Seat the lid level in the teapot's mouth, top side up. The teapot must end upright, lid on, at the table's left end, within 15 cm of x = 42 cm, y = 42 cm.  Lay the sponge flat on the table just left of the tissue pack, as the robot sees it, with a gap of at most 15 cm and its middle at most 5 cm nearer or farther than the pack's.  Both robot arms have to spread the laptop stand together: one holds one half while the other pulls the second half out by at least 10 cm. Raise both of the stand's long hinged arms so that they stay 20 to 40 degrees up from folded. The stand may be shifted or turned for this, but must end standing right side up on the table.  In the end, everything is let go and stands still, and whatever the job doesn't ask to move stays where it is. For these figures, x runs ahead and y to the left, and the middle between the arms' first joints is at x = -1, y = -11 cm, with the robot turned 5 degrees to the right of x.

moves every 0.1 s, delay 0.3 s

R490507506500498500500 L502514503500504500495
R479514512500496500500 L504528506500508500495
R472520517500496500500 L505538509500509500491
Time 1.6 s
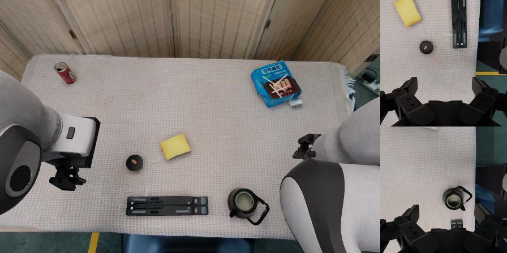C566 R560644281501600501493501400085e552561162 L435644289502600500496500400085e426560172

R474519517500496500500 L504535510500508500494
R476516516500496500500 L503531509500508500491
R475516516500496500500 L504532509500509501494
R474517517500496500500 L504534509501509501491
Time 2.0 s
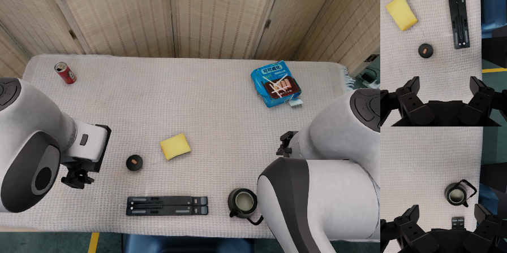C566 R551651286501600501499501400085e552558168 L436657292502600499483500401075e426558178

R475518516500496500500 L505534509501509500494
R475517516499496500500 L504533508500509500491
R475516516499496500500 L504533509500508500494
R476515516500496501500 L504533510500508500491
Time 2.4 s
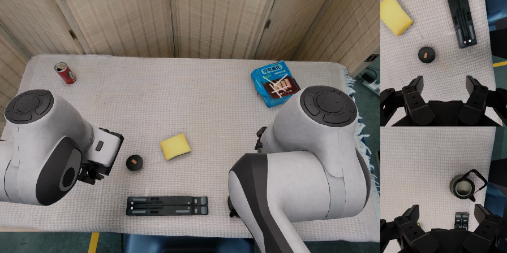C566 R540658291501600501505501400085e552555178 L438670295501600500470500405064e426555190

R478514514500496501500 L504534510500508500495
R484511509 L503527507500505500500
R483511511500497500500 L505526509501505500495
R480513513500496500500 L506528510500507500495
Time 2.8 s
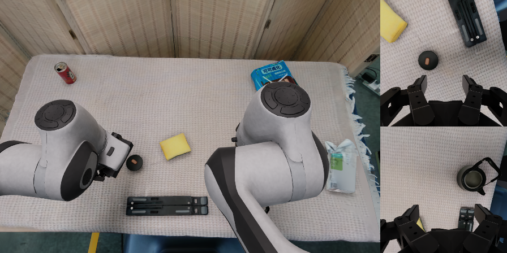C566 R530665297500600501512501401085e551553189 L440684298501600499458499409053e428553203

R483511510 L504524508500505500500
R484512512500498500500 L504520510500506500495
R481513514501497500500 L505514511501508500495
R473518516500495500500 L508515515500508500500
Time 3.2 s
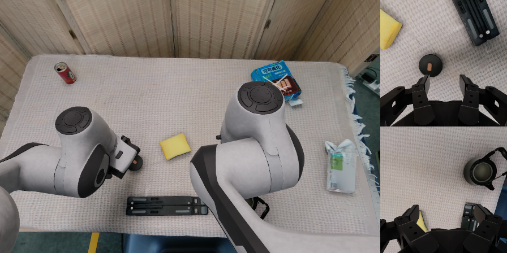C566 R523670300500600500516500401085e550553198 L441696301500600499451499413048e430553217

R473520517499495499500 L511515520500509500500
R476516517500496499500 L508506514500505500500
R476516517500496500500 L503501505
R474518516500496500500 L499499498
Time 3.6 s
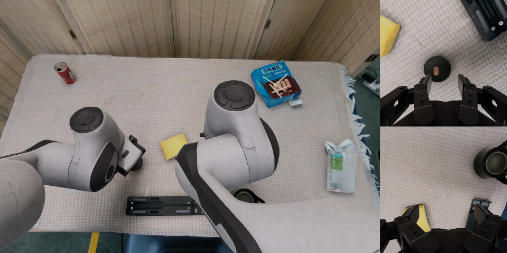C566 R513676306500600500522500402085e548554209 L444701307500600500440500420043e432555226

R474519517500496500500
R482512512
R482512511500498500500
R480514514500497500500
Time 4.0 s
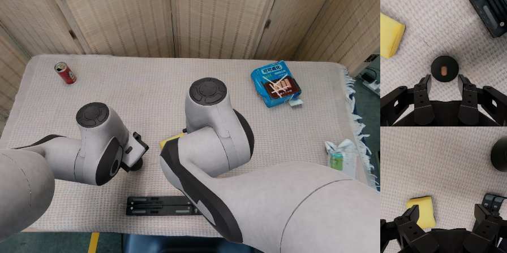C566 R503683312500600500528500404085e545556220 L445702309500600500440500420043e433556229

R479515513
R481516512500497500500
R483512512500496499500
R485510509
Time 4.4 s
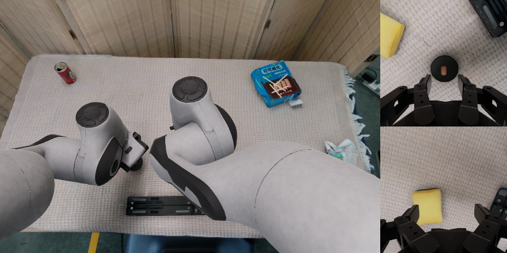C566 R494689316499600500531500405085e542560230 L445702309500600500440500420043e433556229

R487512508499498500500
R491509508500497500500
R490508507
R491509505500498500500
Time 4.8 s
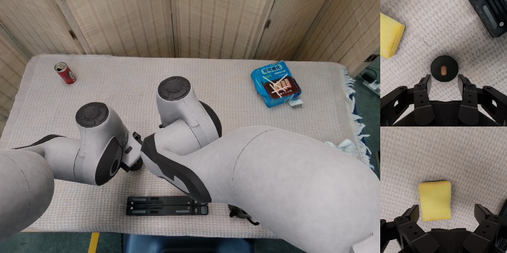C566 R489694319500600499535500406085e540564237 L445702309500600500440500420043e433556229

R494507505
R493507505500498500500
R493507505
R494506504
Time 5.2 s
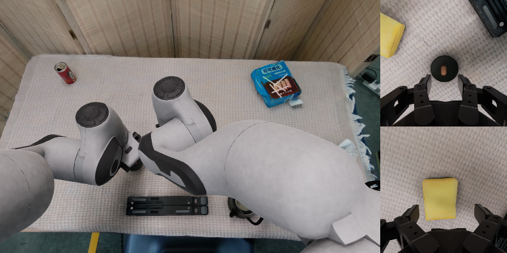C566 R486696321500600500538500407085e538566241 L445702309500600500440500420043e433556229

R495505504501499499500
R495505503
R495505503
R497503503
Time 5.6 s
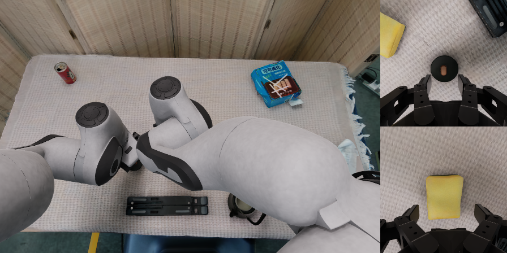C566 R483699323500600500540500408085e537568243 L445702309500600500440500420043e433556229

R499501502
hold
hold
hold
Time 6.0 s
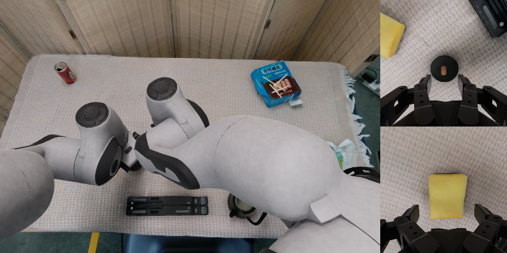C566 R482700324500600500540500408085e536570245 L445702309500600500440500420043e433556229

hold
R501511500
R502521500
R502527500
R501525501
R500519501
R499519501
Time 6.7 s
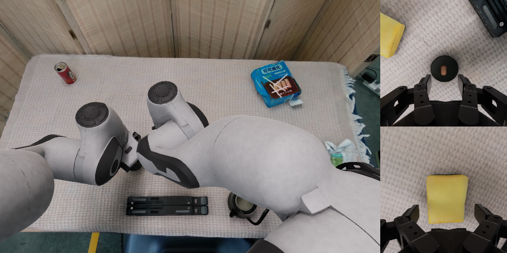C566 R483707323500600500540500408085e535572247 L445702309500600500440500420043e433556229

R499516501
R499512502
R499505502500499500460
R499501501500499500460
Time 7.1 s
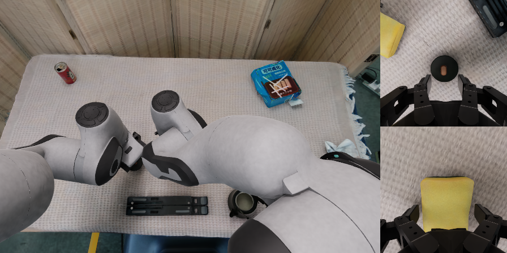C566 R483715323500600500540500408085e534575251 L445702309500600500440500420043e433556229

R500500500500500501460
R500500500500500500460
R500500500500500500460
R500500500500500500460
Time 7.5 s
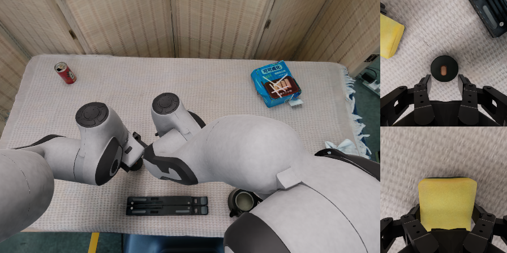C566 R483716323500600500540500409065e534577252 L445702309500600500440500420043e433556229

R500500500500500500460
R500500500500500500460
hold
hold
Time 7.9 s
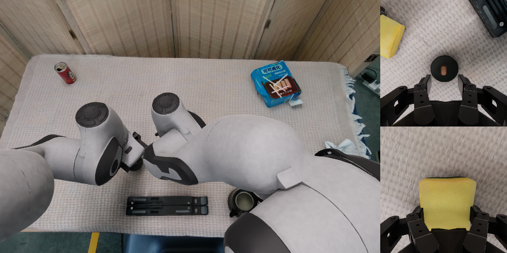C566 R483716323500600500540500409062e534576252 L445702309500600500440500420043e433556229

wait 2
R500490500
R500479500
R500460499
R500449498
R501467498
R501491498
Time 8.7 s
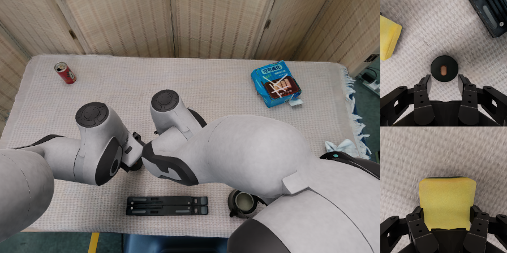C566 R482708324500600501540500409062e535573249 L445702309500600500440500420043e433556229

R500509499
R499504501
R500496502
R500498500
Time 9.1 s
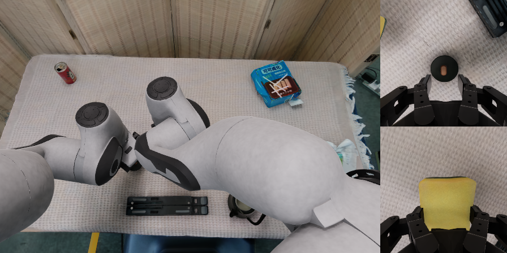C566 R483701323500600500540500408062e537569243 L445702309500600500440500420043e433556229

R500502499
R500502500
hold
hold
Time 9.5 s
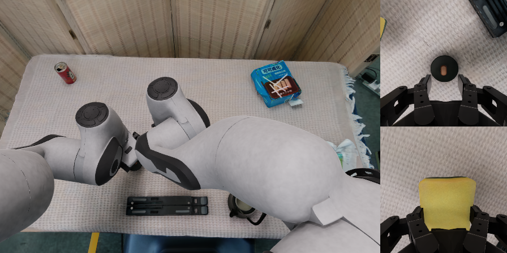C566 R483700323501600500540500409062e537569244 L445702309500600500440500420043e433556229

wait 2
R509488498500496500490 L501511500500498500491
R517476495500491500490 L502521500500496500491
R517477494499493500490 L502521501500497500494
R516486493499495501490 L503516502
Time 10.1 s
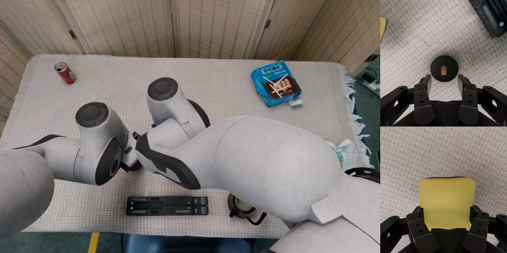C566 R483699324500600500543500410062e538568243 L445702308500600500441500419041e433557231

R518495493499494501490 L502511502
R530494492500494500490 L501511500
R534491490500494500490 L501510500
R522496491500495500490 L501503501
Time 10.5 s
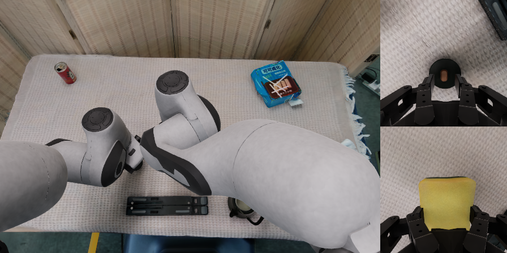C566 R491692322500600499552500415062e541564237 L445709309500600500443499418035e435559237

R523499492500496501490 L501502501
R528500492500495501490 L500502500
R528499492500496500490 L500503500
R527499492500495500490 L501502501500500500466
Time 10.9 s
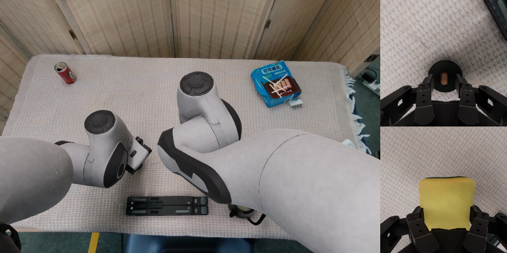C566 R503690319500600500559500419062e545560231 L445712308500600500443500418035e435560239

R524500491500493500490 L501501501500500500466
R533500491500494501490 L501501501500500500469
R535499491501494501490 L500501500500500500478
R531499491500493500490 L500501500500500500487
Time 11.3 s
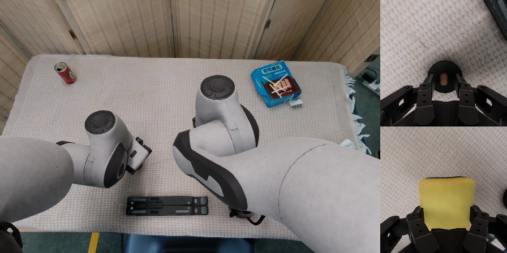C566 R515690316500600499565499424062e547558227 L445712309500600500443499418023e435560239

R531499490500493500490 L500501500500500500487
R532500491500493500490 L500501500500500500487
R533500491500493501490
R531500490500493500490 L500491500
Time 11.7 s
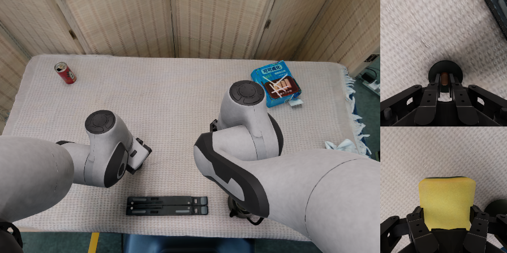C566 R529690313500600499573499431062e550556222 L445712309500600500443499418013e435560239

R531499491500493500490 L500481500
R528499492501494500490 L500467500
R526500493501495500490 L499461499
R520500494500496501490 L498466498
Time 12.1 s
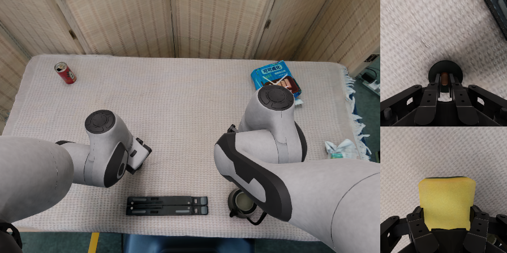C566 R543690310500600499580499440062e552555219 L445710309500600500443500418013e435559236

R523499493500495501490 L498483498
R529499492500493500490 L499496499
R534500489500494500490 L499502500
R534500490500495500490
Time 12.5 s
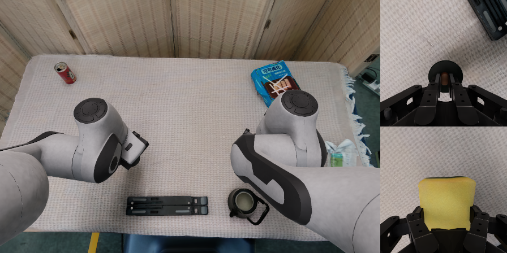C566 R553690308500600500584500446062e554555216 L445697309500600500443500418013e432555226

R527500493500496500490 L500498501
R527500493500495500490 L499498500
R526502492500494500490
R521501494500496500490
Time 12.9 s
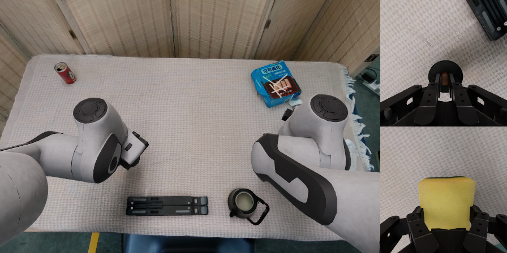C566 R567690305500600500588500453062e556554214 L445698309500600500443500418013e432555226

R516502495500496500490
R513502497500495500490
R514503496500496500490
R513504497500497500490
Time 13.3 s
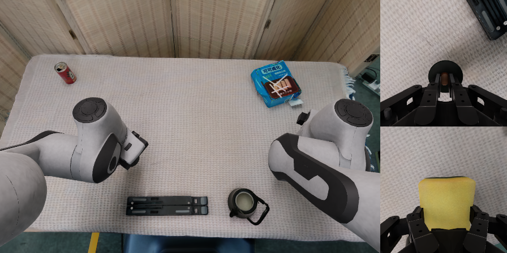C566 R576690303500600500591500460062e557554214 L445697309500600500443499418013e432555226

R508504498500497500490
R508503498
R508503498500498500490
R507503498
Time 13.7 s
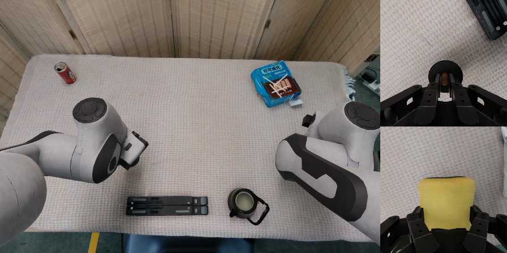C566 R581692302500600500593500465062e558554215 L445697309500600500443499418013e432555225

R506503499500498500490
R507503499
R505502499
R503501500
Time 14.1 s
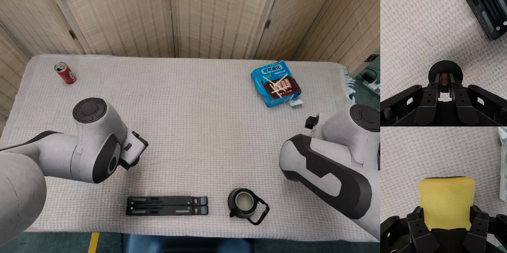C566 R584693301500600500594500467062e559555215 L445697309500600500443500418013e432555225

hold
hold
hold
hold
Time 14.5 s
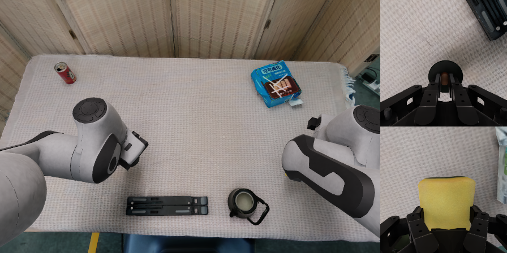C566 R585693301500600500595500467062e560555218 L445697309500600500443500418013e432555225

R500512501
R500523502
R500530503
R500527504
R500524504
R499525504
R499524503
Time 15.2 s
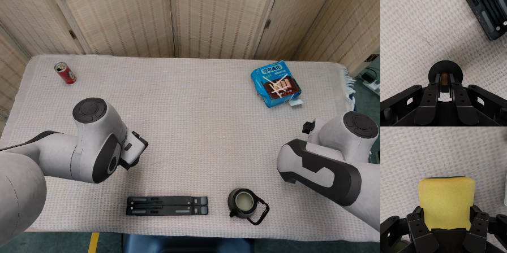C566 R585703302500600499595500468062e562558225 L445697309500600500443500418013e432555225

R500520503
R500513502
R500509502
R499504501501500500524
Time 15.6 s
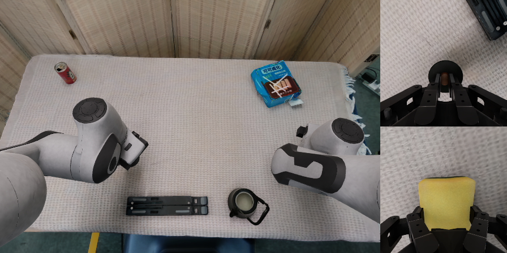C566 R585713303500600499595500468062e564562234 L445697309500600500443500418013e432555225

R499500501501500500524
R499499500500500500524
R500499499500500500517
R500493499500500500509
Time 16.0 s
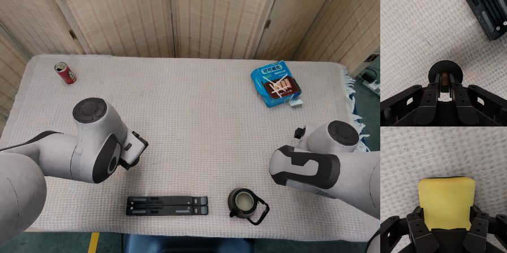C566 R585716303500600500595500468068e565563237 L445697309500600500443500418013e432555225

R500487500
R499475499
R499468498
R499461498
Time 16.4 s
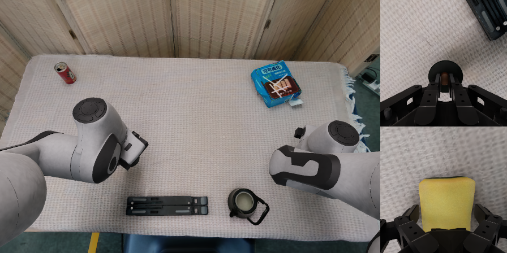C566 R585713303500600500595500468085e564562234 L445697309500600500443500418013e432555225

R500459498
R500476498
R500494498
R500506499
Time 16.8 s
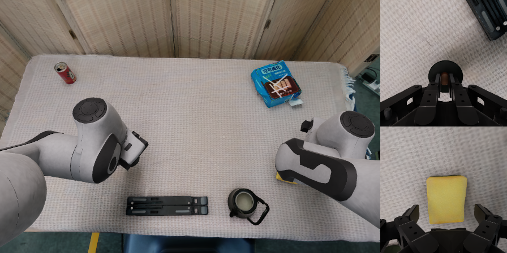C566 R585698303500600501595500468085e562557224 L445697309500600500443500418013e432555225

R500503500
hold
hold
hold
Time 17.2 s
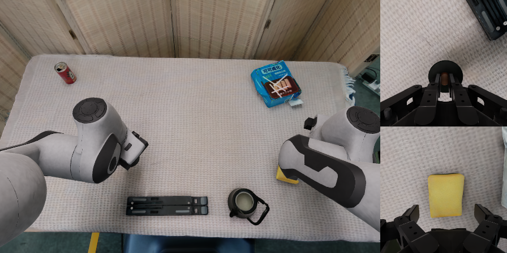C566 R585697303500600500595500468085e561556221 L445697309500600500443500418013e432555225

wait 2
R507495494 L508488497500494500490
R513490488 L516476493500488500490
R515488485 L519471491500488500490
R516486484 L518478490500487500490
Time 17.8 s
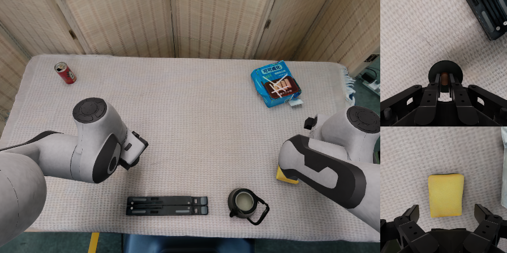C566 R585696303500600500595500468085e560556219 L446696308500600500446500416013e432555223

R518486483 L518486491500485500490
R522484480 L527489489500486500490
R521484479 L532489486500488500490
R511491488 L520494491500493500490
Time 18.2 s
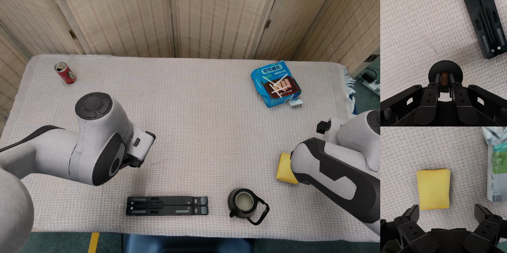C566 R593691296500600500595500467085e560554212 L454686305500600500465500406013e431553214

R509492490 L519498491500494499490
R512491489 L524499489500491499490
R515489487 L530499487500492500490
R508493492 L531499487500491500490
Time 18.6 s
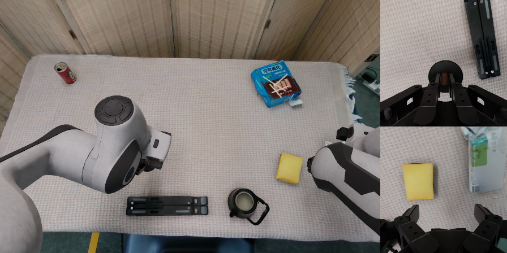C566 R599686290500600500595500468085e559553204 L463683301500600500478500402013e432553210

L528500489499489500490
R498502501 L532500487500488500490
L535500486500488500490
R502501501 L533501486500488499490
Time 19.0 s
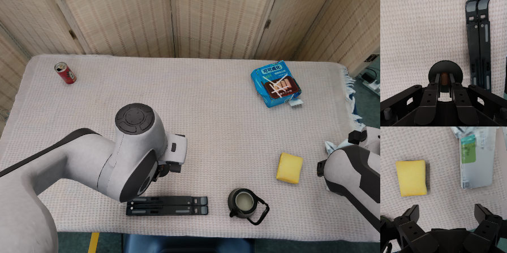C566 R603683287500600500595500468085e558553201 L476683296500600500492500400013e434553209

L533501487499487499490
L534502487500487500490
L534501487500488500490
L533501486500488500490
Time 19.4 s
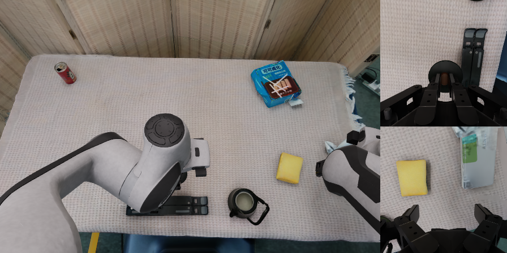C566 R603683287500600500595500468085e558553201 L490682290500600500512500401013e436553209

L532501487500488500490
L533501487499488500490
L533501487499488500490
L533501487500489500490
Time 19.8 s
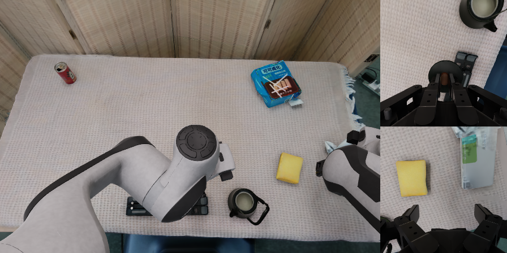C566 R603683287500600500595500468085e558553201 L503683285500600500530500405013e439553211

L533502486500490500490
L529502488500492500490
L528503490500491500490
L527504490500490500490
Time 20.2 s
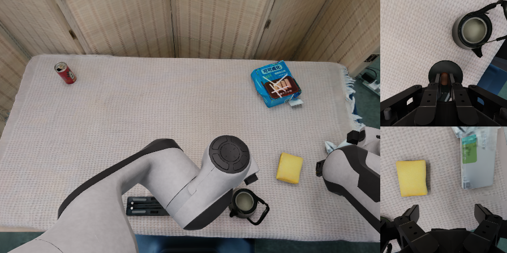C566 R603683287500600500595500468085e558553201 L517683279500600500546500411013e443554215

L521504491499493500490
L517505493499493500490
L514505496500491500490
L515505495500493500490
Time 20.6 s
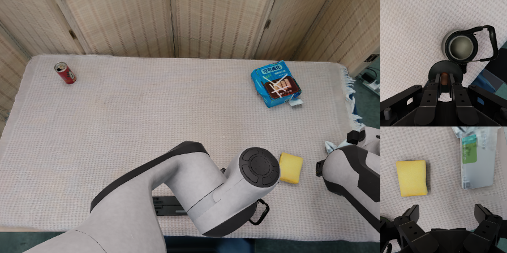C566 R603683287500600500595500468085e558553201 L528684275500600500556500417013e447556219

L513506495500495500490
L509506497500496500490
L509507497500496500490
L509506497500497499490
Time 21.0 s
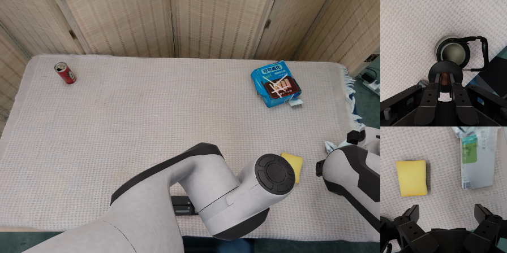C566 R603683287500600500595500468085e558553201 L532686273500600500565500424013e449557222

L508504498500497499490
L507504498
L508505497499498500490
L507504498499497500490
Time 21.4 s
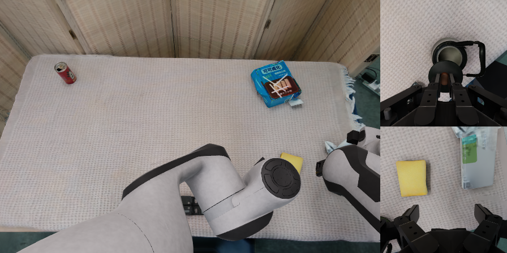C566 R603683287500600500595500468085e558553201 L535688272500600500569500428013e451558225

L504503500
hold
hold
hold
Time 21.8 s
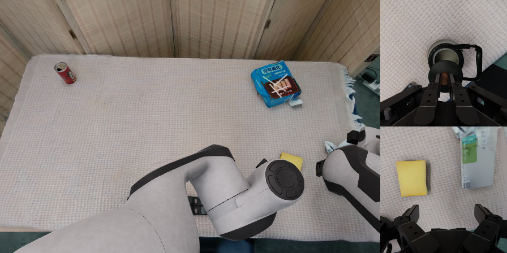C566 R603683287500600500595500468085e558553201 L537689271500600500571500430013e452558226

hold
hold
hold
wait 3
L502502501
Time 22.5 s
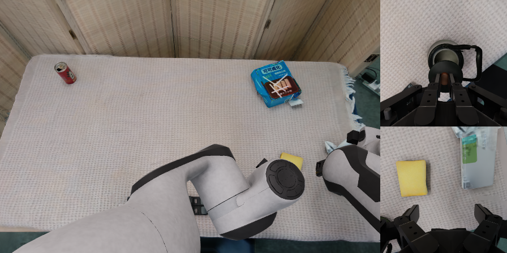C566 R603683287500600500595500468085e558553201 L537689271500600499571500430013e452559227

L503504502
L504505503
L503506503
L503505503
L503505503
L503505503
L503505503
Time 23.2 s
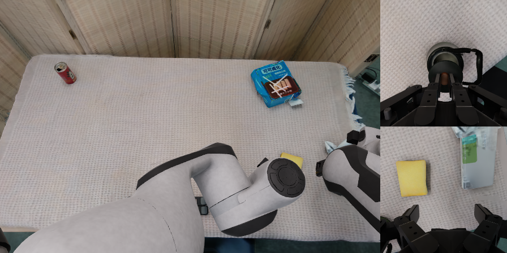C566 R603683287500600500595500468085e558553201 L539692272500600499571499429013e454560229

L502505502
L502505502
L501506502
L501506502
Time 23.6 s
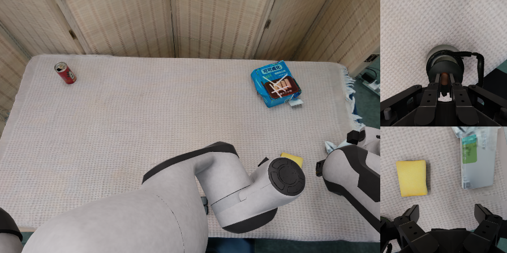C566 R603683287500600500595500468085e558553201 L540694273500600499571499429013e455561232

L501506501
L500506501
L500506500
L500506501
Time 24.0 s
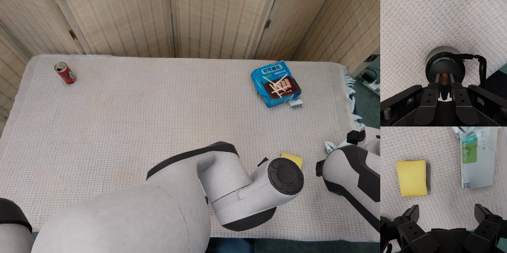C566 R603683287500600500595500468085e558553201 L540696274500600499571499429013e456562233

L500507501
L500506500
L500506500
L500505501
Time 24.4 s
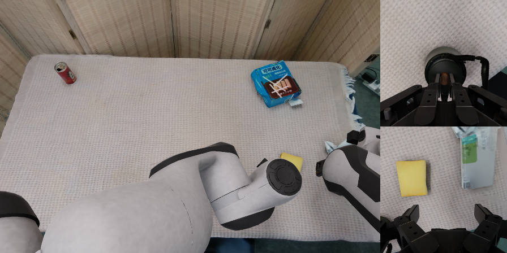C566 R603683287500600500595500468085e558553201 L540699274500600499571500429013e457563235

L500505501
L500505500
L500503500
L500502501
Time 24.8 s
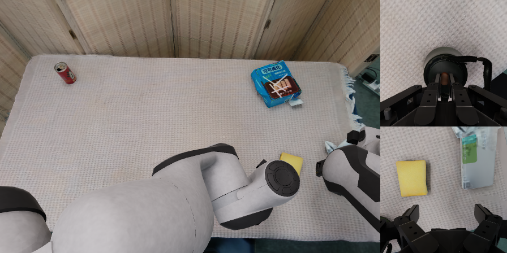C566 R603683287500600500595500468085e558553201 L540701274500600499571499429013e458564236

L500502501
L500503501
L500503500
L500503500
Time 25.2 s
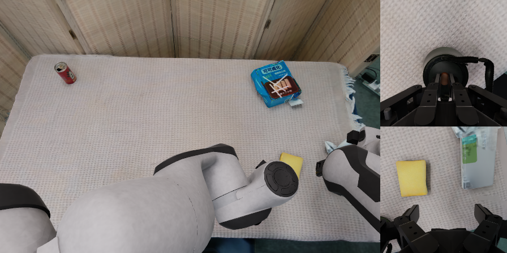C566 R603683287500600500595500468085e558553201 L540702274500600499571500429013e459564237

L500503500
L500500500
hold
hold
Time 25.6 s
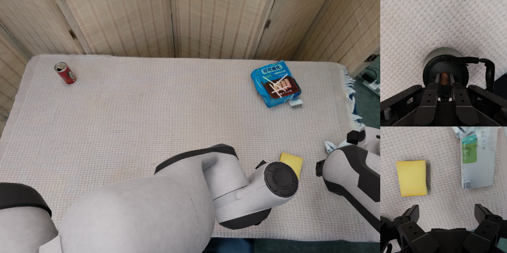C566 R603683287500600500595500468085e558553201 L540702274500600499571500430013e459565237

hold
L500500500500500500540
L500500500500500500540
L500500500500500500540
L500500500500500500540
L500500500500500500540
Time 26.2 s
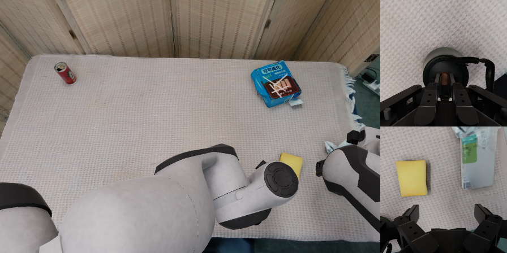C566 R603683287500600500595500468085e558553201 L540702274500600499571500430022e459565237

L500500500500500500540
L500500500500500500537
L500500500500500500529
L500500500500500500521
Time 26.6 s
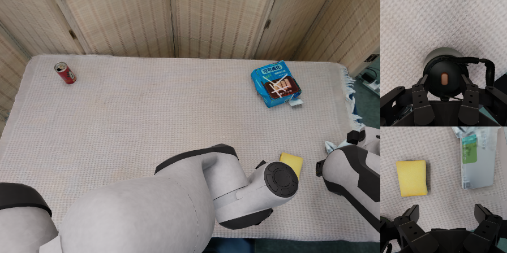C566 R603683287500600500595500468085e558553201 L540702274500600499571500430056e459565237

L500500500500500500512
hold
hold
hold
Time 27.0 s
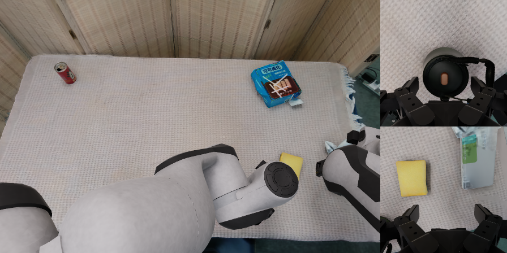C566 R603683287500600500595500468085e558553201 L540702274500600499571500430085e459565237

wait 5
L501505499
L502509498
L502511498
L501509500
L500507502
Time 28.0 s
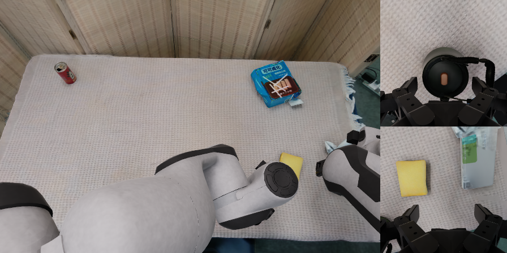C566 R603683287500600500595500468085e558553201 L540704273500600499571499429085e459565237

L500507501
L501505500501500500460
L501502500501500500460
L500500500500500500460
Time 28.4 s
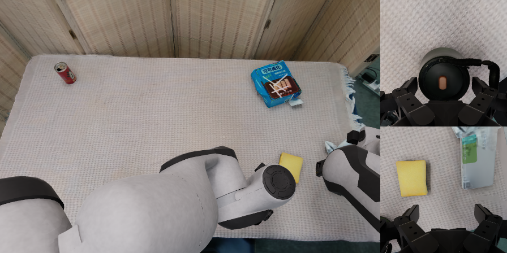C566 R603683287500600500595500468085e558553201 L541707273500600499571499429085e461567239

L499498500500499500460
L499498501500499500460
L500498500500500500460
L500498500
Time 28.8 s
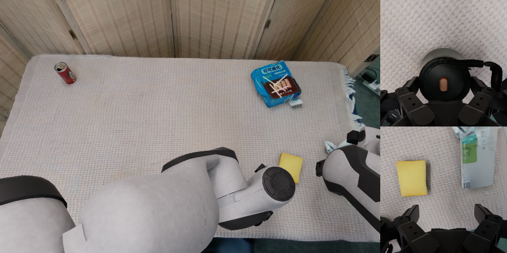C566 R603683287500600500595500468085e558553201 L541707273500600499571500429080e461567239

L500498500
L500498500
L500498500
L499490500
L499483500
L499466500
L500457500
L499471500
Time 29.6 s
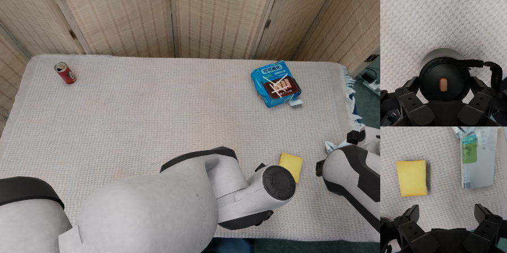C566 R603683287500600500595500468085e558553201 L541704273500600499571500430080e459565237

L499492499
L500508499
L501504501
L501498502
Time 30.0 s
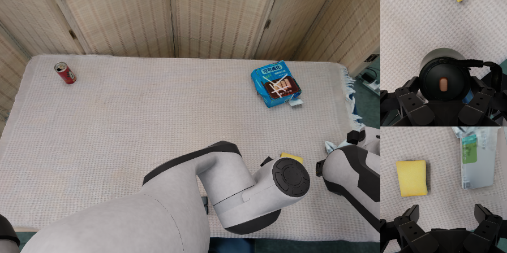C566 R603683287500600500595500468085e558553201 L540692273499600500571500429080e455561230

hold
hold
hold
hold
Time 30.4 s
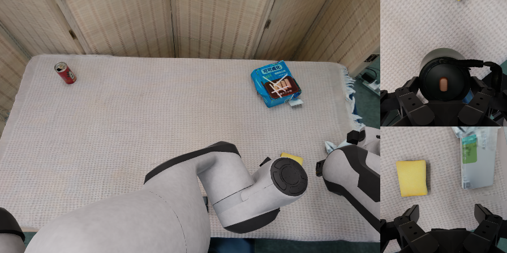C566 R603683287500600500595500468085e558553201 L540693273500600499571500429080e455561231

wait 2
R486502498500498500500 L486500503500502500490
R472504495500497500500 L472500507500504500490
R463505493500497500492 L461499509500504500490
R466504493501497500492 L463499508500504499490
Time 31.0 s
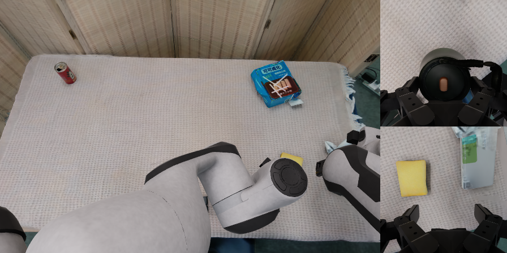C566 R602683287500600500595500469085e558553200 L540693273500600499570500428080e454560230

R469504494501497500491 L467499505500504499490
R467505494501497500500 L466500506500504499490
R466504494500497500493 L464499507500505500490
R467504494500497500500 L465499507500505500490
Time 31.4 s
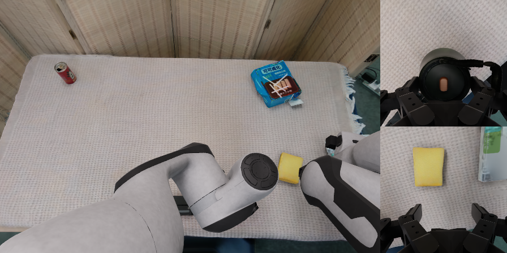C566 R588685284500600500597500474076e555553196 L525693276500600500565500424080e449557225

R468504494501498500493 L466499507500504500490
R467505493501498500500 L466499507500504499490
R467505493501497500492 L465499507500504499490
R467504494501497500500 L465499507500504500490
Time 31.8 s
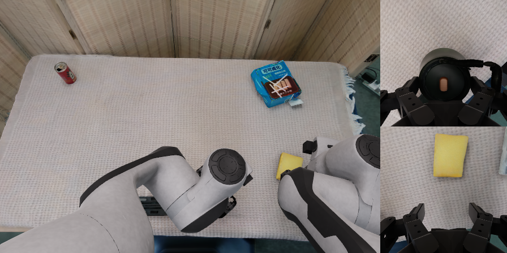C566 R574687281500600499598500478069e553553192 L510693279499600500560500420080e444555219

R467504494501497500493 L465500507500505500490
R467505493500497500500 L466500507500505499490
R467505494500497500493 L465499507500504499490
R468505495501497500500 L465499507500504500490
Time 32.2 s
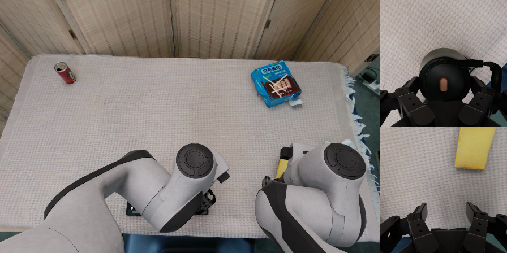C566 R560689278500600500599500483061e552553188 L496693282499600500555500416080e440554214

R468505494501497500493 L466499507500504500490
R468505493501497500500 L465500507500505500490
R466504493501498500493 L465499507500505500490
R465505493501498500500 L466499507500504499490
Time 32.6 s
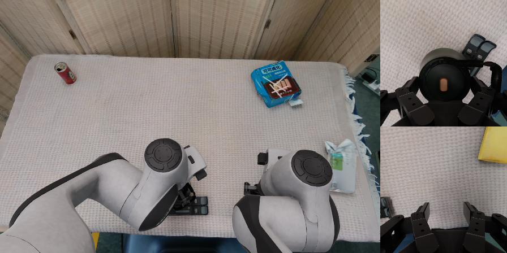C566 R547692275500600499599500489052e551553187 L481693284499600500550500413080e437553210

R479504495 L480499504
R480504497500499500500 L481500503500502500490
R475505496500498500500 L479500504500504500490
R471505495 L476499505
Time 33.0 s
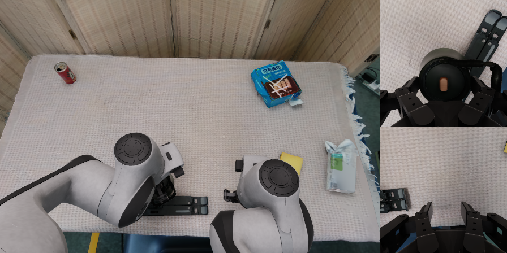C566 R534693272500600500600500492045e551553187 L468693287500600500545500411080e434553208

R473507495501498500492 L472499505500503500490
R475507496500497500492 L471499505500505500490
R472509496500497500494 L463500507500504500490
R475509497500497500500 L462499508500504500490
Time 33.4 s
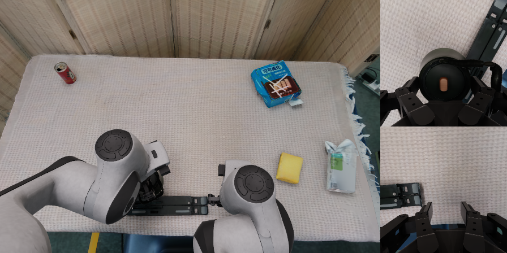C566 R525695270500600500600500495042e549553190 L460693289500600500541500409080e432553207

R479512497501497500500 L467499507500505500490
R476516495500497500500 L467500506500505500490
R484510497 L465500506500504500490
R496503501 L464500507500504500490
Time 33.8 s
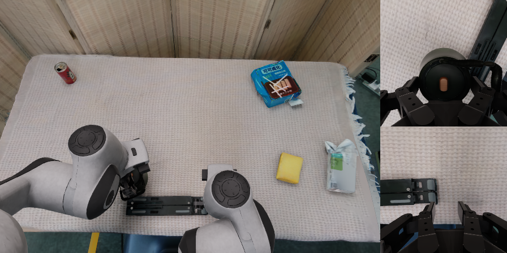C566 R514699268500600499600500501036e547553196 L446693291500600500535500406080e430553207

R503498503 L466500508500505500490
L466500508500505500490
L466500508500504500490
L465500507500504500490
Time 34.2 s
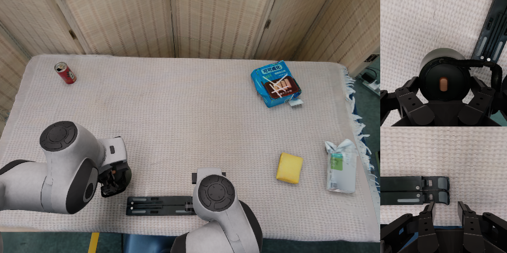C566 R510702267500600499600500502036e545553201 L431693294500600500529500404080e428553208

L465501508500505500490
L466501507500505500490
L466500508500505500490
L466500507500505500490
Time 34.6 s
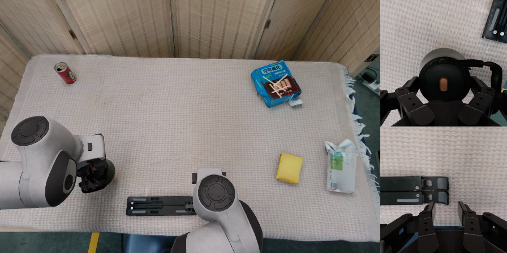C566 R510702267500600499600500502036e545553201 L417693296500600500522500403080e426553210

L465501507499504500490
L465501507499504500490
L477500506
L478501506500502499490
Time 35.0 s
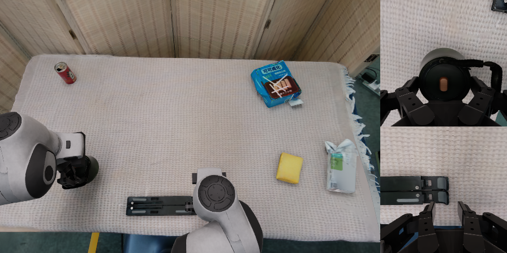C566 R510702267500600499600500502036e545553201 L402694299499600500516500401080e424553214

L474503506500504499490
L474503505
L477505505500503500490
L481506505500504499490
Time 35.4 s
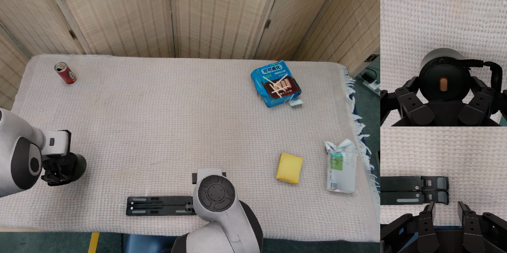C566 R510702267500600499600500502036e545553201 L391694301500600500511500401080e422554219

L477510506500504499490
L479512504500504499490
L486517504500504500490
L486522504500504500490
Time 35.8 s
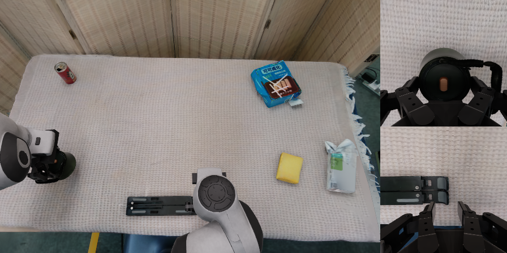C566 R510702267500600500600500502036e545553201 L381697303500600499506500400080e420556226

L489519502
L495513501
L501505501
L500504500
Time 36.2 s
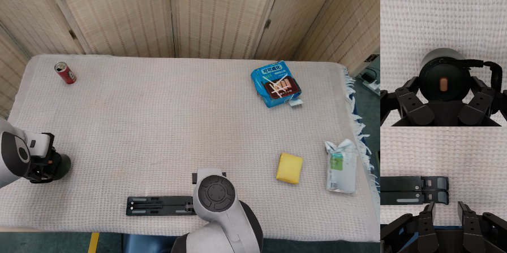C566 R510702267500600500600500502036e545553201 L375705304499600499501499400080e419559235

L499503500501500499514
L500501500501500499505
L500499500500500500505
hold
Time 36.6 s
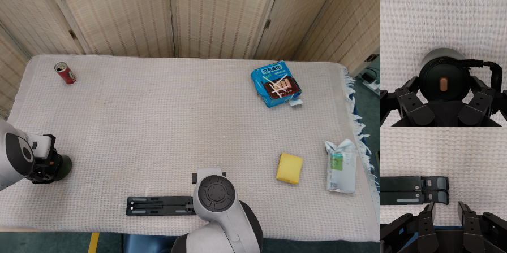C566 R510702267500600500600500502036e545553201 L375707304500600499501499400080e418560238

L501495499
L501491498
L500480498
L500476498
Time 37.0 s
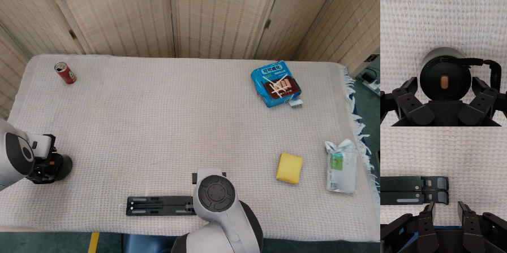C566 R510702267500600500600500502036e545553201 L375706304500600500501500400085e418559237

L500480498
L501486498
L501490498
L501488499
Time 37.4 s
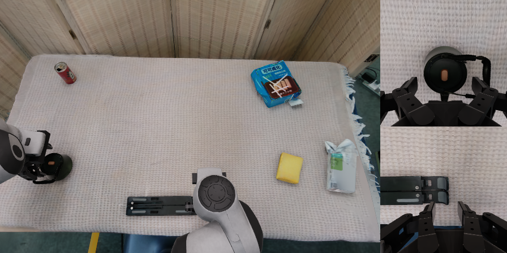C566 R510702267500600500600500502036e545553201 L375697304500600500501500400085e419557231

L500489498
L500492498
L500494499
L500493499
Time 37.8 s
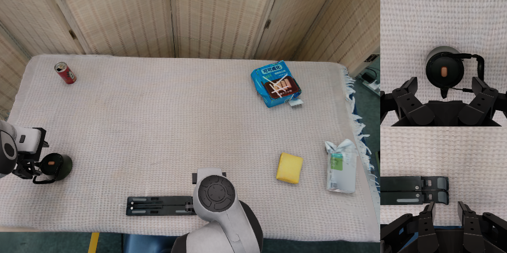C566 R510702267500600500600500502036e545553201 L375693304500600500501500400085e419556226

L500492499
L500493498
L500497499
hold
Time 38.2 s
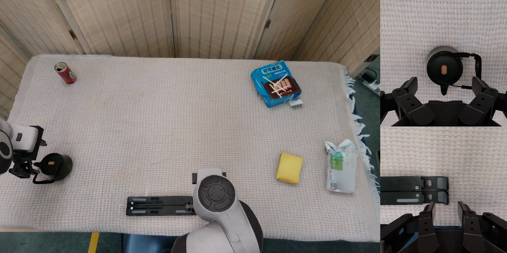C566 R510702267500600500600500502036e545553201 L375690304500600500501500400085e419555224

hold
hold
R500510499500500500492 L513501494500500499500
R500520498500501500492 L526501489500500497500
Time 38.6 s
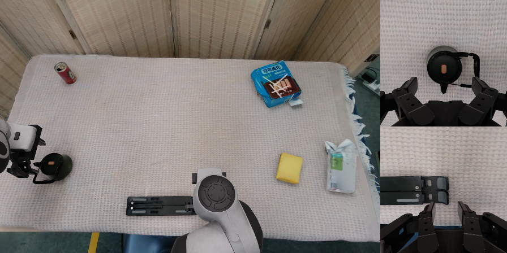C566 R510702267500600500600500502036e545553203 L375689304500600500501500400085e420555221

R500526498500501501495 L535501485500500497500
R499523501 L533500486501499497500
R499515502 L531501487500500497500
R499512501 L532501488500500497500
R499506501500500500472 L532500488500500497495
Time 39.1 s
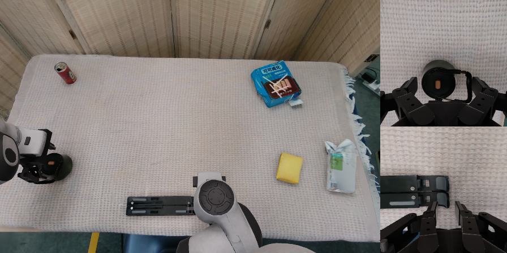C566 R510710266500600500600501501028e543555212 L387690300503600499502499400085e421554216

R500502502500500500472 L533500487501500497495
R500500502500500500475 L532500487501499497500
R500500501500500500484 L532501487501499497500
R500500500500500500488 L532501488500500497500
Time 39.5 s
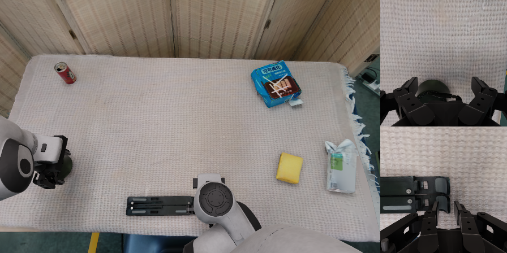C566 R510713266500600500600500501016e543556218 L401690295508600499501499400080e423553209

R500500500500500500488 L533500488500500497500
R500500500500500500488 L533501487500500497500
L534501486501500497500
L524501490
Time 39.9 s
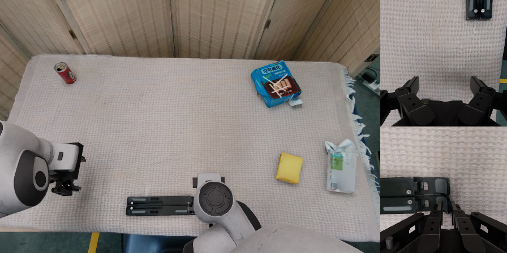C566 R510713267500600500600500501012e543556218 L414690290511599499501499400080e424553202

R499498503 L524503491501500498500
R498496506 L527505490500500497500
R494497512 L532509488500500497495
R492498516 L527510489500499497495
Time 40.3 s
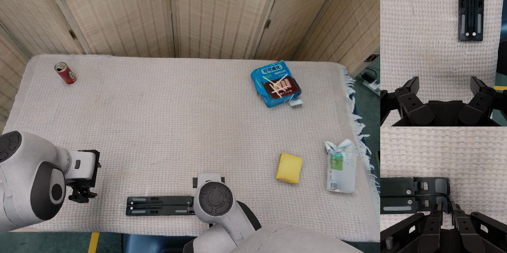C566 R510713267500600500600500501012e543556218 L425691286514599500501500400080e424553198

R491501518 L520513492500499497500
R493502517 L516514495500500497500
R495501511 L510511497
R497501506 L507509498
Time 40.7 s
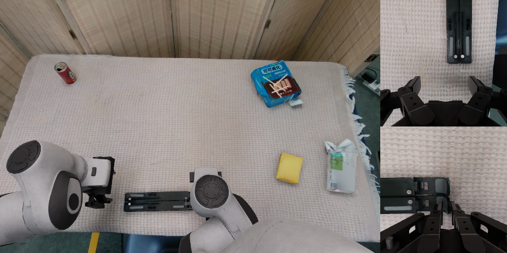C566 R507712272499600500600501502012e543556220 L437695282519598500502499400075e424553199

R498501503 L506508498501500498500
R498502503 L506510497
R498502503 L505508498
R499502502 L504506499
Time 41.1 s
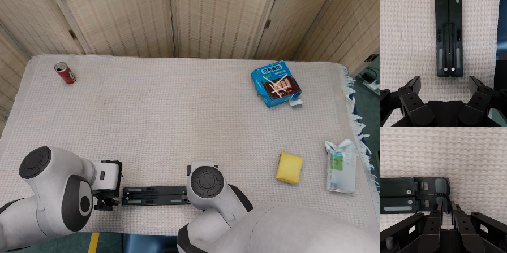C566 R506712275500600500600500502012e543557223 L440699281521598500501499400075e424553204

R499501502 L504505499
R498501503 L504506498
R498501503 L504506499500500499500
R499502502 L502504499
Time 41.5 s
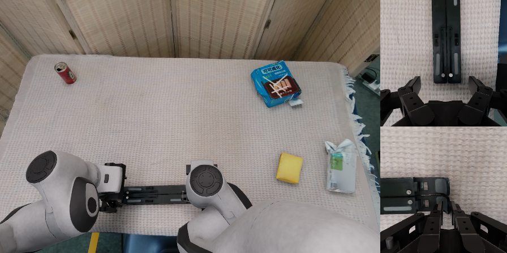C566 R505713276500600500600500502012e542558224 L442702280521598500501500400075e424553208

hold
hold
hold
hold
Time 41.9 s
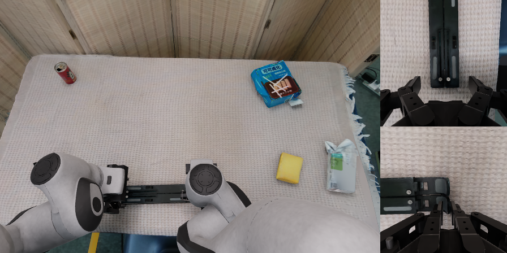C566 R505713277500600500600500502012e542558225 L443704280522598500501500400075e425553210

L500510499
L500520499500498500500
L500527499
L501524502
L501516503
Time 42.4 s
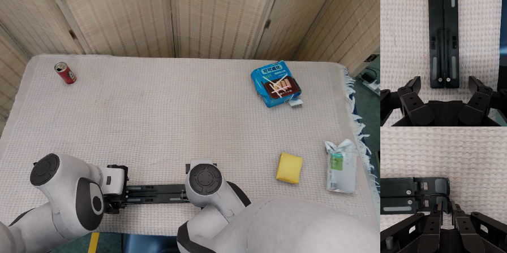C566 R505713277500600500600500501012e542558225 L443707279523597500503500400075e427553215

L499512502
L500506500500500499460
L502502500500500499460
L501500500500500500460
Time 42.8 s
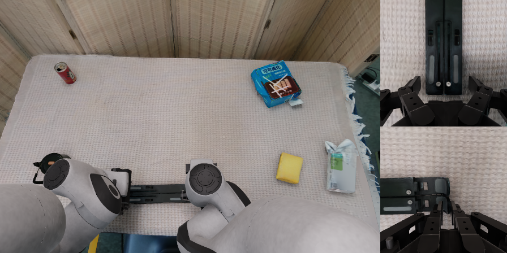C566 R505713277500600500600500501012e542558225 L443715280522598500503500400075e435555227

L500500500500500500460
L500500499500500500460
L500500499500500500460
L500500499500500500460
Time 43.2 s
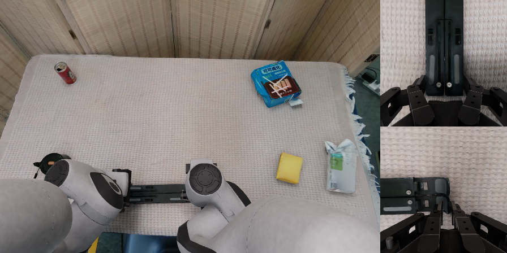C566 R505713277500600500600500501012e542558225 L443715280523597501503500400057e436556228

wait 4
L500496499500500502490
L500492499500500504490
L501485500500500508490
L502482500500500509490
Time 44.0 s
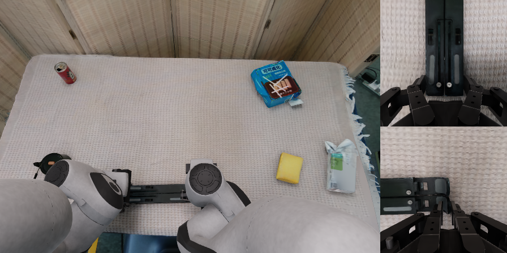C566 R505713277500600500600500501012e542558225 L443715280522598501503500400057e435556227

L503478500500500511490
L505475500500500512490e487495459
L506472500500500514490e495496455
L507471500500500515490e501498456
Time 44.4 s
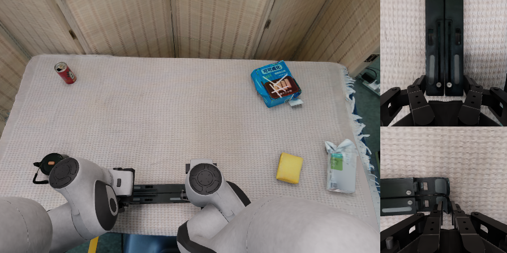C566 R505713277500600500600500501012e542558225 L444710280512599500503500400057e431554218

L508474500500500514490
L508479500500500511490
L509481500500500511490
L510480500500500510490
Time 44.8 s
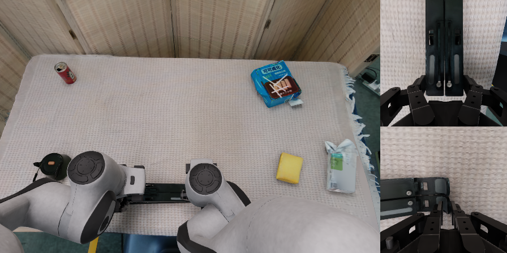C566 R505713277500600500600500501012e542558225 L446699280494600500503500400057e429553204

L508484501500500508490
L507488501500501506490
L504494501500500503517
L502497500500500501517
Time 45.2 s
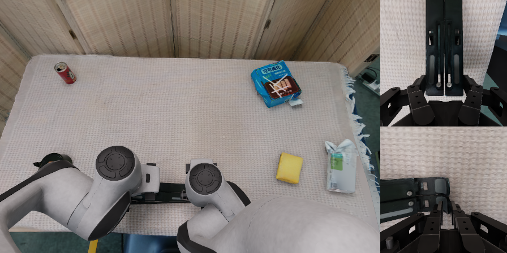C566 R505713277500600500600500501012e542558225 L449692280480598499503500400057e431553197

L501499500500500500517
L501498501500500500511
L504489502499498500500
L506481502499496501500
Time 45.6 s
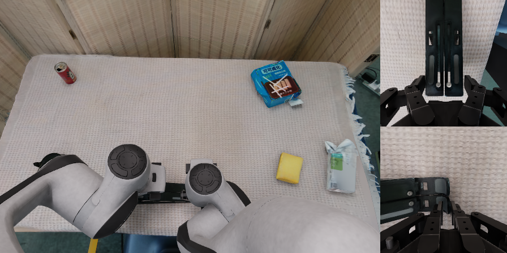C566 R505713277500600500600500501012e542558225 L450690279477597499503500400071e432553195

L509482505498490503500
L510491507497485504500
L512500511495483504493
L512502514495483504493
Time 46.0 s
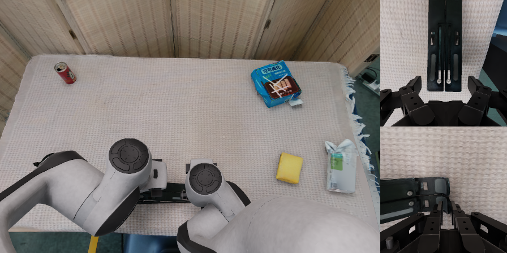C566 R505713277500600500600500501012e542558225 L452685280476597496511499401073e432553196

L512502513495483505491
L512502513495482505500
L512503513495482505491
L511503514496482504500
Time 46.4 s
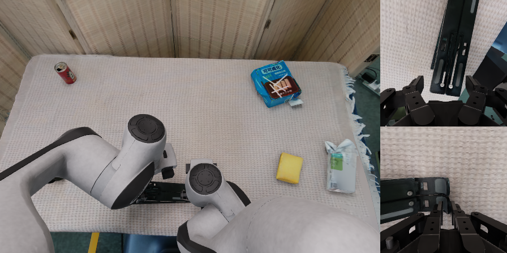C566 R505713277500600500600500501012e542558225 L456685284473595483536493407066e435553208

L513503513496483505493
L515503513495483505500
L517504513495482505493
L517506513495482504500
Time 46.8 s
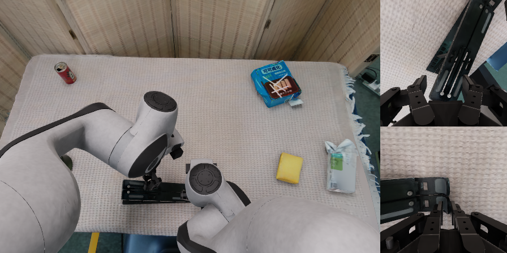C566 R505713277500600500600500501012e542558225 L461687289473591469560491420056e438555223

L517506510496483504493
L517506509496482505500
L519506507496483505493
L519507506495484504500
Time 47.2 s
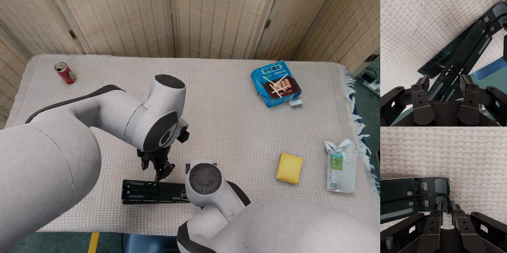C566 R505713277500600500600500501012e542558225 L468689293478587456579490440049e440559236

L520508505496486504494
L520509504497487504500
L523510501497488504494
L524511499497488503500
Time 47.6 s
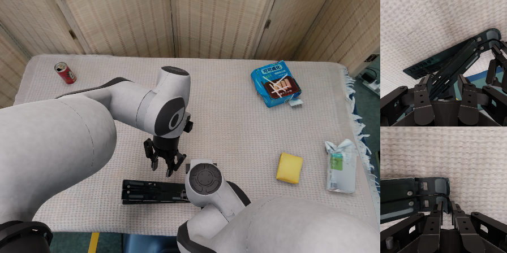C566 R505713277500600500600500501012e542558225 L476692295485583446592491461042e442564246

L527512499497488503500
L530513499497488503500
L530514499497489503495
L524512499498490503495
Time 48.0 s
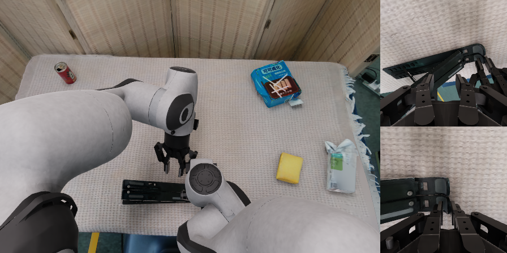C566 R505713277500600500600500501012e542558225 L486696295491580440597494478036e445569253

L518509500499492502500
L509504501499496501500
L509505501499497501500
L509506501499496502500
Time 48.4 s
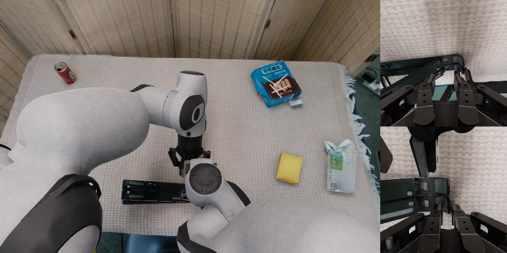C566 R505713277500600500600500501012e542558225 L497700294498577436600497493031e448574258

L510506500499496502500
L508505500500497501500
L507504502500497501500
L506504502500497501500
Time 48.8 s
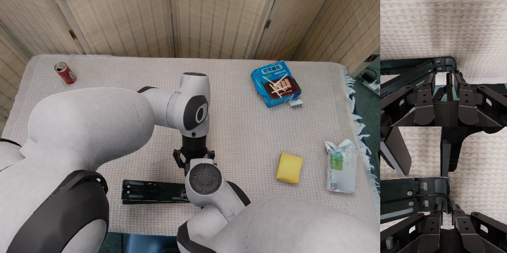C566 R505713277500600500600500501012e542558225 L500702293499576435600499497031e449575259

L507505501499497501500
L507505500499497501500
L504503501
L501502502
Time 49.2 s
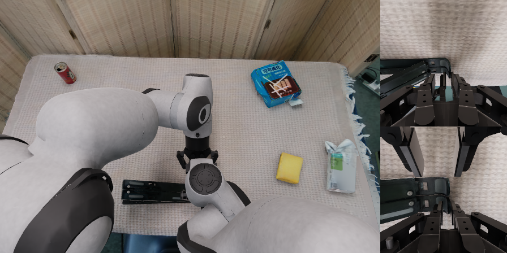C566 R505713277500600500600500501012e542558225 L503703293501575434600499501031e450577260

L500501502
L499501502
L499501502
L499501502
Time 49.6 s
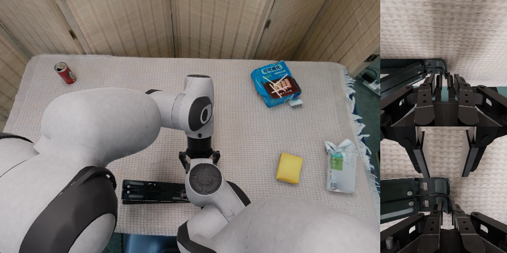C566 R505713277500600500600500501012e542558225 L504704293502575434600500503031e450577261

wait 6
L500508493
L500515487
L501519483
L501516485
L501510490
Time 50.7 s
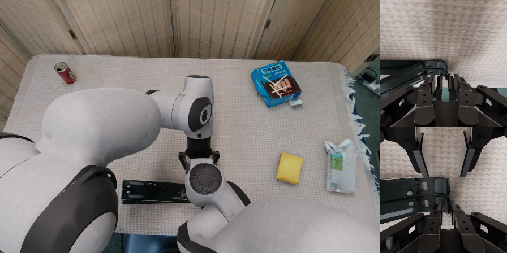C566 R505713277500600500600500501012e542558225 L504707291501575434600501503031e451578261

L500508493
L501504496500500499469
L501501498500500499469
L501499499500500500472
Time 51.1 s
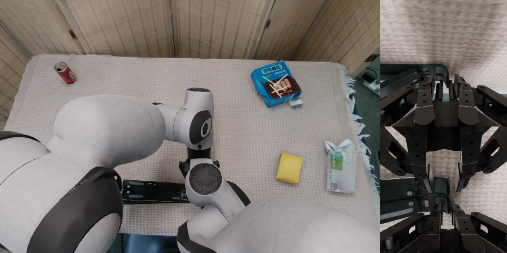C566 R505713277500600500600500501012e542558225 L504712286501575434600501503031e452578261

L501499499500500500481
L500499499500500500488
L500499499500500499488
L500499499500500499488
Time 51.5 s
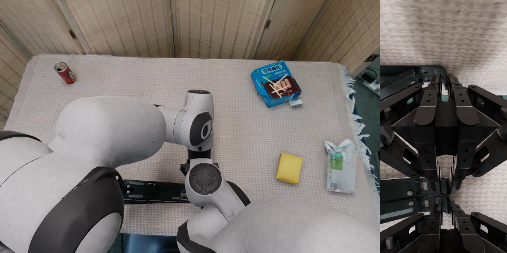C566 R505713277500600500600500501012e542558225 L504713286502575434600501503013e452579262

hold
hold
hold
hold
L500497502
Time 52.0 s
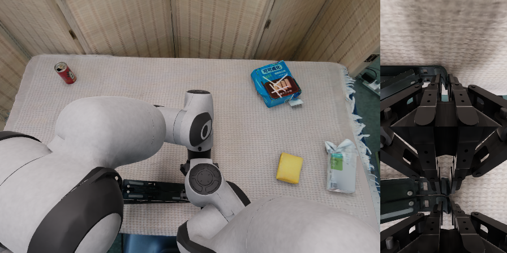C566 R505713277500600500600500501012e542558225 L504713286502575434600500503013e452579262

L500495504
L500495515
L501496525
R501502496 L502497533
R502502494 L502498533
R502502495 L502498532
R502502495 L502499532
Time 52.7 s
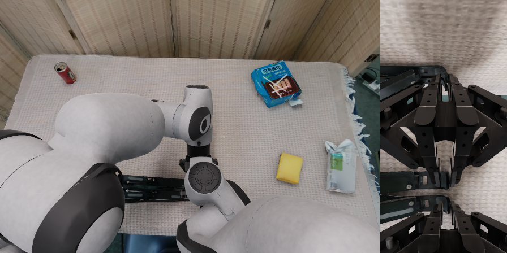C566 R504713278499600501600501501012e542558225 L504712293502575434600500503013e452581264

R502502494 L502499532
R502502494 L502499528
R501502495 L502499521
R501502495 L502499517
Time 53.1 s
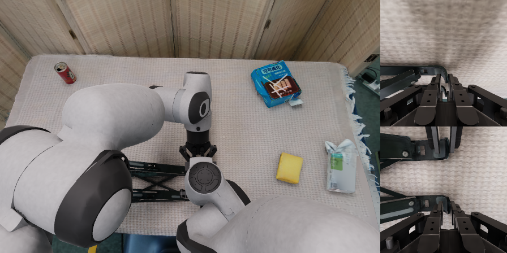C566 R504713278499600501600501501012e542558225 L503712304502575434600500503013e452587268

R501502495 L501499516
R501502495 L501499516
R501502495 L501499514
R501502495 L501500512
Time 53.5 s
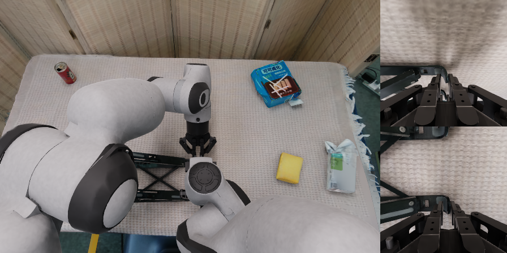C566 R504713278499600501600501501012e542558225 L503712311502575434600500503013e452591271

R501502495 L501500510
R501502495 L501501510
R501502495 L501502510
R501502495 L501503510
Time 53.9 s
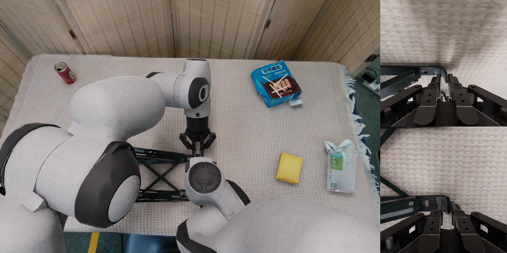C566 R504713278499600501600501501012e542558225 L503712314502575434600500503013e453593273

R501502495 L501502508
R501502495 L501501506
R501501496 L501501505
R501501496 L501501504
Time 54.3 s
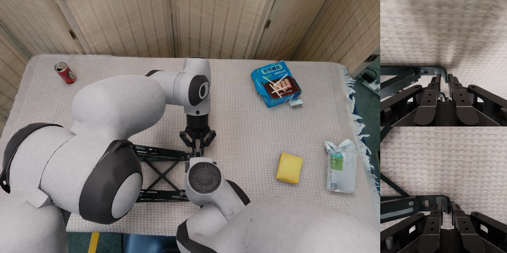C566 R504713278499600501600501501012e542558225 L503712316502575434600500503013e453594273

R501501496 L501501504
R501501496 L501501504
R501501496 L500501504
R501501496 L500501502
R501501496
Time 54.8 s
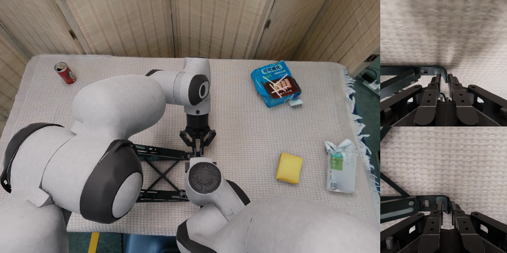C566 R504713278499600501600501501012e542558225 L503712316502575434600499503013e453595274

R501501496
R501501496
R501501496499499499516 L500501501500500501516
R501501496499499499516 L500500501500500501516
R501501496499500499516 L500500501500500500516
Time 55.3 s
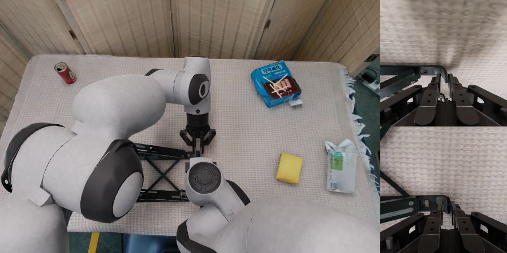C566 R504713278499600501600501501012e542558225 L503712317502575434600500503013e453595274

R499498501501500501508 L499500498500500500508
R500492501 L499496502
R501486500 L500490508
R502478500 L500479516
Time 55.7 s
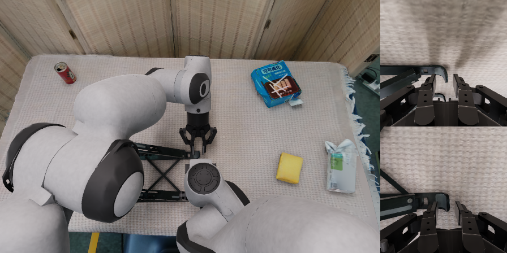C566 R505713277500600500600500501028e542558224 L503712317502575434600500503029e453595274

R501476499 L500475519
R506481499500500500525 L500473516499500501540
R510489498500500500525 L500477511499500501540
R511495498499500500522 L501482507499500500540
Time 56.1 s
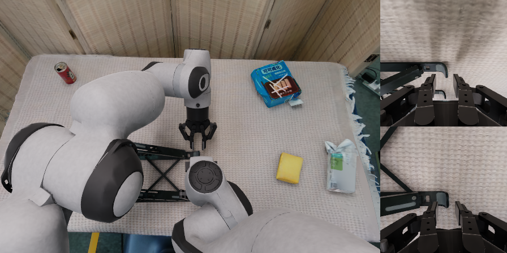C566 R505706277500600500600500502028e543556217 L503705323502576435600499503029e453595274

R509495500499500500514 L500485506500500500540
R504495501500500500505 L500491503500500500537
R506497500500500500532 L500496501500500500528
R508499499500500500532 L500500499500500501520
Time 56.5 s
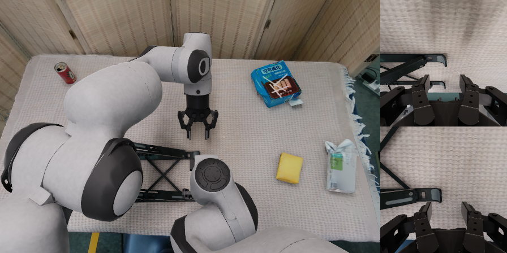C566 R509703277500600500600500502053e544554210 L503697327502575434600500503057e453595274

R510498500500500500532 L500501499500500501511
R508497500500500500524
R507497499500500500515
R508497499500500500507
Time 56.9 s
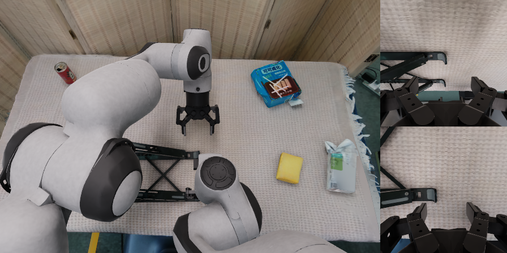C566 R512702277500600500600500501070e545554208 L503696327502576434600500503085e452595274

R508497500
R505499499
hold
hold
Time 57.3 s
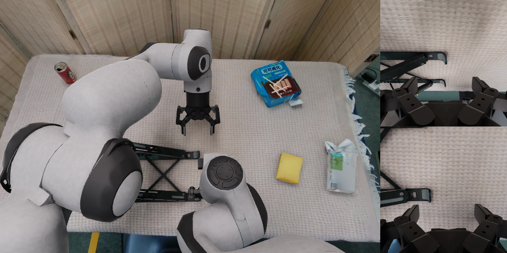C566 R514701277500600500600500501085e545554207 L503696327501576434600500503085e453595274

hold
hold
hold
hold
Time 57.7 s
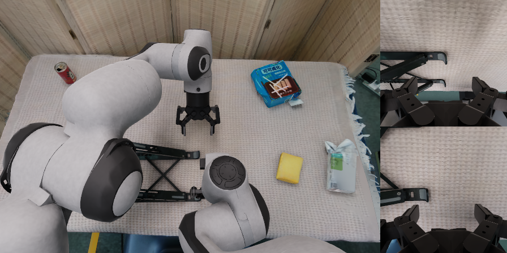C566 R515701277500600500600500501085e546553206 L503696327501576434600500503085e453595274

hold
hold
hold
hold
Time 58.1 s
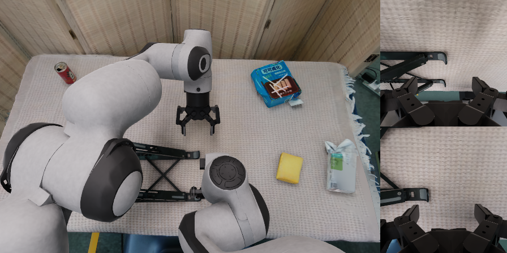C566 R515701277500600500600500501085e546553206 L503696327501576434600500503085e453595274

hold
hold
hold
hold
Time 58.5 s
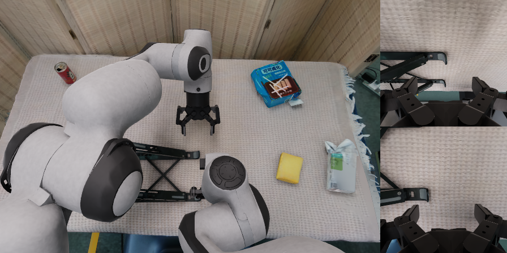C566 R515701277500600500600500501085e546553206 L503696327501576434600500503085e453595274

done
